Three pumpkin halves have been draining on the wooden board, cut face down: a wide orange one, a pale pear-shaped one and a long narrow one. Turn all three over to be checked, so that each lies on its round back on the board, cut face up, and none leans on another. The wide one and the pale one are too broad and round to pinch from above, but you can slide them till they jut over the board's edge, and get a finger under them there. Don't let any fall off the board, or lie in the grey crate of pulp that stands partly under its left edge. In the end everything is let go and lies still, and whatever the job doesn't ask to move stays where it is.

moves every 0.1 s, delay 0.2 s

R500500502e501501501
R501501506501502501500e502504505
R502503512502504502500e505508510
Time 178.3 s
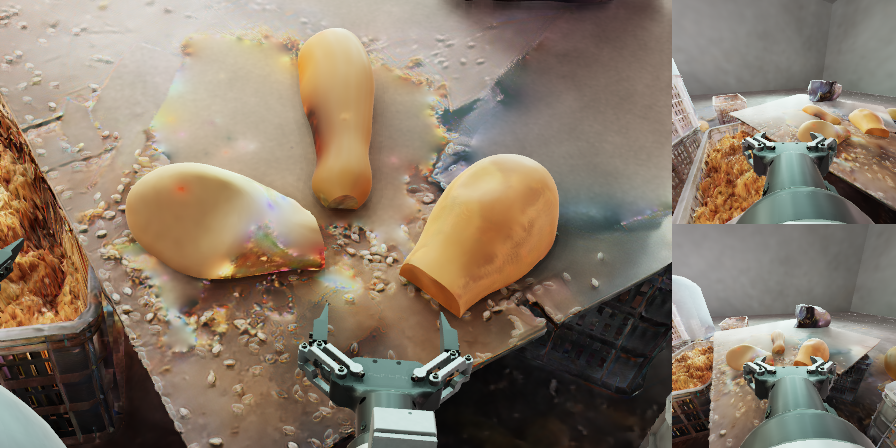C550 R523666366504528596600504495102e506644205 L426668389534528590594500465102e374644235

R500506518503506502500e508511515
R500508523504507502500e510514520
R497511525503507503500e512516525
R498514526503509503500e514517529
R496515527503510503500e515518532
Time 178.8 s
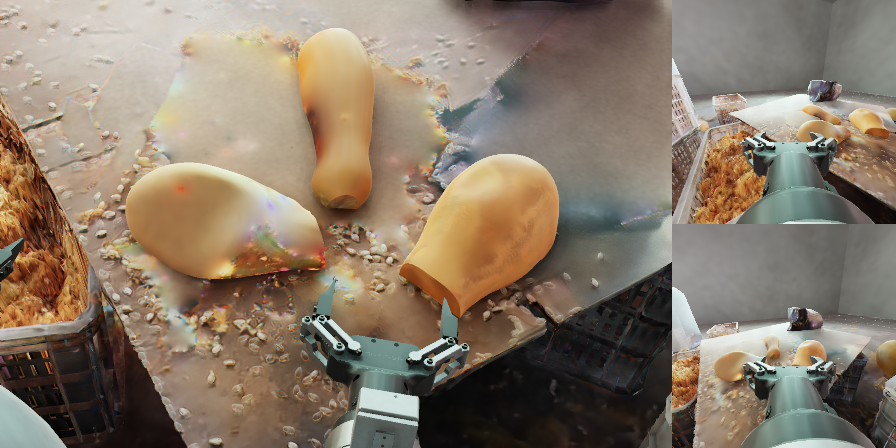C550 R525668374514523596598507484102e509648212 L426668389534528590594500465102e374644235

R494519526501510503500e516517536
R494519525501510502500e518516538
R495520522500510501500e518514539
R497523517499510500500e518511540
R499521513498510498500e518509540
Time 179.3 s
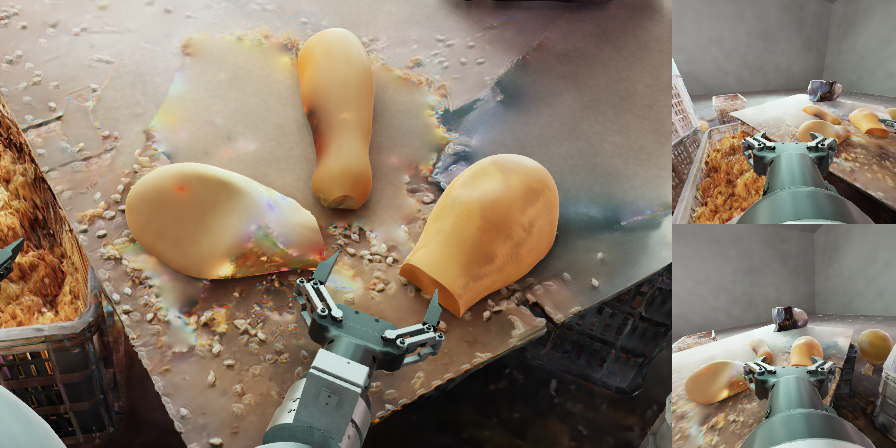C550 R526677385534521592592513463102e517656228 L426668389534528590594500465102e374644235

R502521509497511497500e518507539
R504518506498510497500e517504538
R506517503498509496500e516502534
R509515500498509495500e514501531
R509511499498508495500e512500528
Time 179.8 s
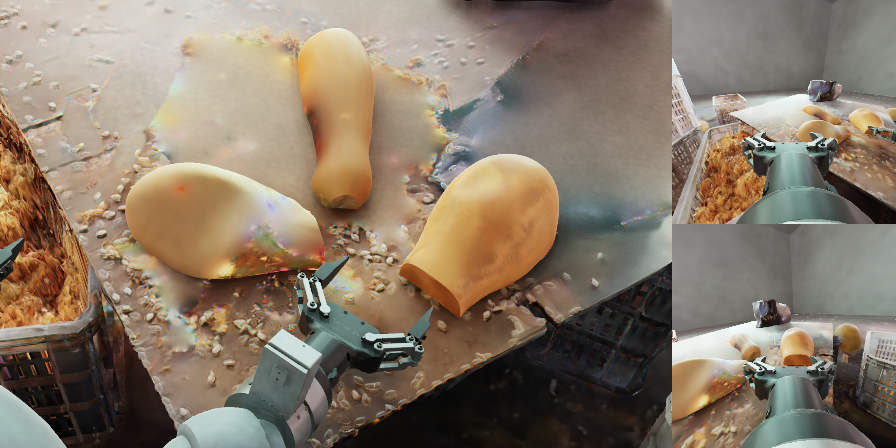C550 R529687388553523581582508444102e526660246 L426668389534528590594500465102e374644235

R509508499499507495500e510499522
R507505499499505496500e507499516
R504504499499502498500e505499509
R502501500e503499503
hold
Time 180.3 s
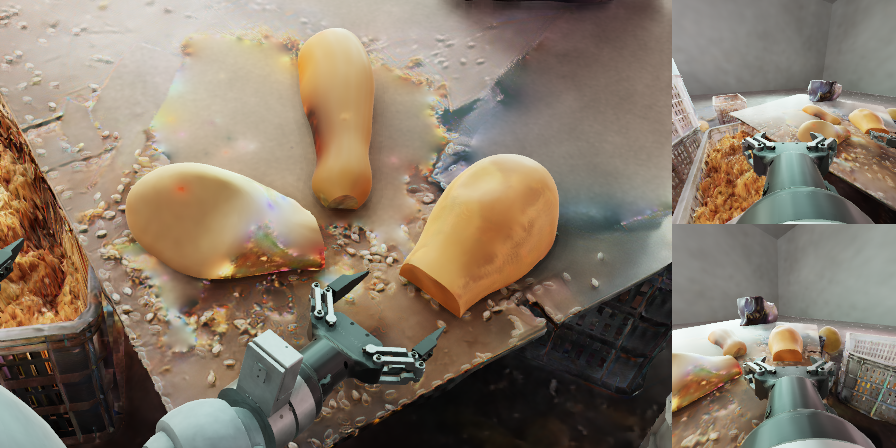C550 R534692387565521573574501433102e531660258 L426668389534528590594500465102e374644235

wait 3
R507511508
R514521516
R517518519
R517511518
R510504512e495501506
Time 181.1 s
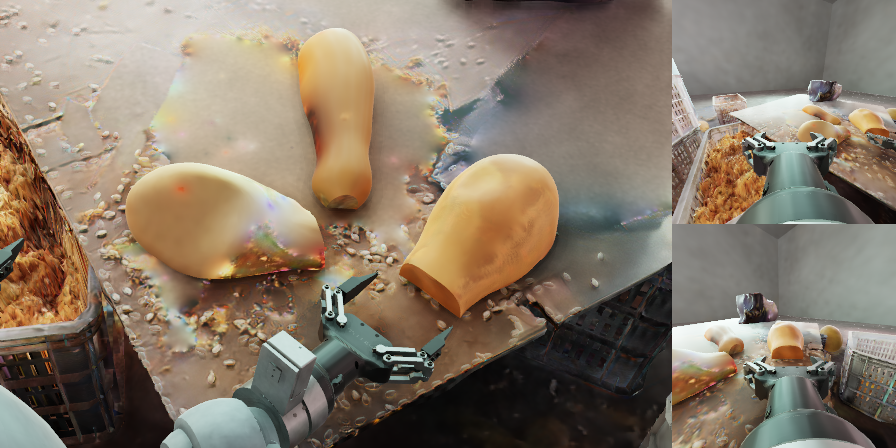C550 R538697391565521573574501433102e532660260 L426668389534528590594500465102e374644235

R508502510e496501505
R508503511
R510501511
R506499507
R504500506
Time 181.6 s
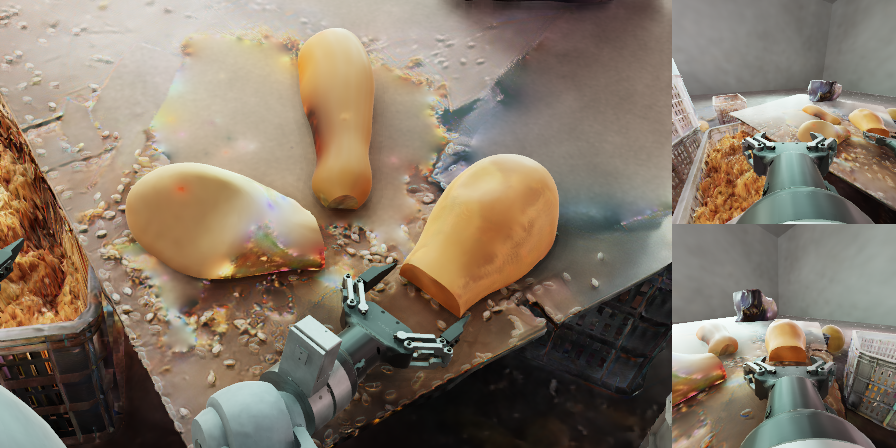C550 R543700397565521573574501433102e531660264 L426668389534528590594500465102e374644235

R505501506
R505500507
R505500507
R505500507
R504500506
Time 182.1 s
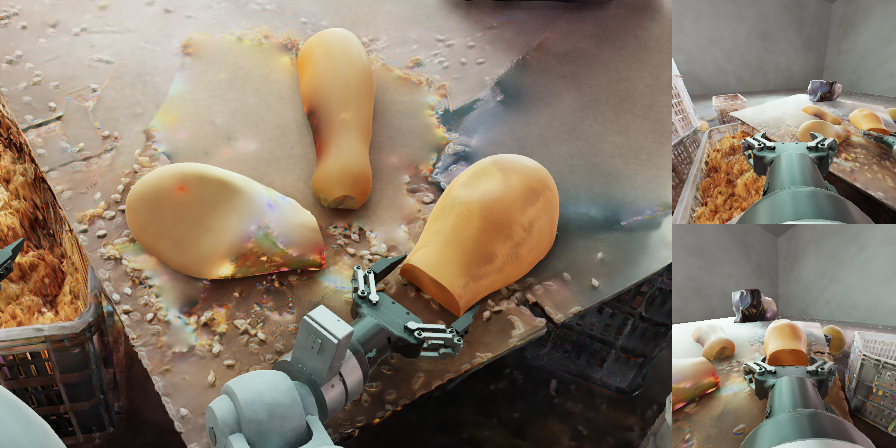C550 R546700400565521573574501433102e532659267 L426668389534528590594500465102e374644235

R503500504e505498506
R501500502500500500460e505498505
R500498502500500500460
R500499501500500500460
R500499500500500500460
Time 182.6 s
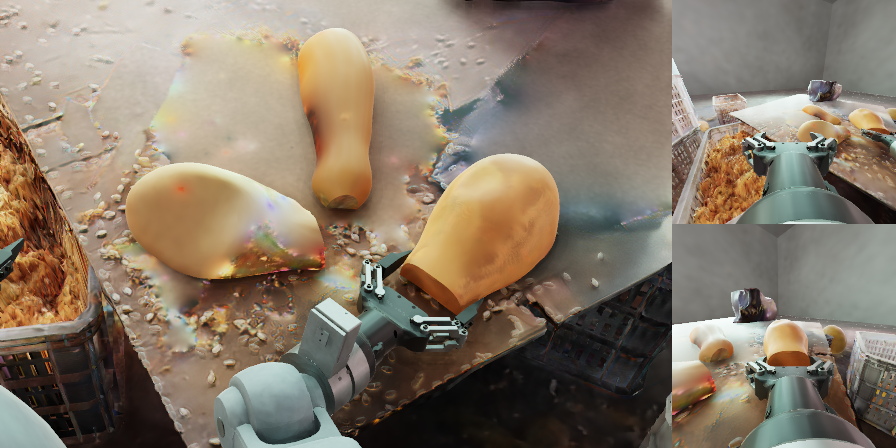C550 R547700401565521573574501433097e533659269 L426668389534528590594500465102e374644235

R500499500500500500460
hold
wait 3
R500495500502500498490
R500490500504500497490
R504484503506500496490
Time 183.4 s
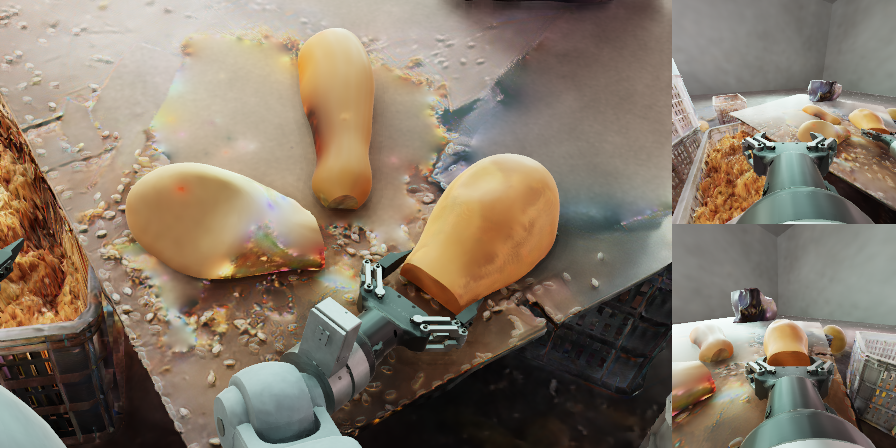C550 R547700401565521573574501433097e534659269 L426668389534528590594500465102e374644235

R509478507507500494490
R519479514507495501490
R527481520507490508490
R521482513505493505490
R520482512505494505490
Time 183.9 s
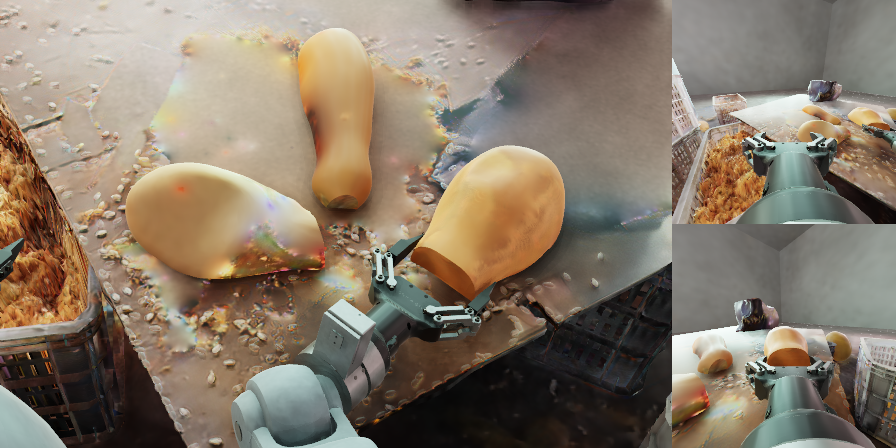C550 R552695405562514578578506437097e538657268 L426668389534528590594500465102e374644235

R521484517506490510490
R519484512505493505490
R522482512505494505490
R522484518506489510490
R521482513506493505490
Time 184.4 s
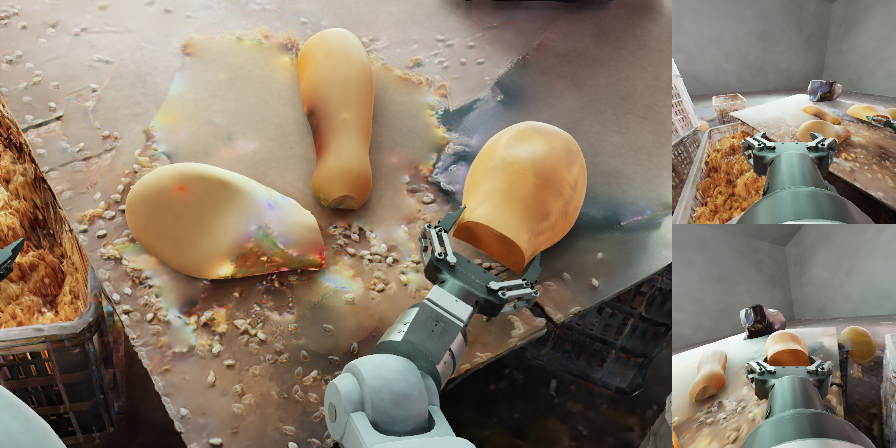C550 R562690411548516586584520449096e550651264 L426668389534528590594500465102e374644235

R524485512504495505460
R521492515504490510460
R525490510503494505460
R500500500500500500460
R500500500500500500474
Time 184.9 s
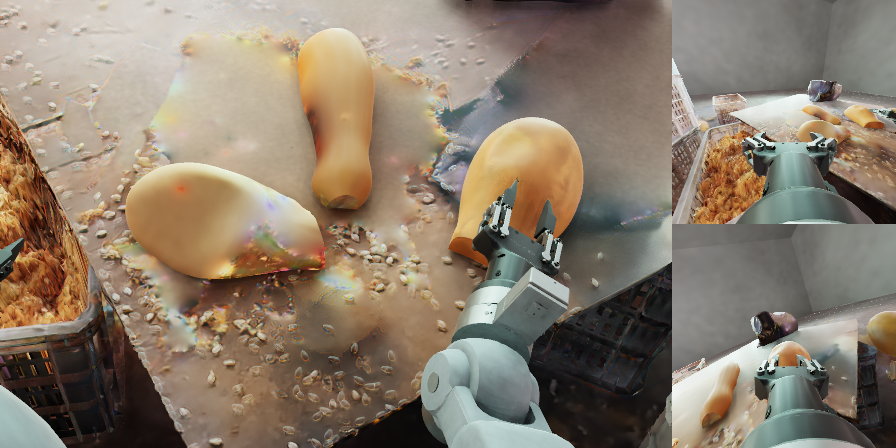C550 R571683418531514594587537466034e558645263 L426668389534528590594500465102e374644235

R502499501501499501490
R509499500
hold
hold
hold
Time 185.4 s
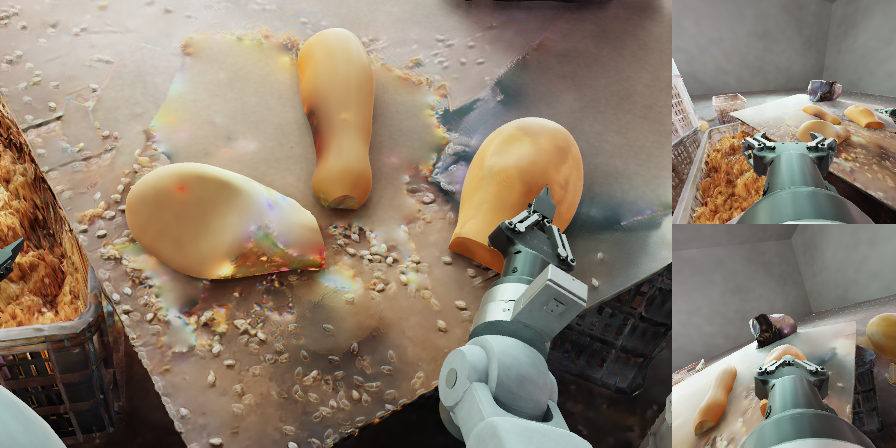C550 R573682419531513594587536466000e559645262 L426668389534528590594500465102e374644235

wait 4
R490503489497502496528
R480505478494504492528
R476506480494502494521
R477506479494502493534
R477505475494504491529
R477506479495503494519
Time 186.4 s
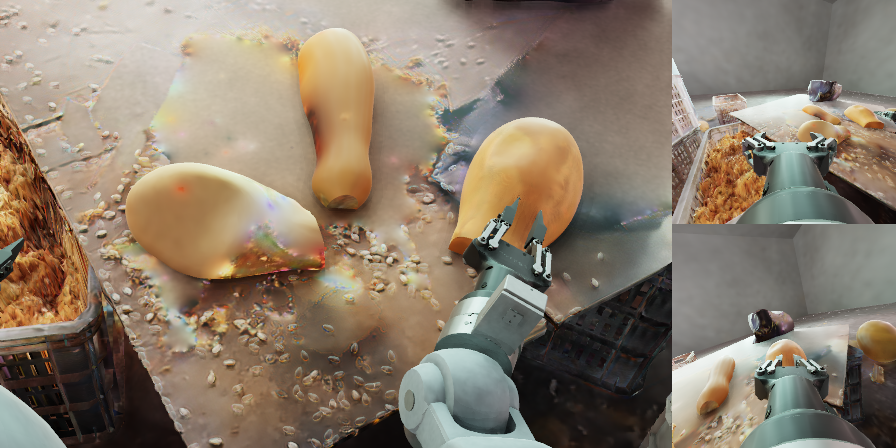C550 R567684412538516591588525459032e558645260 L426668389534528590594500465102e374644235

R476509481495503494531
R479510480494504493527
R477512482495502495518
R484512489497501497524
R490515493497502498521
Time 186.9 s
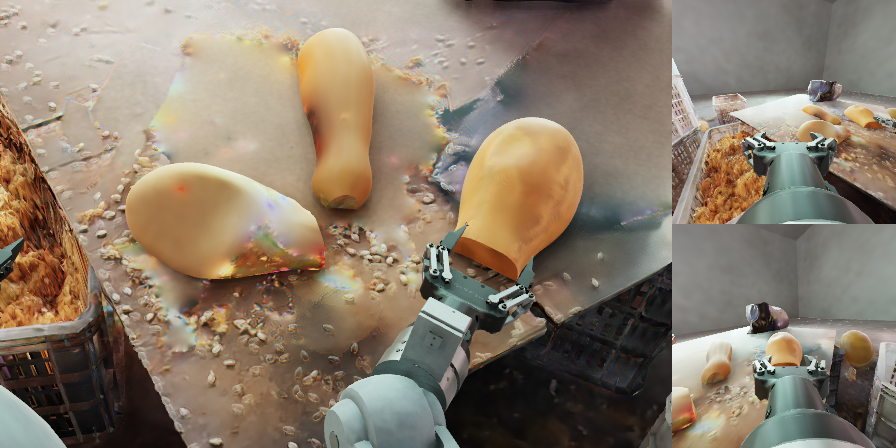C550 R558687402547519586587508451079e555648257 L426668389534528590594500465102e374644235

R494515495497502498514
R495513496
R497510497
R498508497499501499500
R497508496
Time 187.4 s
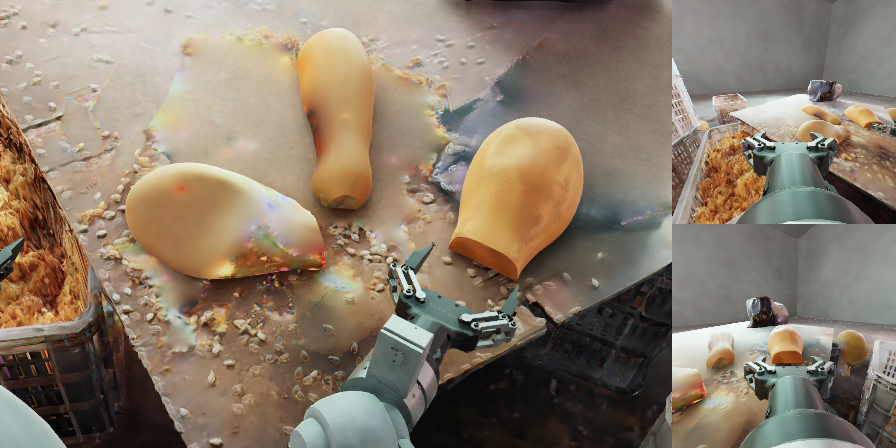C550 R553692399549520585586504449101e551650258 L426668389534528590594500465102e374644235

R497509496498501499500
R497509496
R498506498
R500503498
R501501499
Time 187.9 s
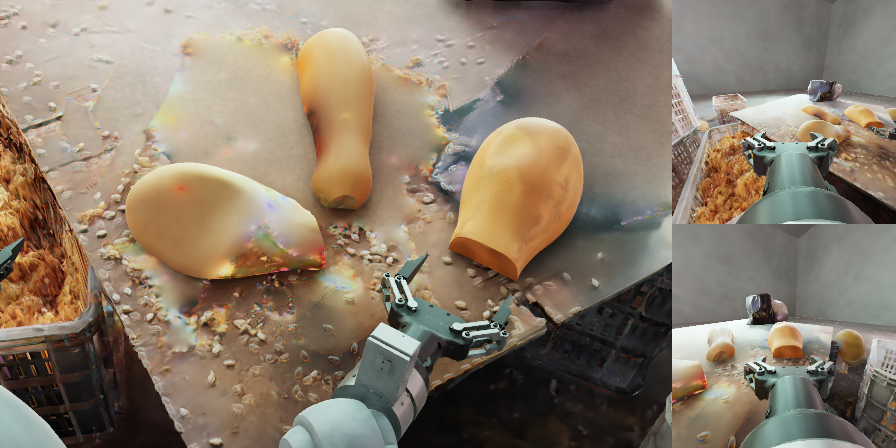C550 R552695398550521584586501448101e549651258 L426668389534528590594500465102e374644235

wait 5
R507506509
R514511519
R517507524
R515503523
R508500514
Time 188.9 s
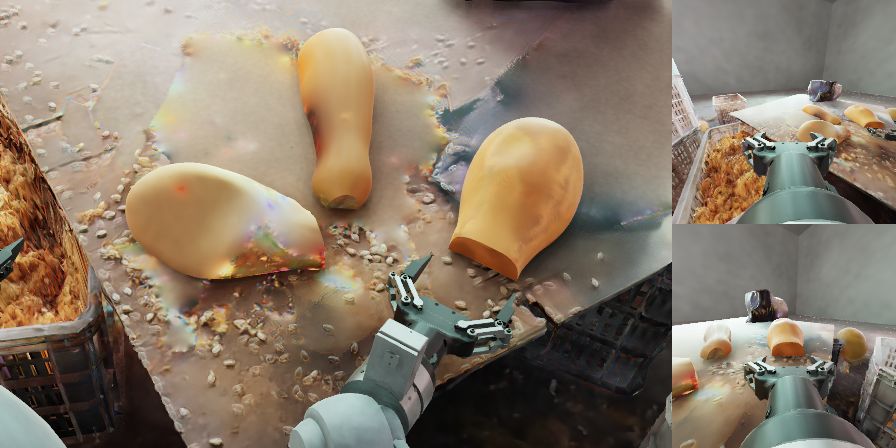C550 R555699402550522584586501448101e549652261 L426668389534528590594500465102e374644235

R507499512
R507500513
R508498514
R505498509
R503499507
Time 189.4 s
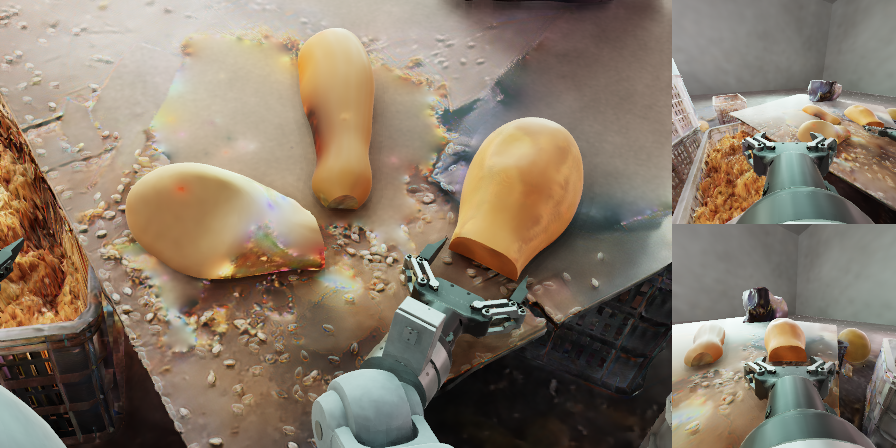C550 R559700409551521584585501448101e548652267 L426668389534528590594500465102e374644235

R503500507
R504499508
R504498509
R504498508
R503499508
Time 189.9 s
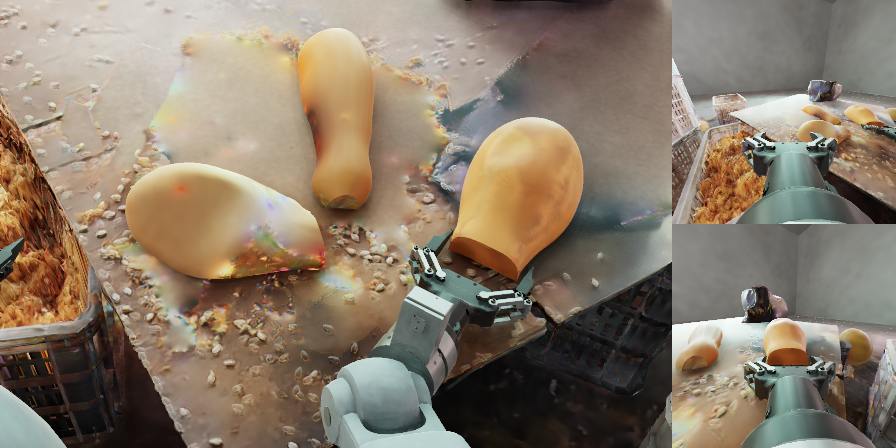C550 R561701412551521584585501448101e547652269 L426668389534528590594500465102e374644235

R502499505500500500460
R501498503500500500460
R502498501500500500460
R501498501500500500460
R502498501500500500460
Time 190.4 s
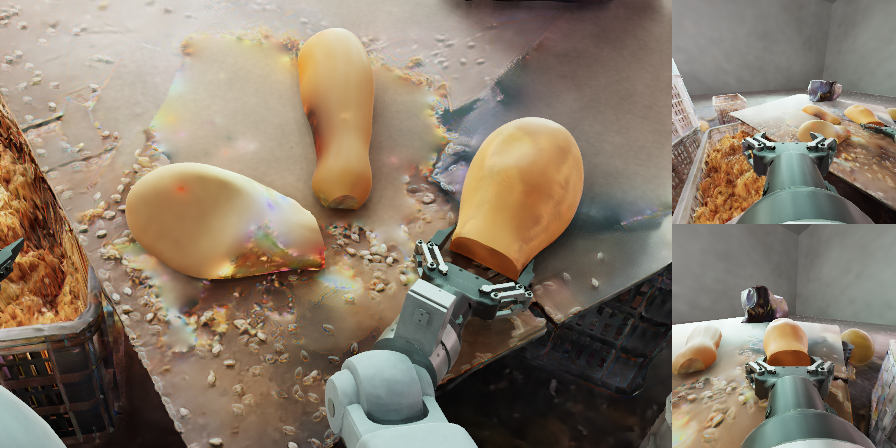C550 R562701414550521584585501448098e547652271 L426668389534528590594500465102e374644235

R502498502
R501498501
R501498501
R501498501
R501499501
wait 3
R501494500503500499490
R501489500505500497490
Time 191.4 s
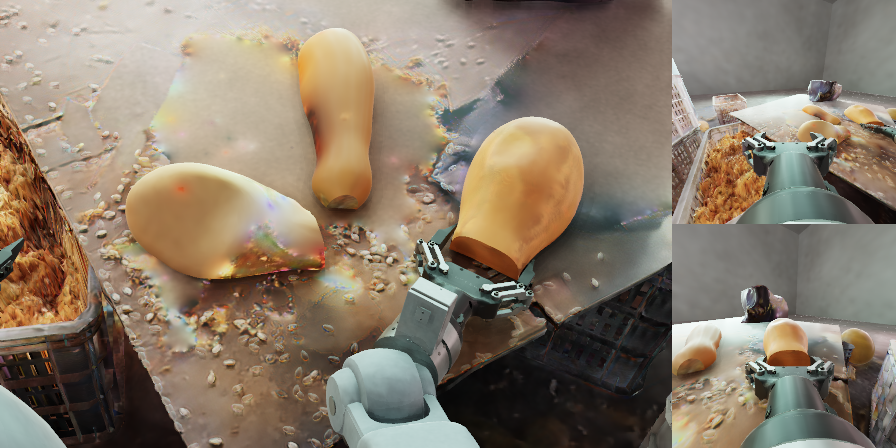C550 R562701414550522584586501448098e547652271 L426668389534528590594500465102e374644235

R504484503506500496490
R506481505507500496490
R513479511508499503490
R519480516508497510490
R523478518508496512490
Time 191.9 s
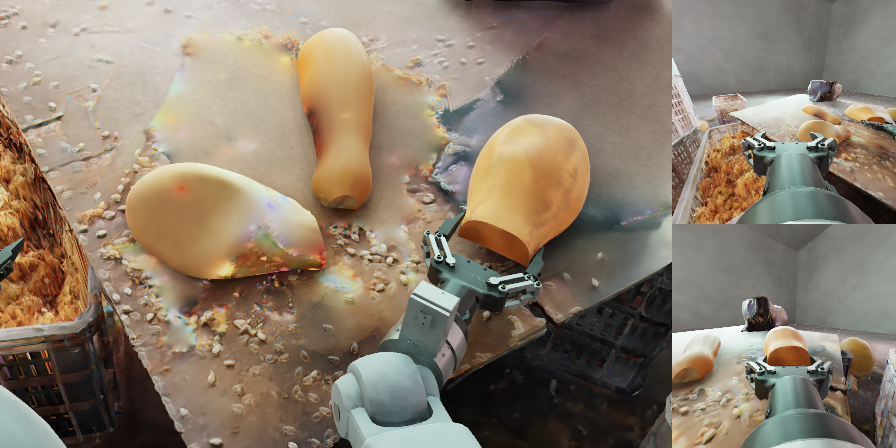C550 R565695416551513585586503449097e548652271 L426668389534528590594500465102e374644235

R524477517508497512490
R523478517508497511490
R522478517508497511490
R523479517508497512490
R523479517508497512490
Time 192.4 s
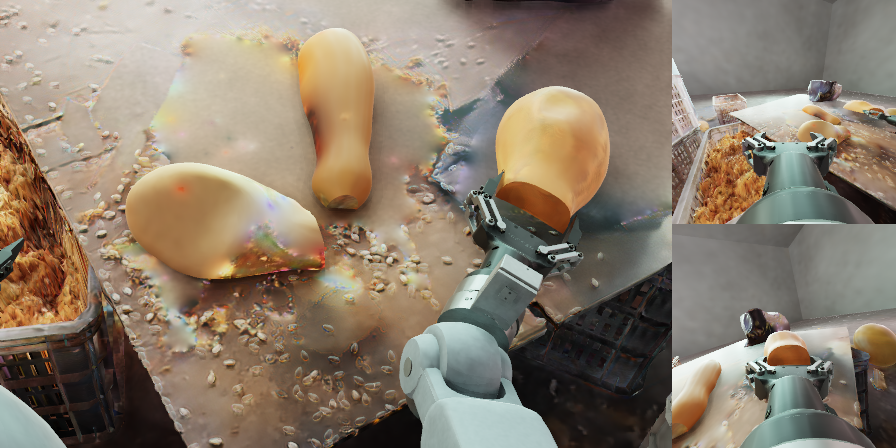C550 R575687424542512590586528456097e552649272 L426668389534528590594500465102e374644235

R522480516507497511490
R519482514506497509490
R515485510505498507490
R511488509504499506490
R509489508504498505490
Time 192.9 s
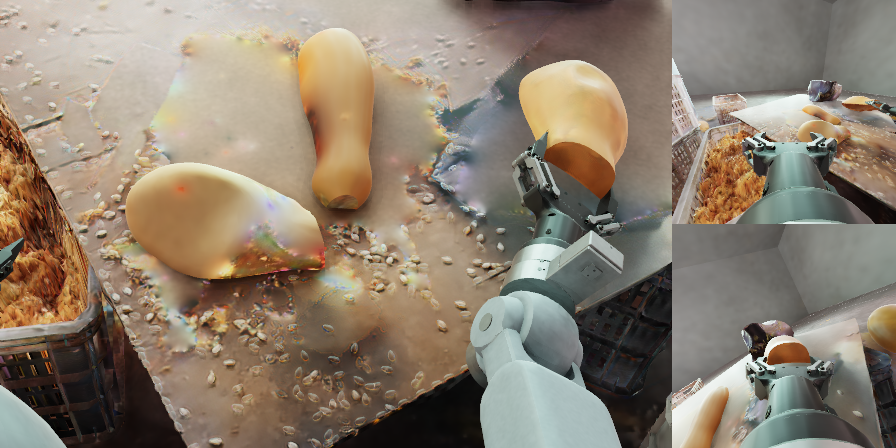C550 R585680431534509593580549466097e555647275 L426668389534528590594500465102e374644235

R507490508504498504490
R504491506503499503490
R503492506503499503490
R502493506503499504490
R500494505502499503490
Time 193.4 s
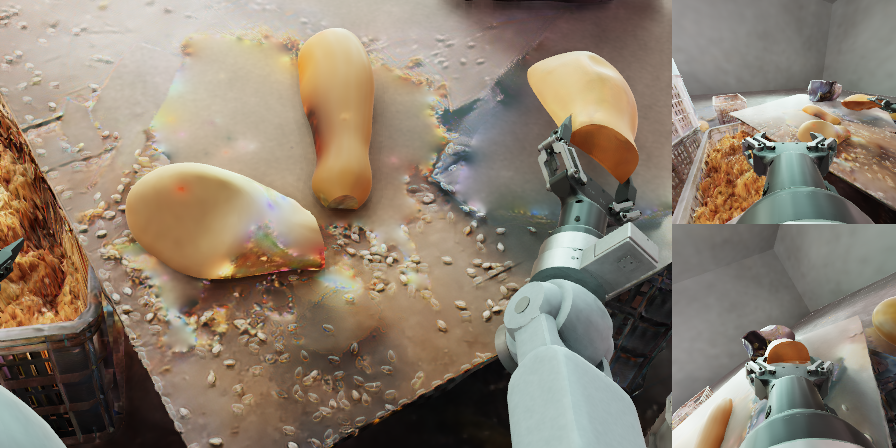C550 R590677434532507594577557470097e555646277 L426668389534528590594500465102e374644235

R497495504508500523490
R496497503514501544490
R495497501517503550490
R497495500517504550490
R498493501517503550490
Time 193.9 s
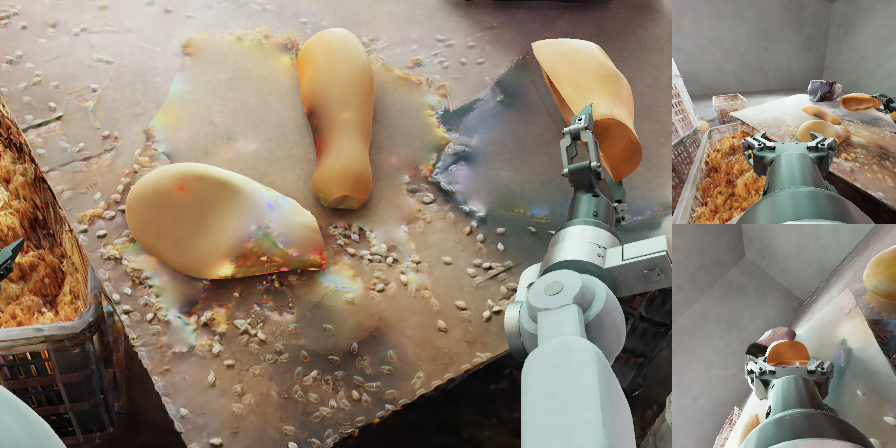C550 R591677435530508595543588479096e550649278 L426668389534528590594500465102e374644235

R501488501518504549490
R504488500518505549490
R501491500517504550490
R500491501517504550490
R502488501518504550490
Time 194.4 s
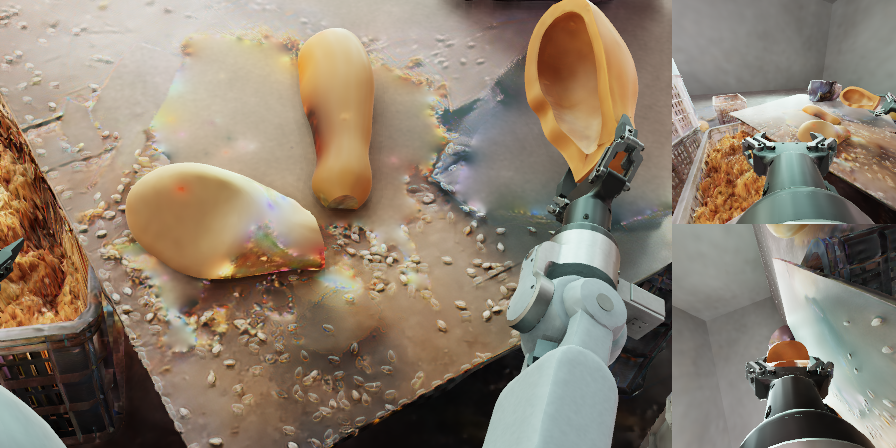C550 R590678435529508595452588507096e534656281 L426668389534528590594500465102e374644235

R503489502512503528490e481502512
R503496501504502505490
R499497502
R499497501
R498497501
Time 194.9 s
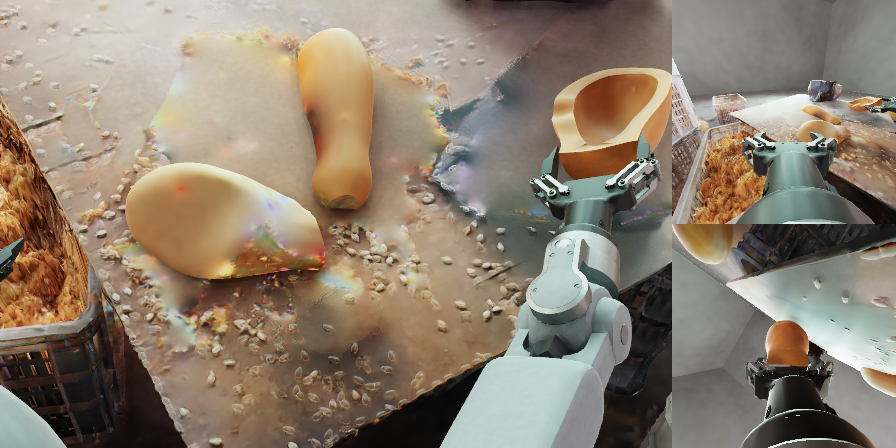C550 R590677435530506595416549523096e524658286 L426668389534528590594500465102e374644235

R498496501
R499496501
R499497501
R499497501
R499497501
R499497501
R499497501
R499497501
R499498501
R499498501
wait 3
R500502500500500500514
R500504500
R499513497498500501505
R498528491495500502500
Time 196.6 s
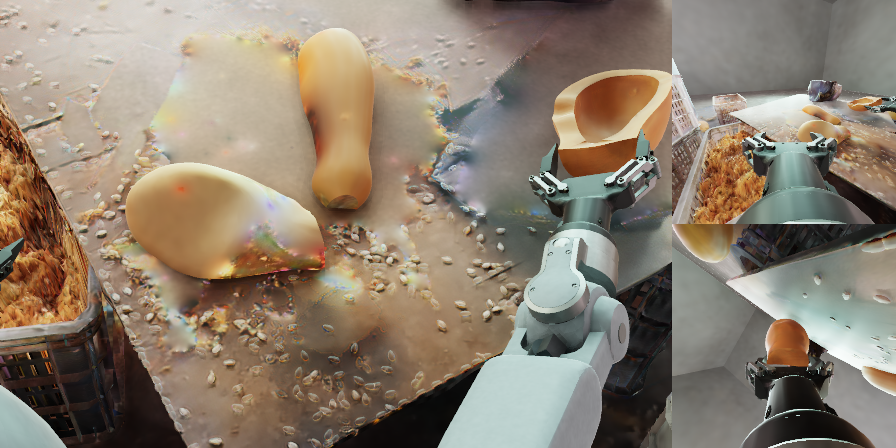C550 R590675436530504595416549524098e524659286 L426668389534528590594500465102e374644235

R495534484493499501500
R493534480492499500500
R489526472493498498500e491508474
R485520465493496496500e490509466
R483517462493495494500
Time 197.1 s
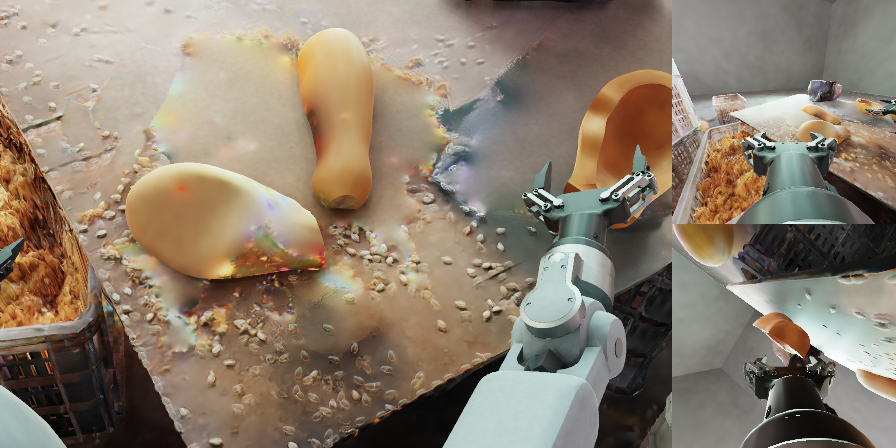C550 R588679431529508595417551521101e523660282 L426668389534528590594500465102e374644235

R481515463493494493500
R488514476495497496500
R485514481495495495500
R476512481495490491500e514498471
R472512480494487489500e520496469
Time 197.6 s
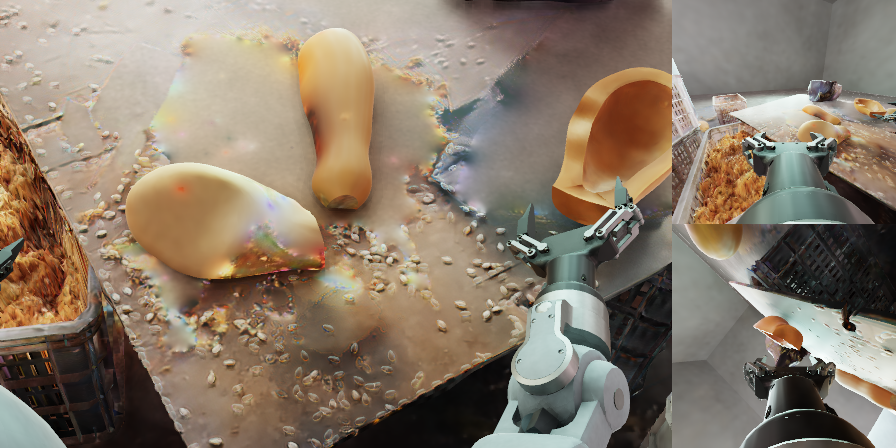C550 R580681418522511597421561511101e521662267 L426668389534528590594500465102e374644235

R471514482494486488500
R470512485495486488500
R471514485494486488500
R471513486495486488500
R473512487495486488500
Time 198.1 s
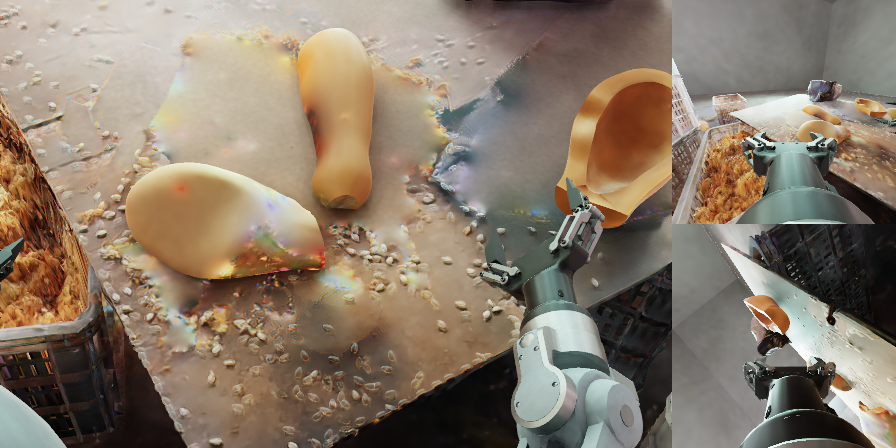C550 R565680412501513599436576490101e529660256 L426668389534528590594500465102e374644235

R473514489496486489500
R474513490497486489500
R475515492497486489496
R476514493498485489500e528487500
R477515495499485490494e531485504
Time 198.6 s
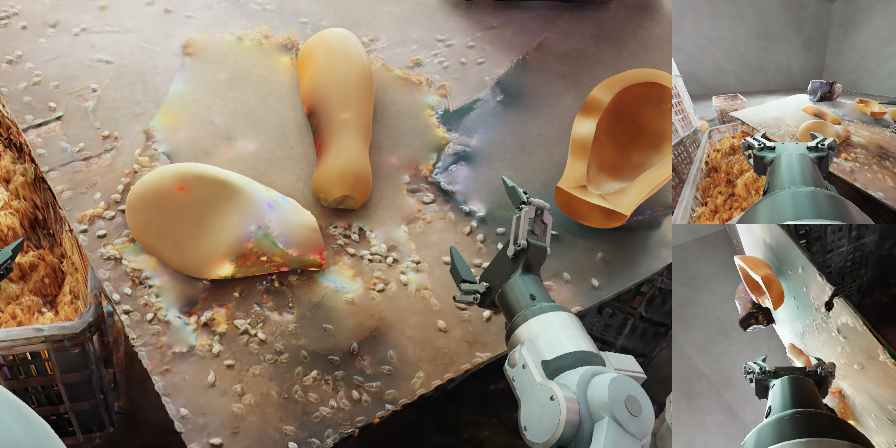C550 R549680409477517596459587474101e538657252 L426668389534528590594500465102e374644235

R478518496499485490500
R478518498499485490493
R480516500500486491495e527484517
R481515501501486491493e534477520
R480519499500484489495
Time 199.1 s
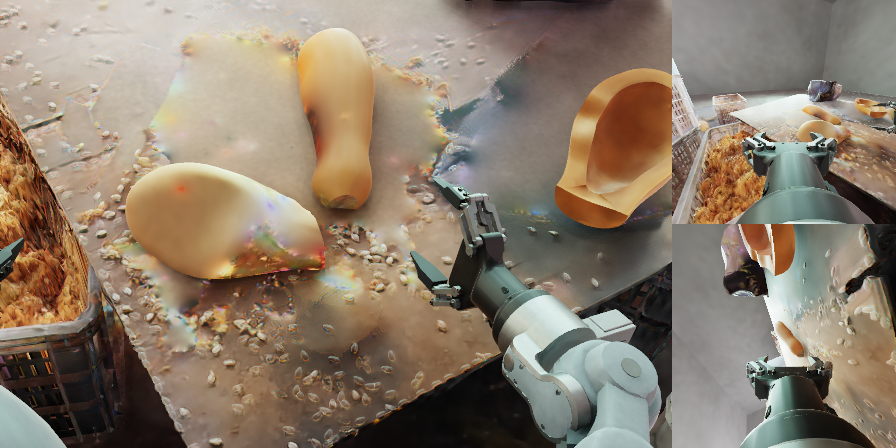C550 R535681408454520586483594469092e550650257 L426668389534528590594500465102e374644235

R479518500500484490493
R481518500500484489495e543453539
R483519499500486489493
R488517500500489490495
R491515500500491492500e514470531
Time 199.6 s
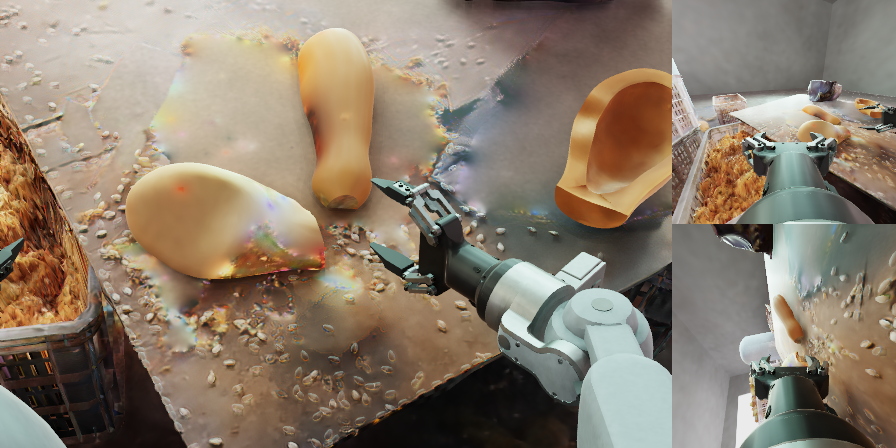C550 R521683409433524571506596474083e569634271 L426668389534528590594500465102e374644235

R500512501499495495500e511477521
R504513501499497495500
R502512500499497495500
R499510501500496495500e503487516
R498509501500496496500
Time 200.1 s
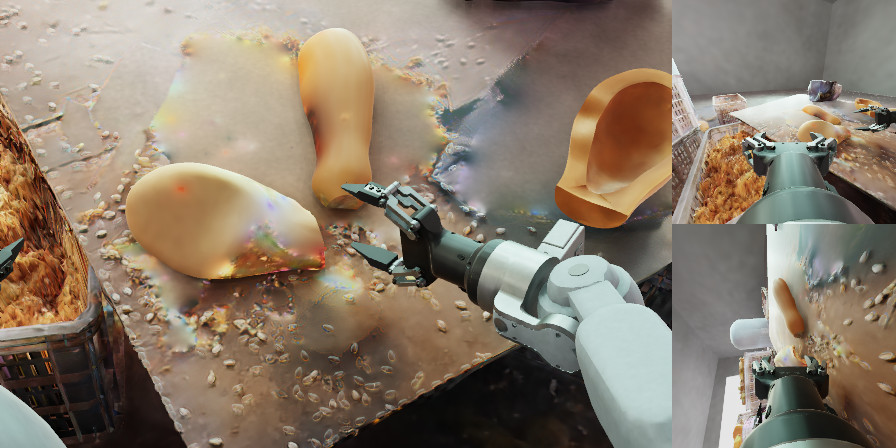C550 R515686409426529561518596477079e575623283 L426668389534528590594500465102e374644235

R500511502500497495500
R500511501500497495500
R500509501500498497500e501489514
R504509501e501492509
R507510501499500497500
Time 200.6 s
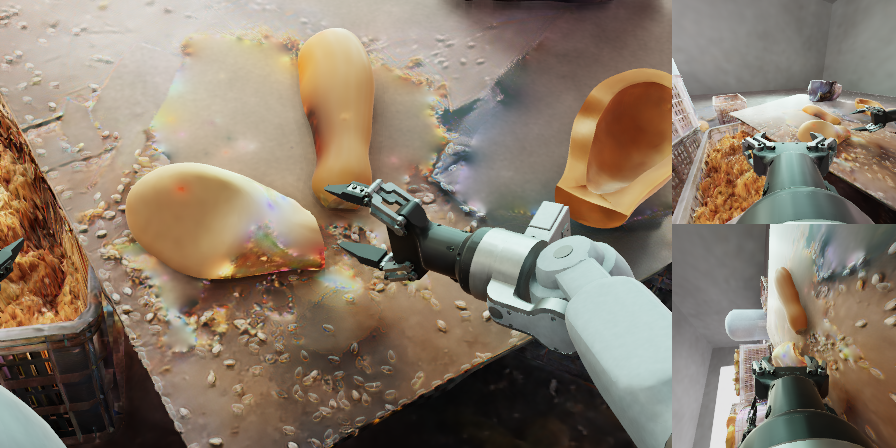C550 R511686410422531555524595481079e575618290 L426668389534528590594500465102e374644235

R507509501
R506508501
R506508500
R506508501
R505507500
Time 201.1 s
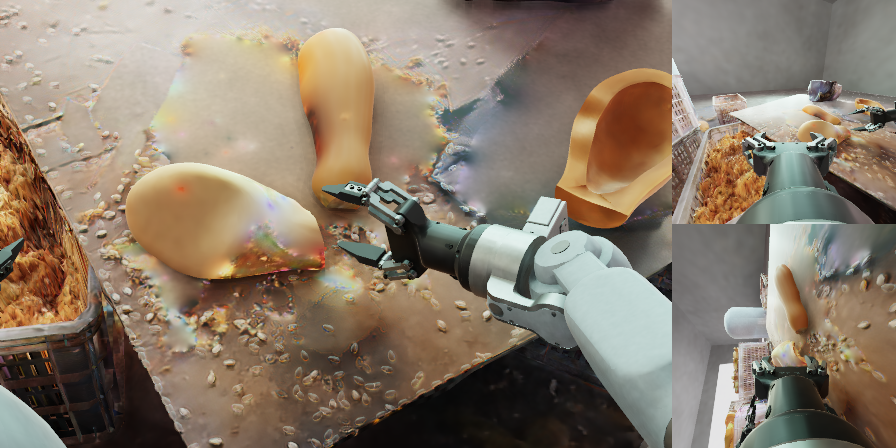C550 R511687410422532554525595481079e576616292 L426668389534528590594500465102e374644235

R503505499
R501503500
hold
hold
hold
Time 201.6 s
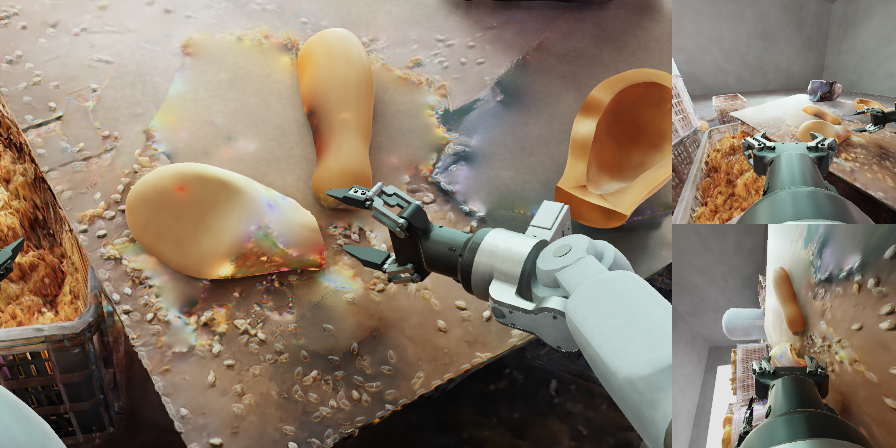C550 R512688410423533554526594480079e575616292 L426668389534528590594500465102e374644235

hold
R490501506
R480502512
R473500514
R475500515
R480499504e498494511
R482498492e504489504
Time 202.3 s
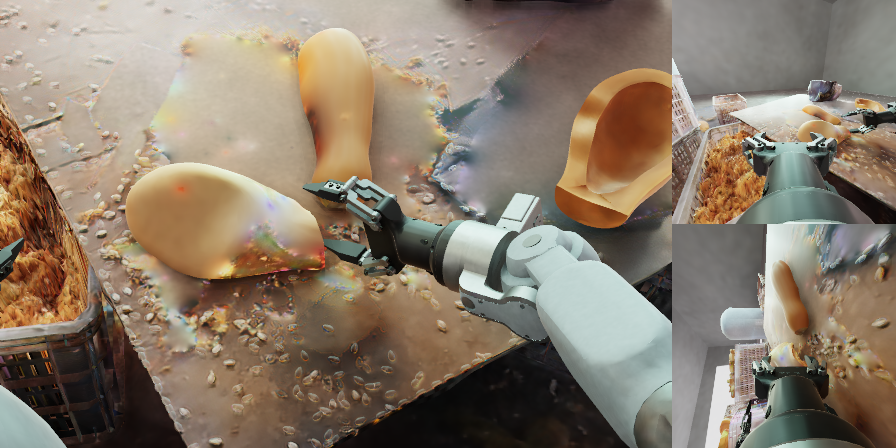C550 R505690414423534554527594479079e573618295 L426668389534528590594500465102e374644235

R484499478500497501500
R486498473500497501500
R487498473500497501500
R486498472500497501500
R485498474
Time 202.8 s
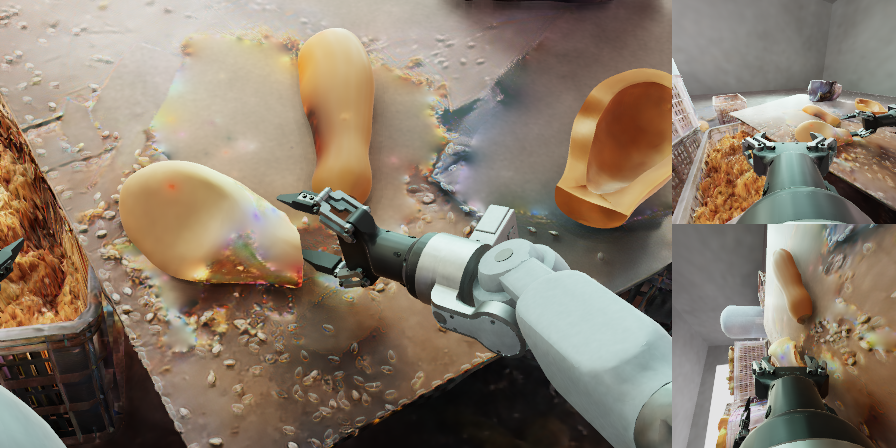C550 R498691408423533554527594480079e575615295 L426668389534528590594500465102e374644235

R485498476500498501500e507491494
R485499479e506490498
R486497482500497500500
R498497490
R509497498
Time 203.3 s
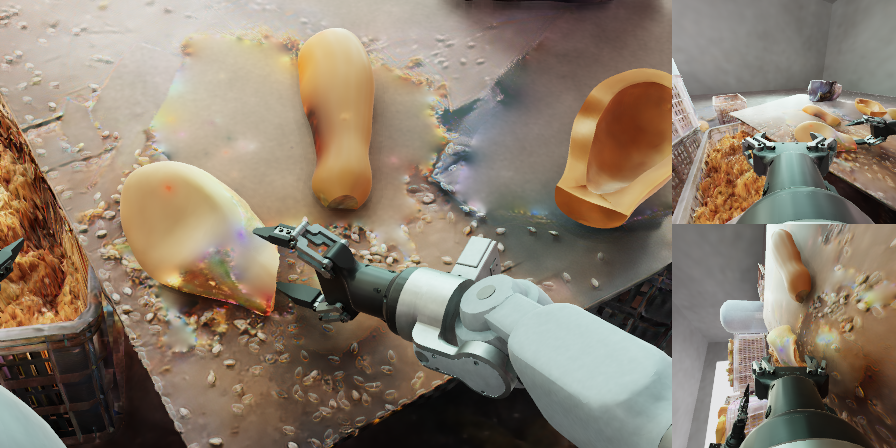C550 R492691397421533552527594481079e578613290 L426668389534528590594500465102e374644235

R514498502
R511500502
R509500501
R508500500e502493504
R509500501e502491505
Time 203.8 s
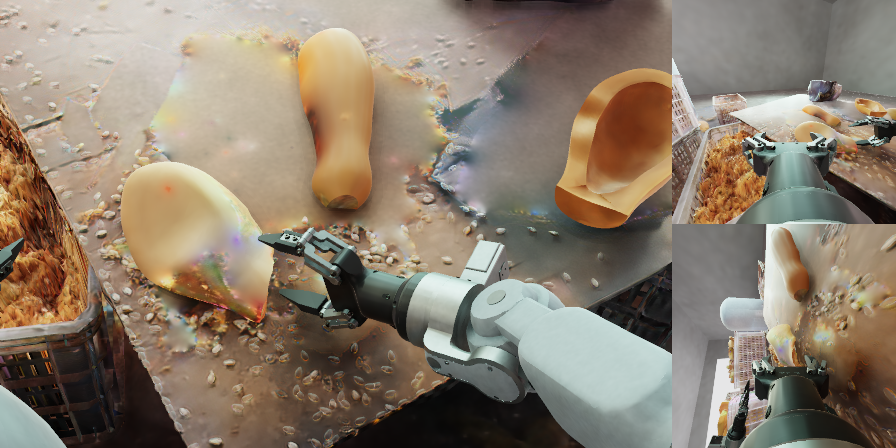C550 R494691396420533550527594481079e579611290 L426668389534528590594500465102e374644235

R510500501
R510500502
R508500501
R504499501
R502498500
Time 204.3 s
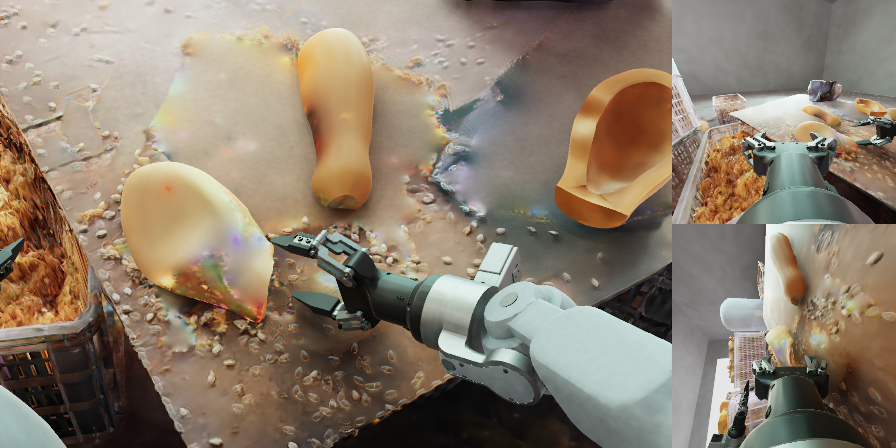C550 R498692396420533550527594481079e579610291 L426668389534528590594500465102e374644235

R502498500
R501498500
R501498500
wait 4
R489501500500505501500
R480503501500510501500
R473504498499508501500
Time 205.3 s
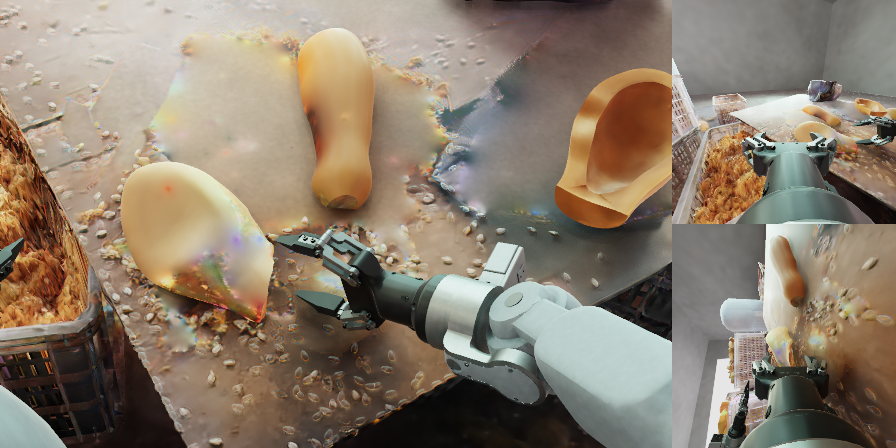C550 R499692396421533552527594481079e579610290 L426668389534528590594500465102e374644235

R474503501499505501500
R477500508
R478499511
R482499514
R482498516
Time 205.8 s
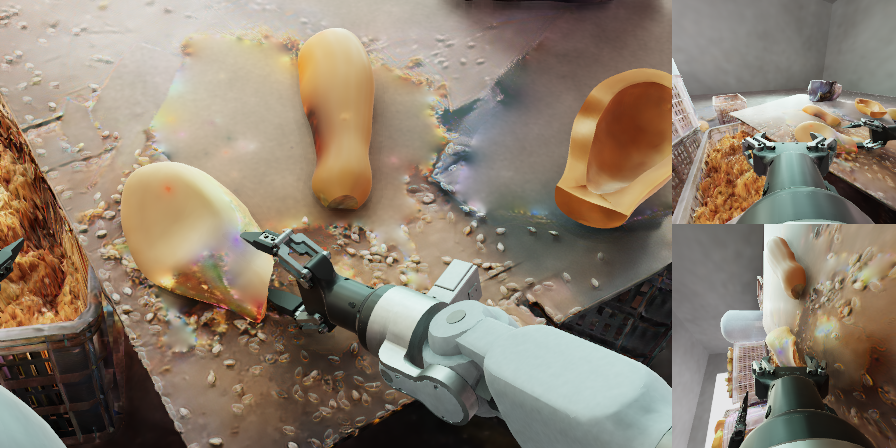C550 R488693398427533560524594478079e578613291 L426668389534528590594500465102e374644235

R481497516
R481497516
R489493511505500506460
R495489506510500511460
R501491501510501513460
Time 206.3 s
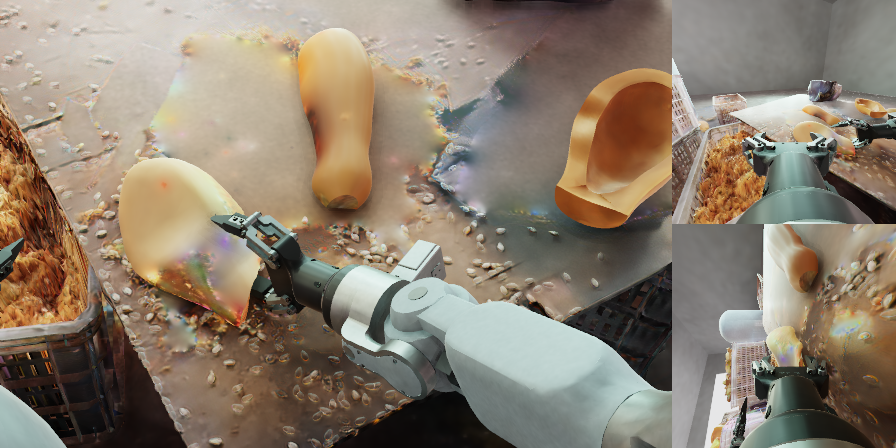C550 R480693405426531560523595479074e573617296 L426668389534528590594500465102e374644235

R499487501509501513460
R499484502509501512461
R500483502508501511466e490517496
R502491502504501506470e494512496
R502494504502501503472
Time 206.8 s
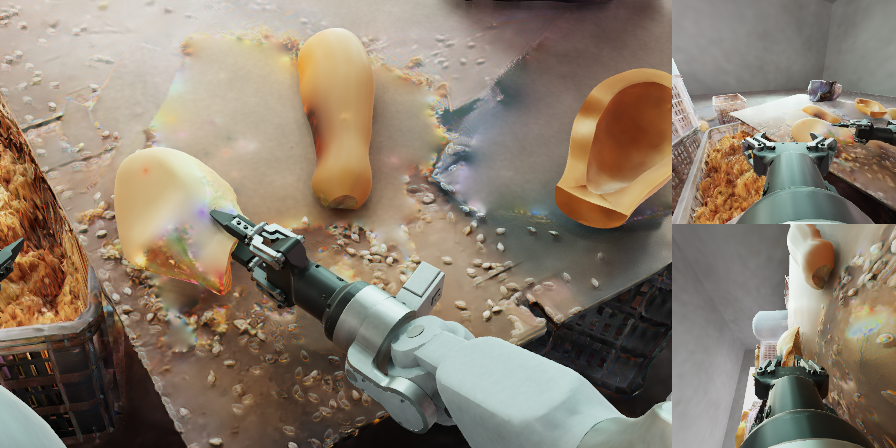C550 R479685405423503563501600497030e569623296 L426668389534528590594500465102e374644235

R500493504502500502472
R499493504501500501472
R498493504
R498493504
R499493503
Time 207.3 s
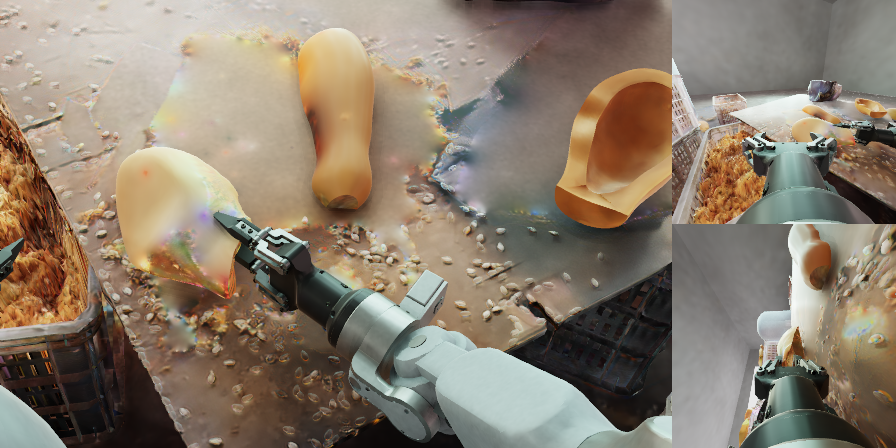C550 R480685405423500563499600499029e568626295 L426668389534528590594500465102e374644235

R499494502
R499496501
R499498501
hold
hold
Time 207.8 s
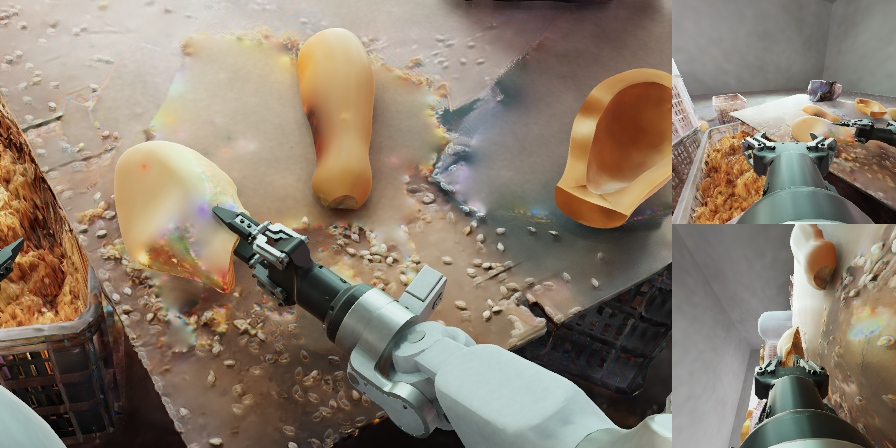C550 R479683406423499563498600500029e568626295 L426668389534528590594500465102e374644235

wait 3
R497498497504504496490
R493495494509507491490
R489495488509507489490
R489495488508508489490
R489495487509507489490
R489496486509507489490
R489497487508507489490
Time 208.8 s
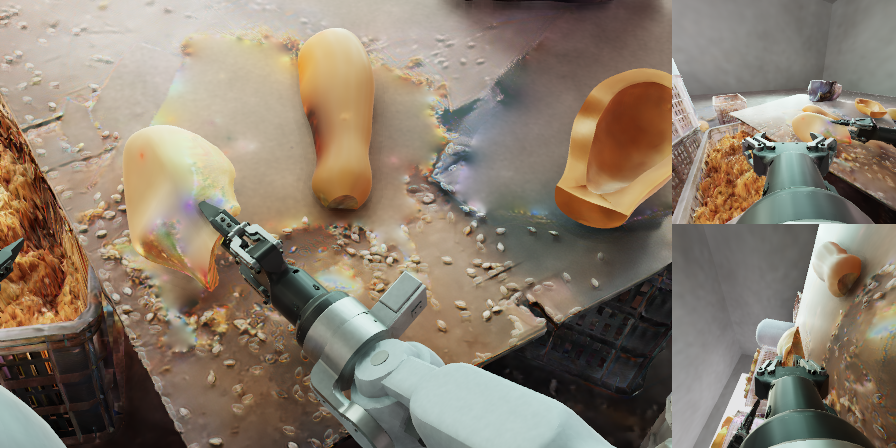C550 R476680405432501574517597515029e570625291 L426668389534528590594500465102e374644235

R489496487508507490490
R489496488509508489490
R489497488509508489490
R490499490517503475490e497504499
R494502493526500460490e500498504
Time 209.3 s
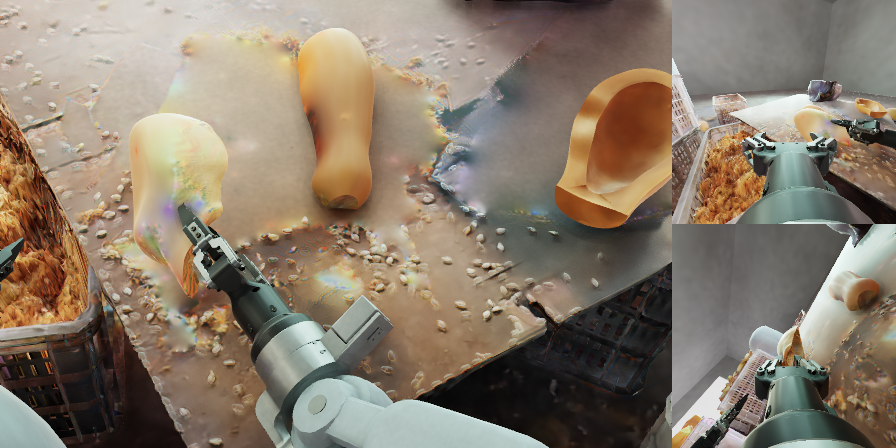C550 R473676401445500584541587526029e571626289 L426668389534528590594500465102e374644235

R502502499530501455490
R502501501530500454490
R501499501531500453490e500499502
R503499501533501452490e500504495
R506500502535502450490
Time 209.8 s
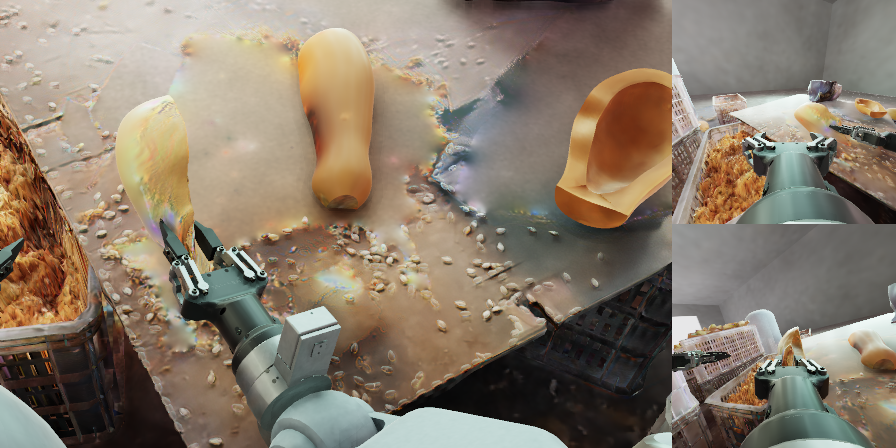C550 R469676399445501584582521553028e570624293 L426668389534528590594500465102e374644235

R507500502535502449490
R505503502522501464490
R503506501507500482490
R501508499503500486490
R501507499503500486490
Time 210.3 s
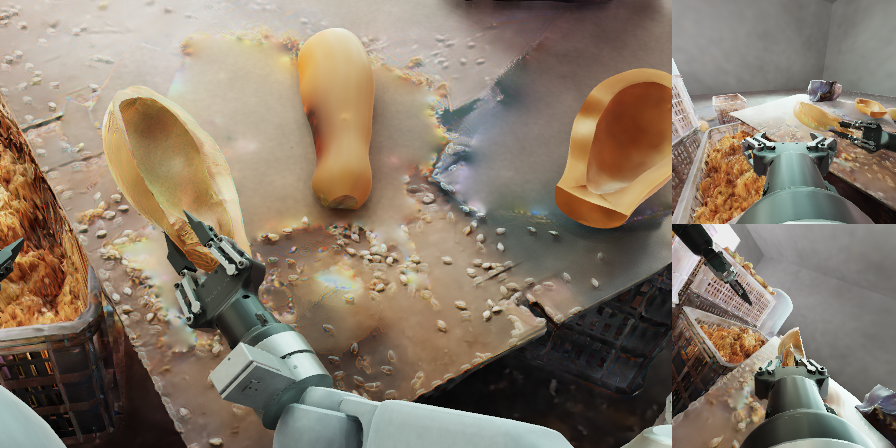C550 R470678399447505585565438544028e571623294 L426668389534528590594500465102e374644235

R502503500502500492490
R502502500502500493490
R503504500503500490490
R503504500503500491490e501500498
R502503500503500492490e501500498
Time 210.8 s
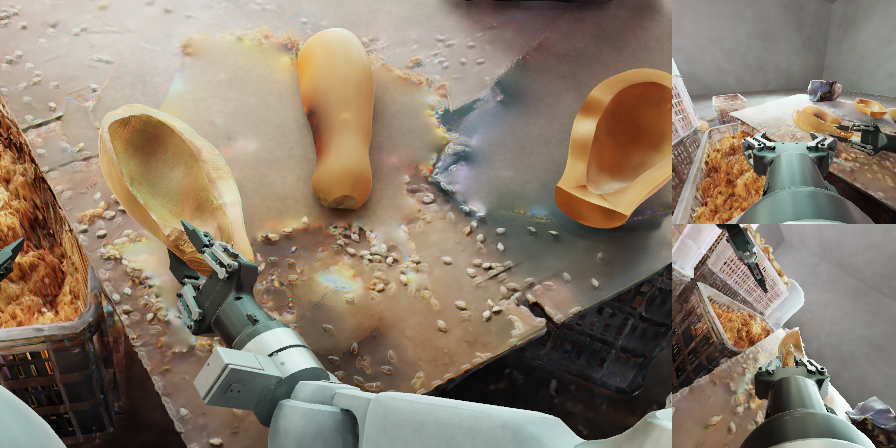C550 R470682399448514584550425543028e571620296 L426668389534528590594500465102e374644235

R503504500502501491490
R502504500502501491490
R501499500503500495490
R500497500
R500497500
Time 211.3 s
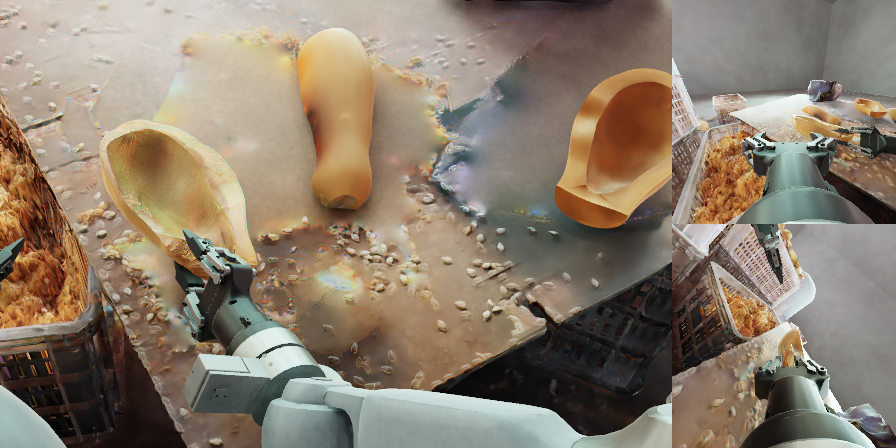C550 R471686399451521585538418542028e571620296 L426668389534528590594500465102e374644235

R501497500
R501497500
R501498501
hold
hold
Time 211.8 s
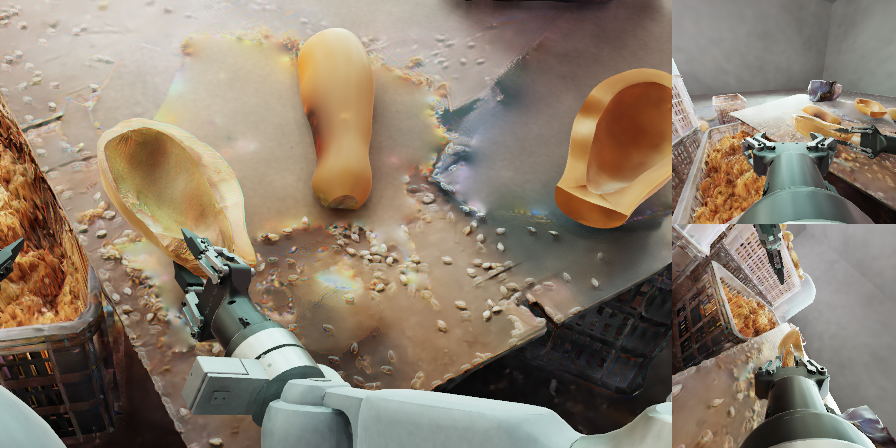C550 R471685399451520585537417541028e571620297 L426668389534528590594500465102e374644235

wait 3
R496507498498500499490
R492515496496500498490
R494515496497500499529
R498512497499500500529
R502510497499500499529
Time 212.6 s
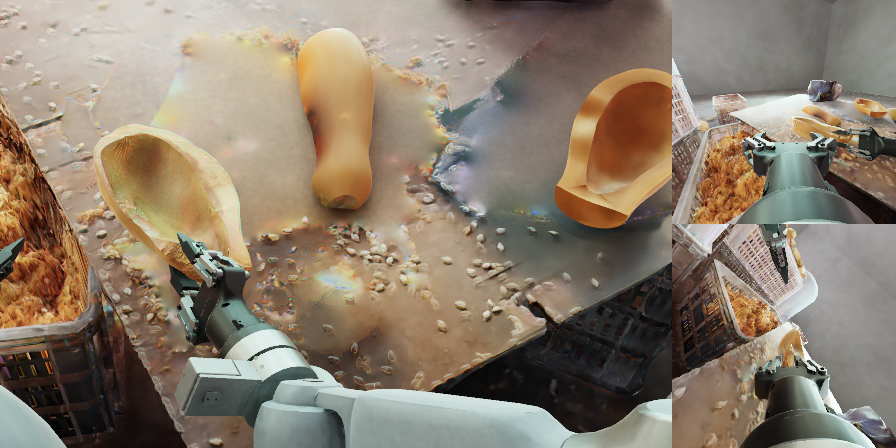C550 R469687399451522584536417542030e570620297 L426668389534528590594500465102e374644235

R504510495498500499513
R511508483498500499505
R519507471
R522507464497501499500
R520504464496501500500
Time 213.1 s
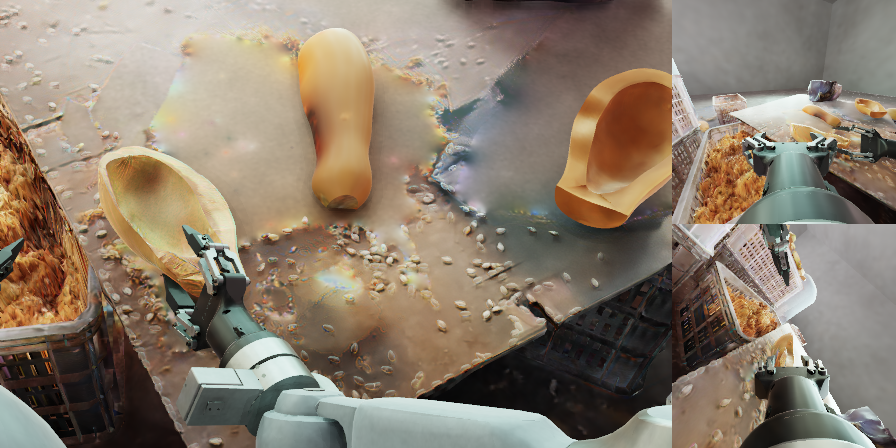C550 R471687396451520585536416541061e571620296 L426668389534528590594500465102e374644235

R513505475497500500500
R512493483495503505500
R515480484492505509500
R518473491491507512514
R519472501491509513514
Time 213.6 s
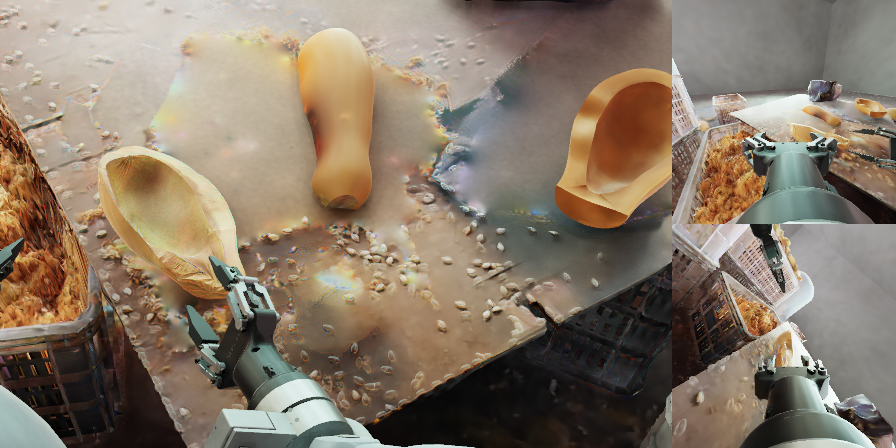C550 R478683384452521585542420543061e578615286 L426668389534528590594500465102e374644235

R520475509492510513530
R521479512492510513523
R513491506495505507515
R503500500
R501507496
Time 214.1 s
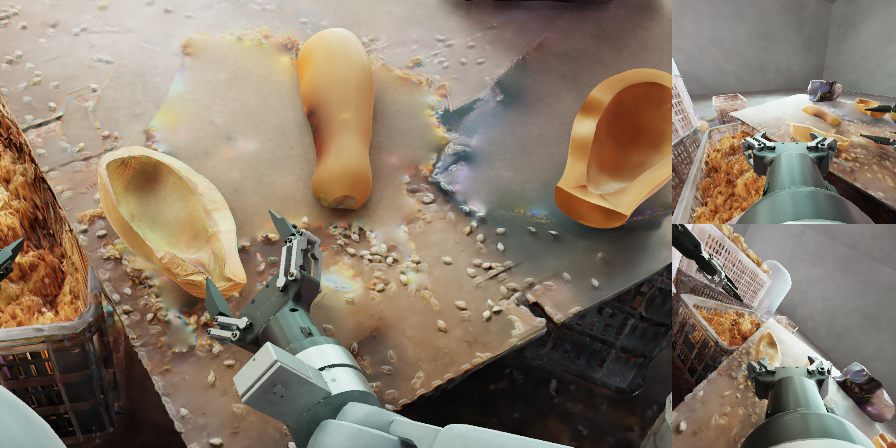C550 R488669388462521590566439543093e583609279 L426668389534528590594500465102e374644235

R501507496
R501507497
R501507497
R502506497
R502505498
R500503498
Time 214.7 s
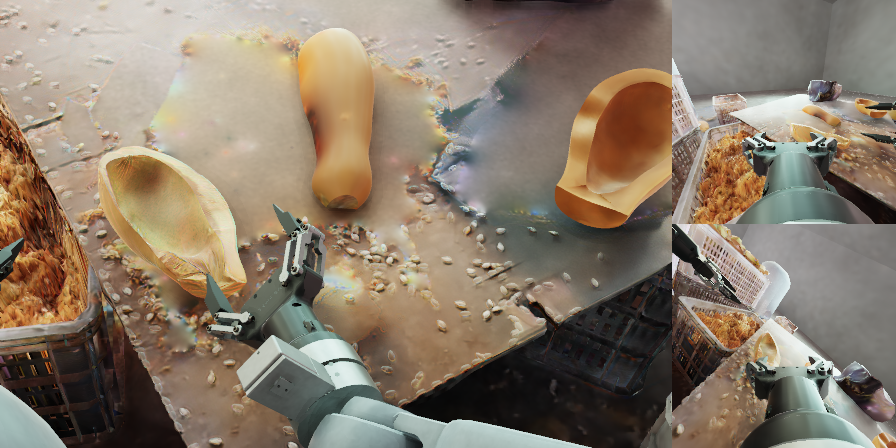C550 R488669388461522590567439544095e583608278 L426668389534528590594500465102e374644235

R500502499
hold
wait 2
R499500502e499502501
R496499507500501502500e497507502
R493497516501502505500e493515503
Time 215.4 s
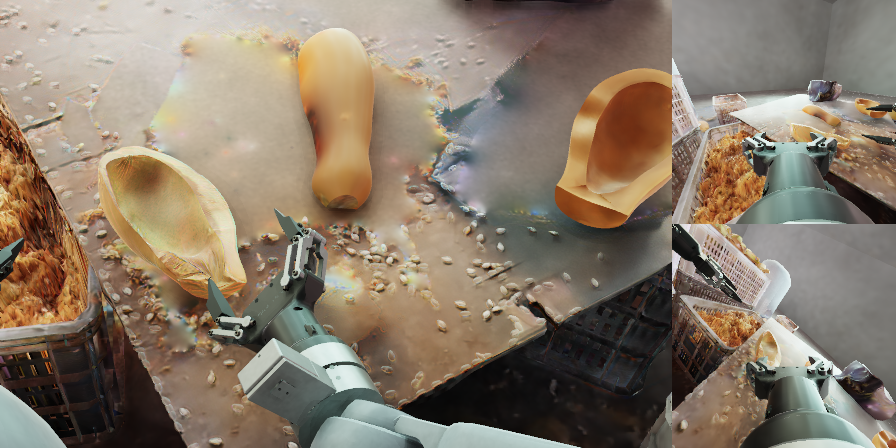C550 R488670387461523589566440544095e583609278 L426668389534528590594500465102e374644235

R490496523501502507500e489523503
R491496528500503508500e486528502
R494495533500505510500e482533500
R498496536500507512500e478538498
R504499537499509514500e474541494
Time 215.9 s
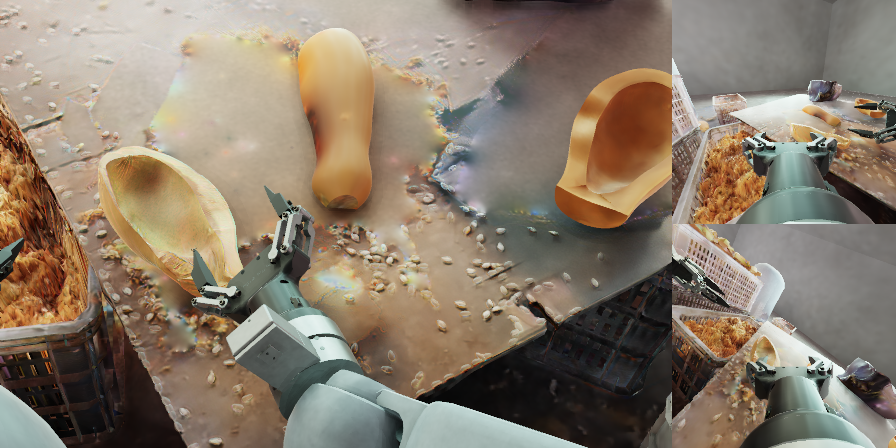C550 R485669397462519591574447542095e578618279 L426668389534528590594500465102e374644235

R513503537498511515500e471542490
R523509534497513516500e468541485
R532516530496514516500e467539481
R540523523495515516500e466535478
R546529516494516515500e467531476
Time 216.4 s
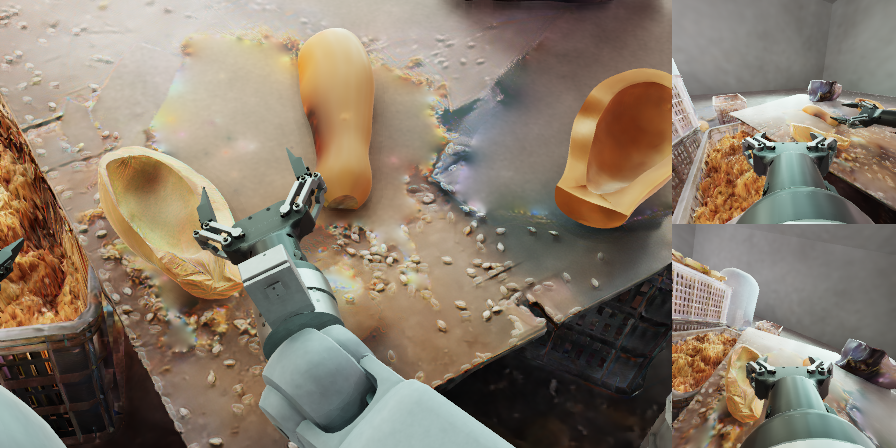C550 R489670414474513596591470529095e564638275 L426668389534528590594500465102e374644235

R548534508494515514500e468526476
R546535502495514512500e471521477
R541533497495512510500e476516480
R531527495496509507500e481511484
R520516496497506504500e488507490
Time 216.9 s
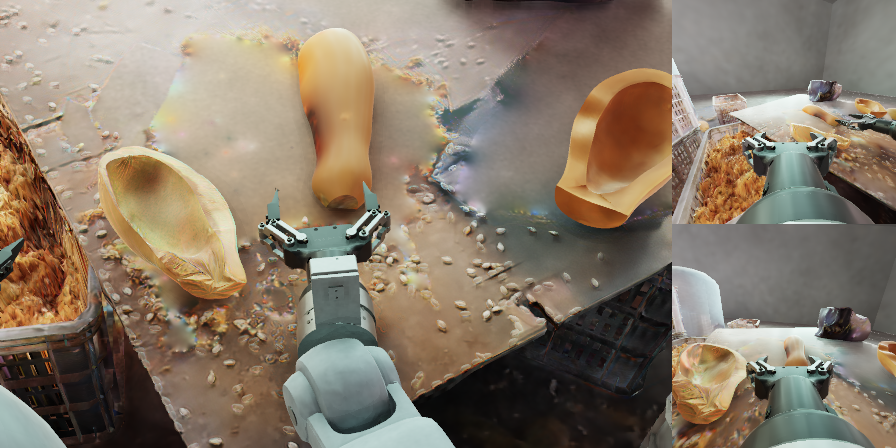C550 R510685419494518598600496507095e549651265 L426668389534528590594500465102e374644235

R509507498499503502500e495503496
R503501500
hold
hold
hold
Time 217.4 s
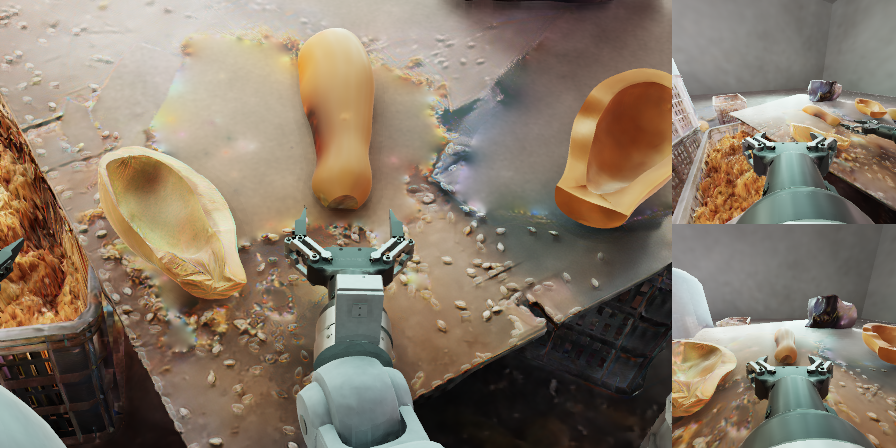C550 R517691417499521598600501500095e544654261 L426668389534528590594500465102e374644235

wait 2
R499509511
R498519522
R497520527
R498516525
R499509517
R499504515
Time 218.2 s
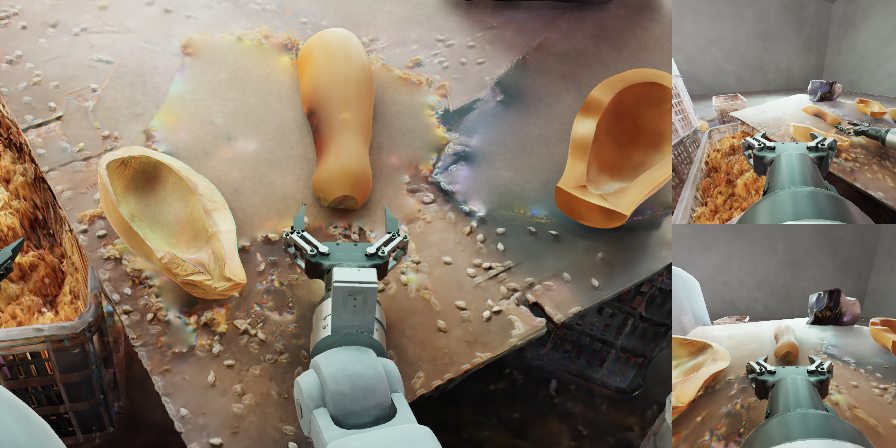C550 R516698425500521598600502500095e540656268 L426668389534528590594500465102e374644235

R499502516
R499500516
R499499510
R499499508
R498499508
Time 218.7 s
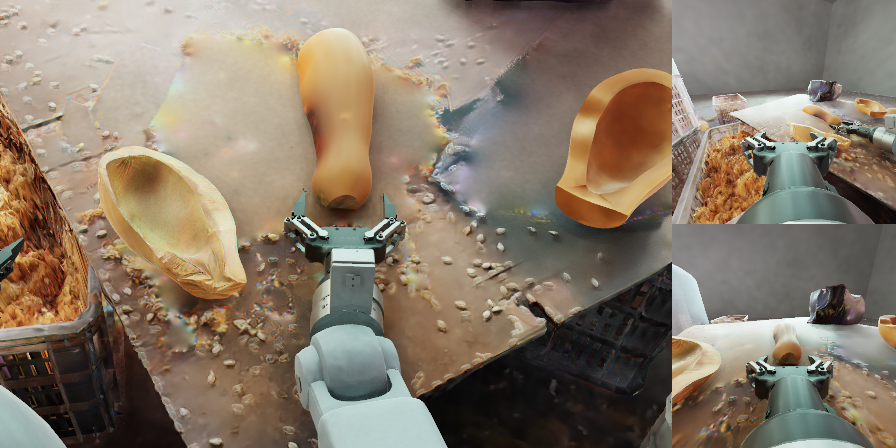C550 R517700432500521598600501500095e537656276 L426668389534528590594500465102e374644235

R498499509
R498499508
R499499508
R499499509
R499498506
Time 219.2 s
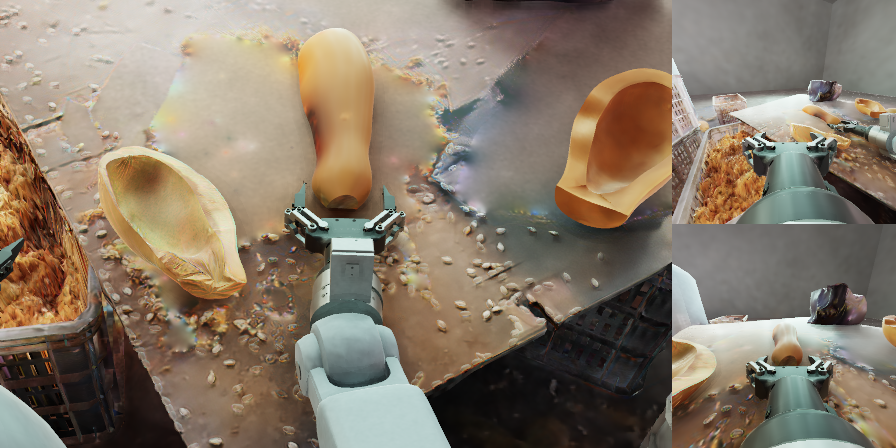C550 R516700436500521598600501500095e536656279 L426668389534528590594500465102e374644235

R498498503500499500460
R498499501500499500460
R499499501500500500460
R499499501500500500460
R499499501500500500460e504498502
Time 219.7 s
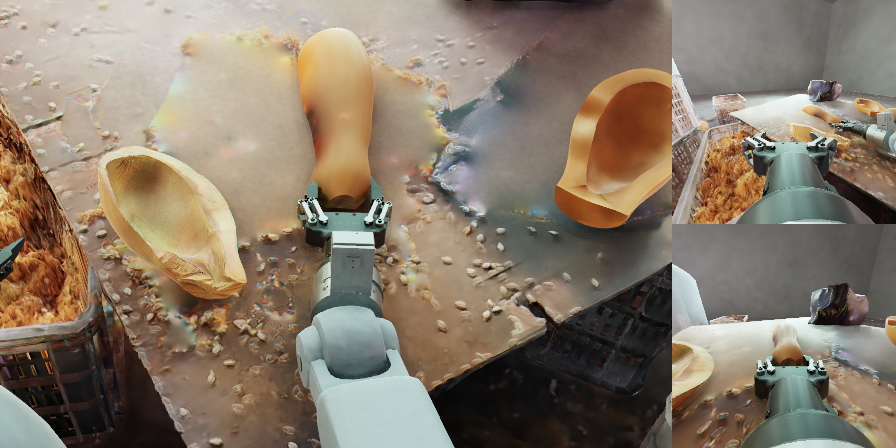C550 R516700438500521598600501500064e536656281 L426668389534528590594500465102e374644235

R499499501500500500460
R499499500500499499460
hold
hold
hold
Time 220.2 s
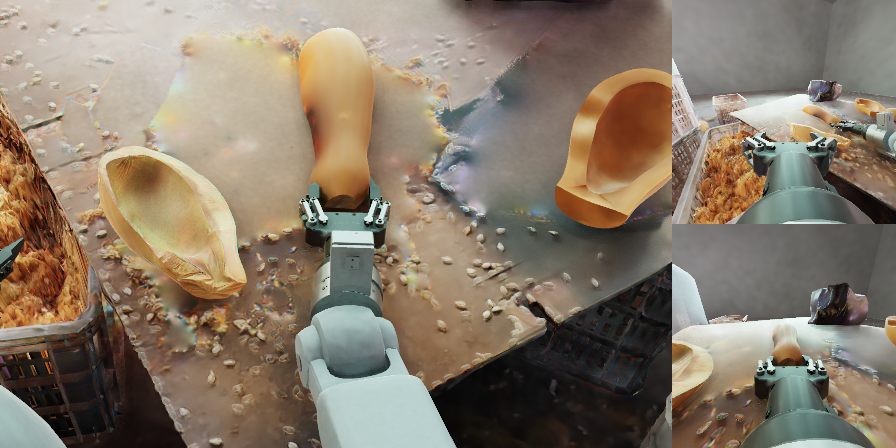C550 R517700438500521598600501500062e536656281 L426668389534528590594500465102e374644235

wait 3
R499495500502500500490
R499490500504500500490
R499482500505500501490
R501475501506500501490
R502473503507499493490
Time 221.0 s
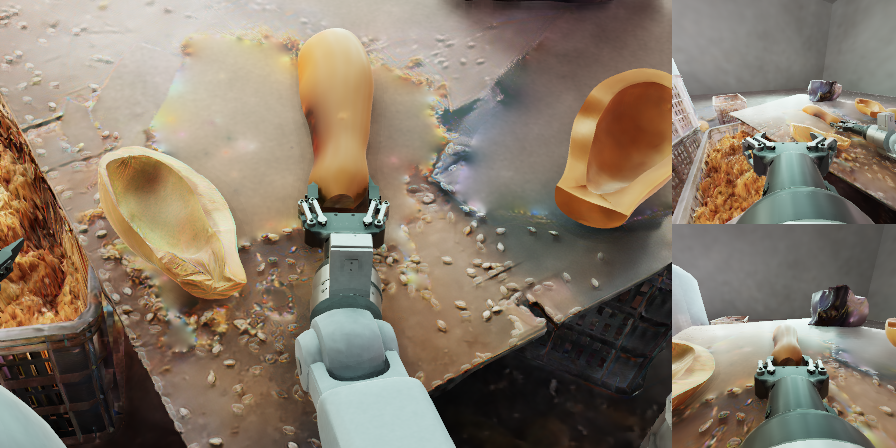C550 R516699437499519598600501500062e537655281 L426668389534528590594500465102e374644235

R503475503506499484490
R503477503505499482490
R503476503504498482490
R504476503504498482490
R504475504505499482490
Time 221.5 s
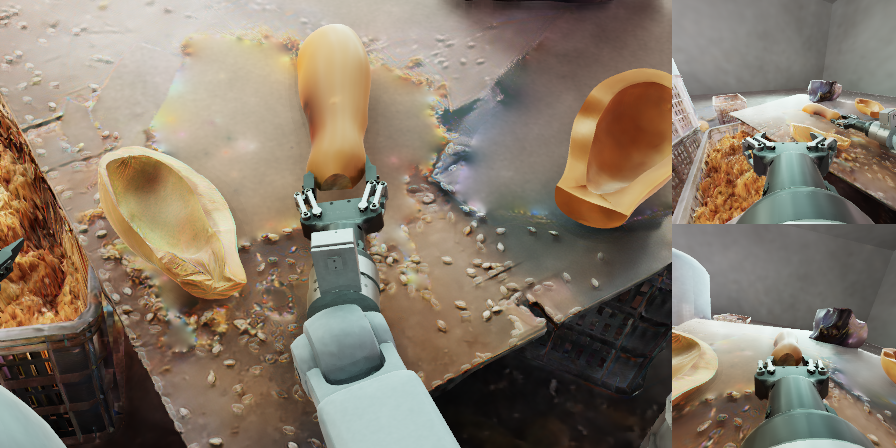C550 R515691437499513599598479504062e541654280 L426668389534528590594500465102e374644235

R504482504505498467490
R506488504504496451490
R508492504503496446490
R507493503503496446490
R505494503503496447490
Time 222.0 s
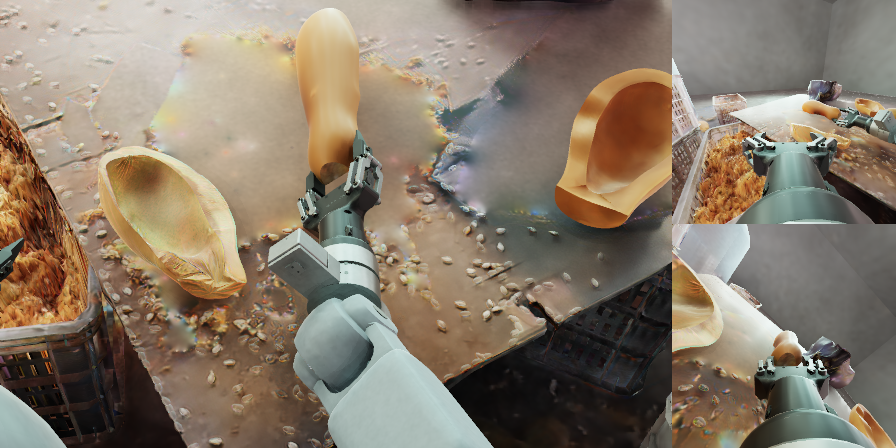C550 R514685437499510600565425508062e549648285 L426668389534528590594500465102e374644235

R505497502502496447490
R504500502501495446490
R505503501500496446490
R506508500498497462490
R507512500496497478490e507490504
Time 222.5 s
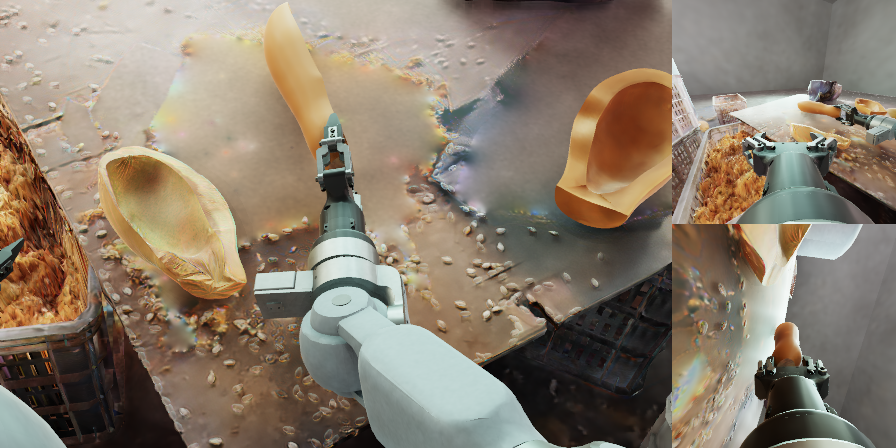C550 R513681438498506600470405505062e558636295 L426668389534528590594500465102e374644235

R510512501496497482490e505497497
R513513501496498483490
R513515500495499482490
R514515501495499482490
R516514501495499482490e504497497
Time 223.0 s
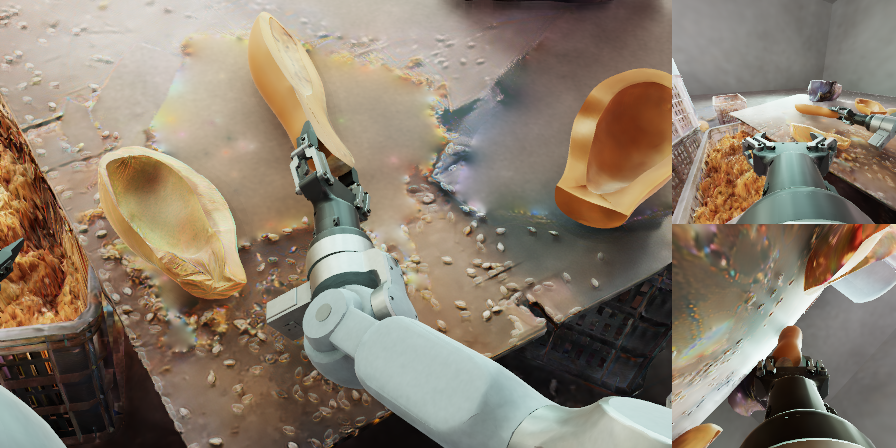C550 R509683438491511599432427502064e562629300 L426668389534528590594500465102e374644235

R517515501495499481490e504500494
R520513501496500483490
R520512502497500483490
R522509503497502489490
R522508502497504496490e502501496
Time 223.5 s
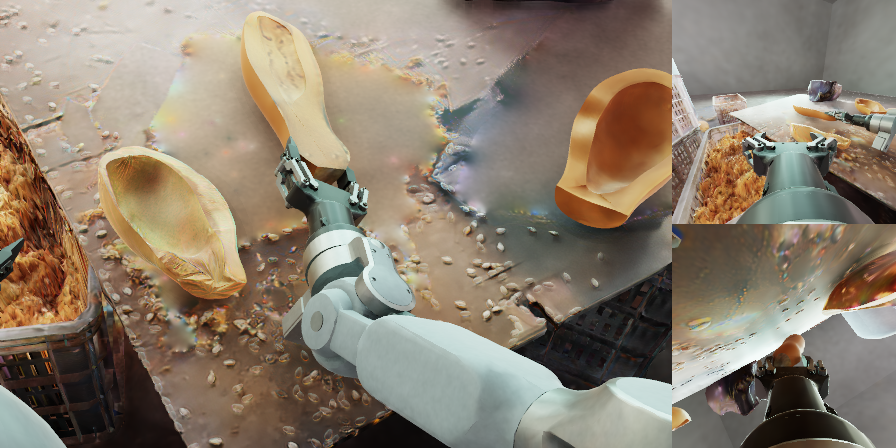C550 R506686437487519597412452497065e563626302 L426668389534528590594500465102e374644235

R523506502498504498490e502503494
R523506502499505499490
R523506502499505499490
R522506502499505499490
R519505502499504499490
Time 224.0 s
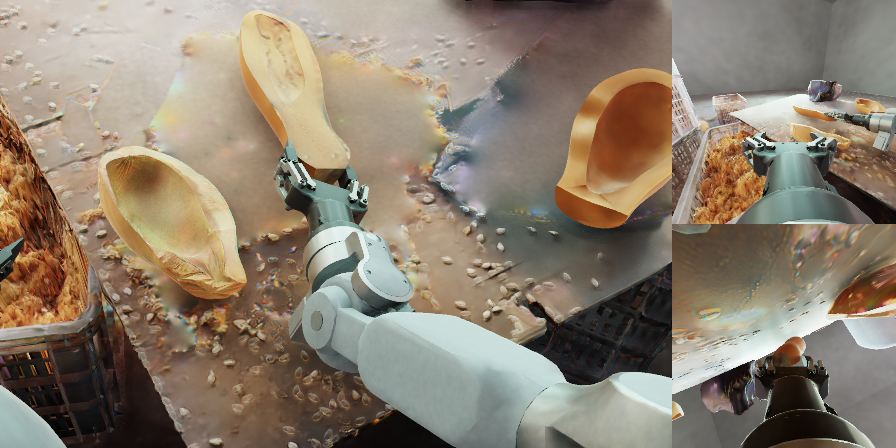C550 R506687437487521597410457497065e564626302 L426668389534528590594500465102e374644235

R518505502499503499490
R518505502499503499490
R518505502499503499490
R517505502499503499490
R517505502499503499490
R517505502499503499490
R517505502499503499490
R517505502499503499490
R517504502499503499490
R517504502499503499490
R517504502499503499490
R517504502499503499490
R517504502499503499490
R510503502500502499537
R504502501500500500537
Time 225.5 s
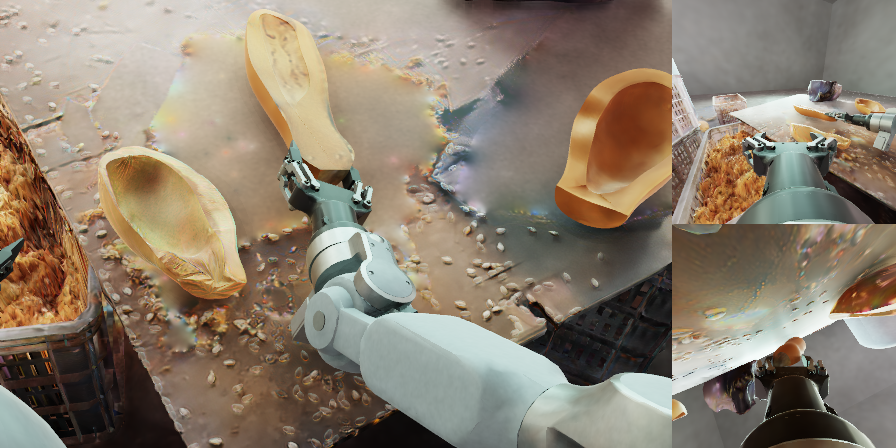C550 R507688437487521597410457498065e564626302 L426668389534528590594500465102e374644235

R501504501499499500531
R492504500497498500512e497507495
R494501495e500508490
R495496489
R496488480
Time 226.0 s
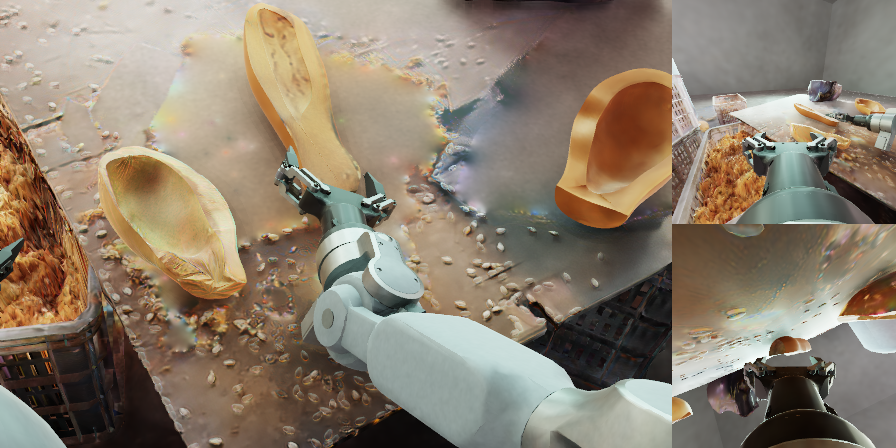C550 R511690437489525596409458500101e565626300 L426668389534528590594500465102e374644235

R498478476
R498469474
R498465472
R498463472e519488472
R497463472e518489470
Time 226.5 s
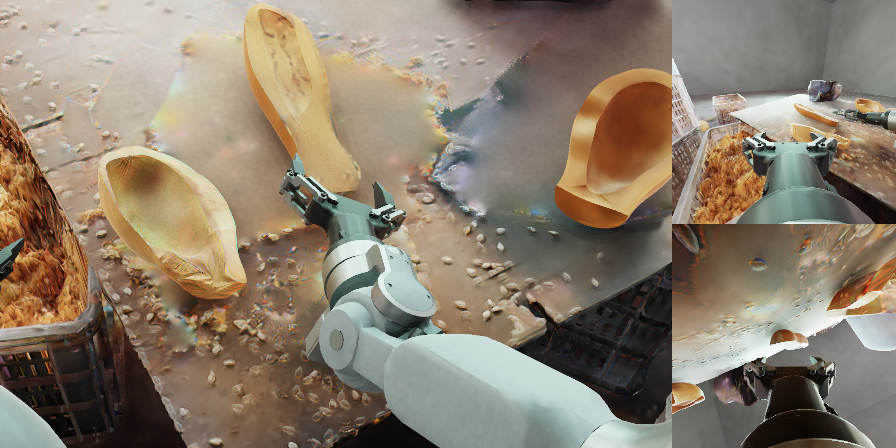C550 R513682427490526596409458502101e571623292 L426668389534528590594500465102e374644235

R496477483
R493490495
R493497499
R494497500
R494497500
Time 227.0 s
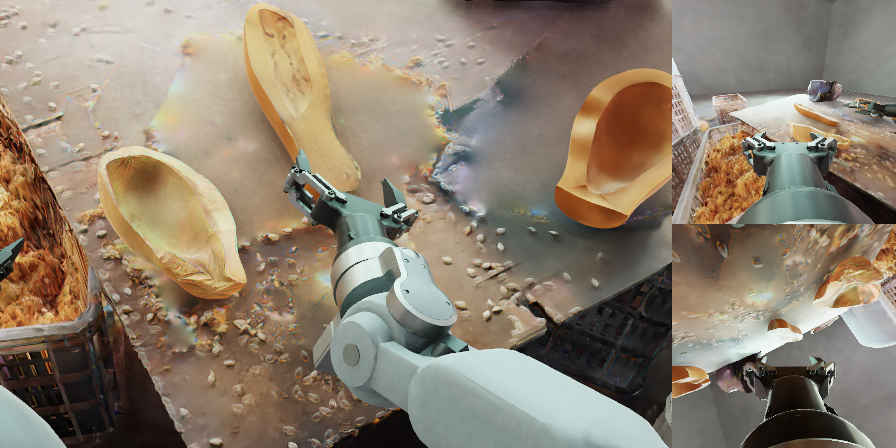C550 R514672418489525596409458501101e578618283 L426668389534528590594500465102e374644235

R495497500
R496498500
R497499500
R498499500
hold
hold
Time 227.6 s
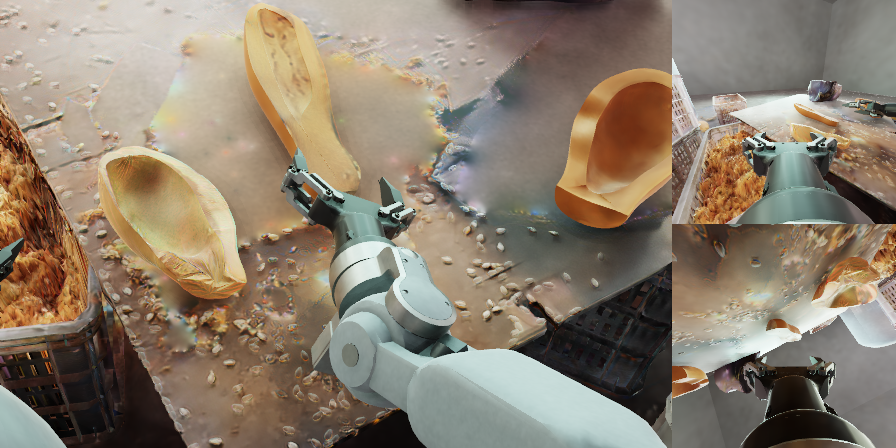C550 R513672418488525596410457500101e577618283 L426668389534528590594500465102e374644235

hold
hold
hold
hold
hold
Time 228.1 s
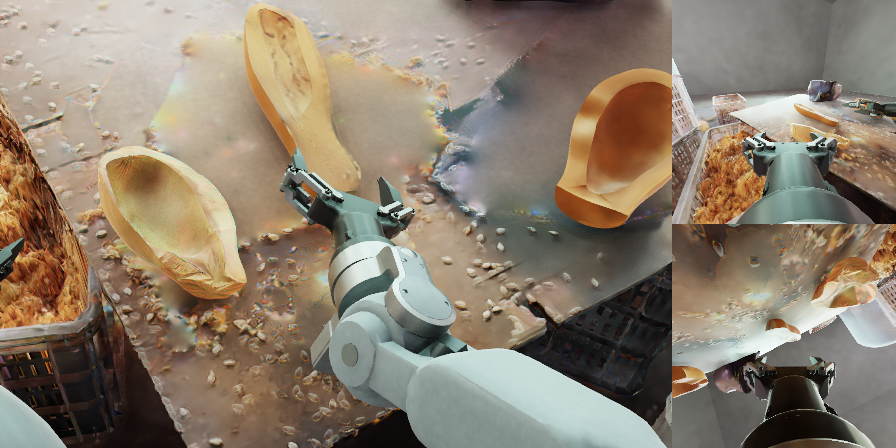C550 R513671418488525596410457500101e577618283 L426668389534528590594500465102e374644235

hold
hold
hold
hold
hold
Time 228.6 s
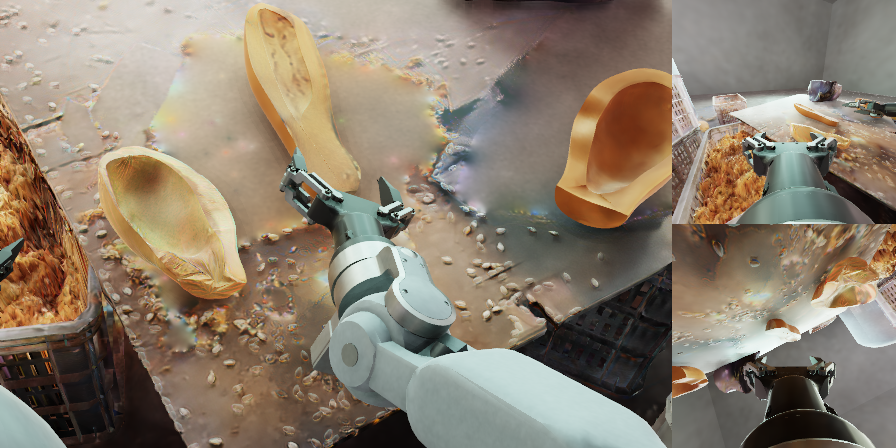C550 R513671418488525596410457500101e577618283 L426668389534528590594500465102e374644235

hold
hold
hold
hold
hold
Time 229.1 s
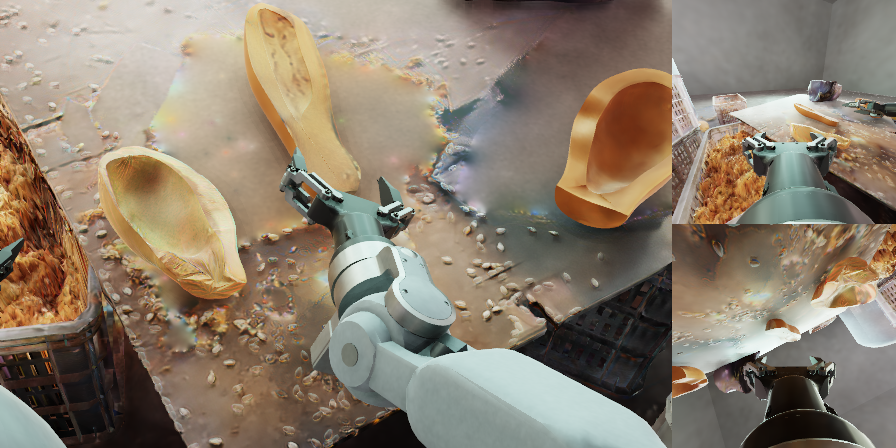C550 R513671418488525596410457500101e577618283 L426668389534528590594500465102e374644235

done
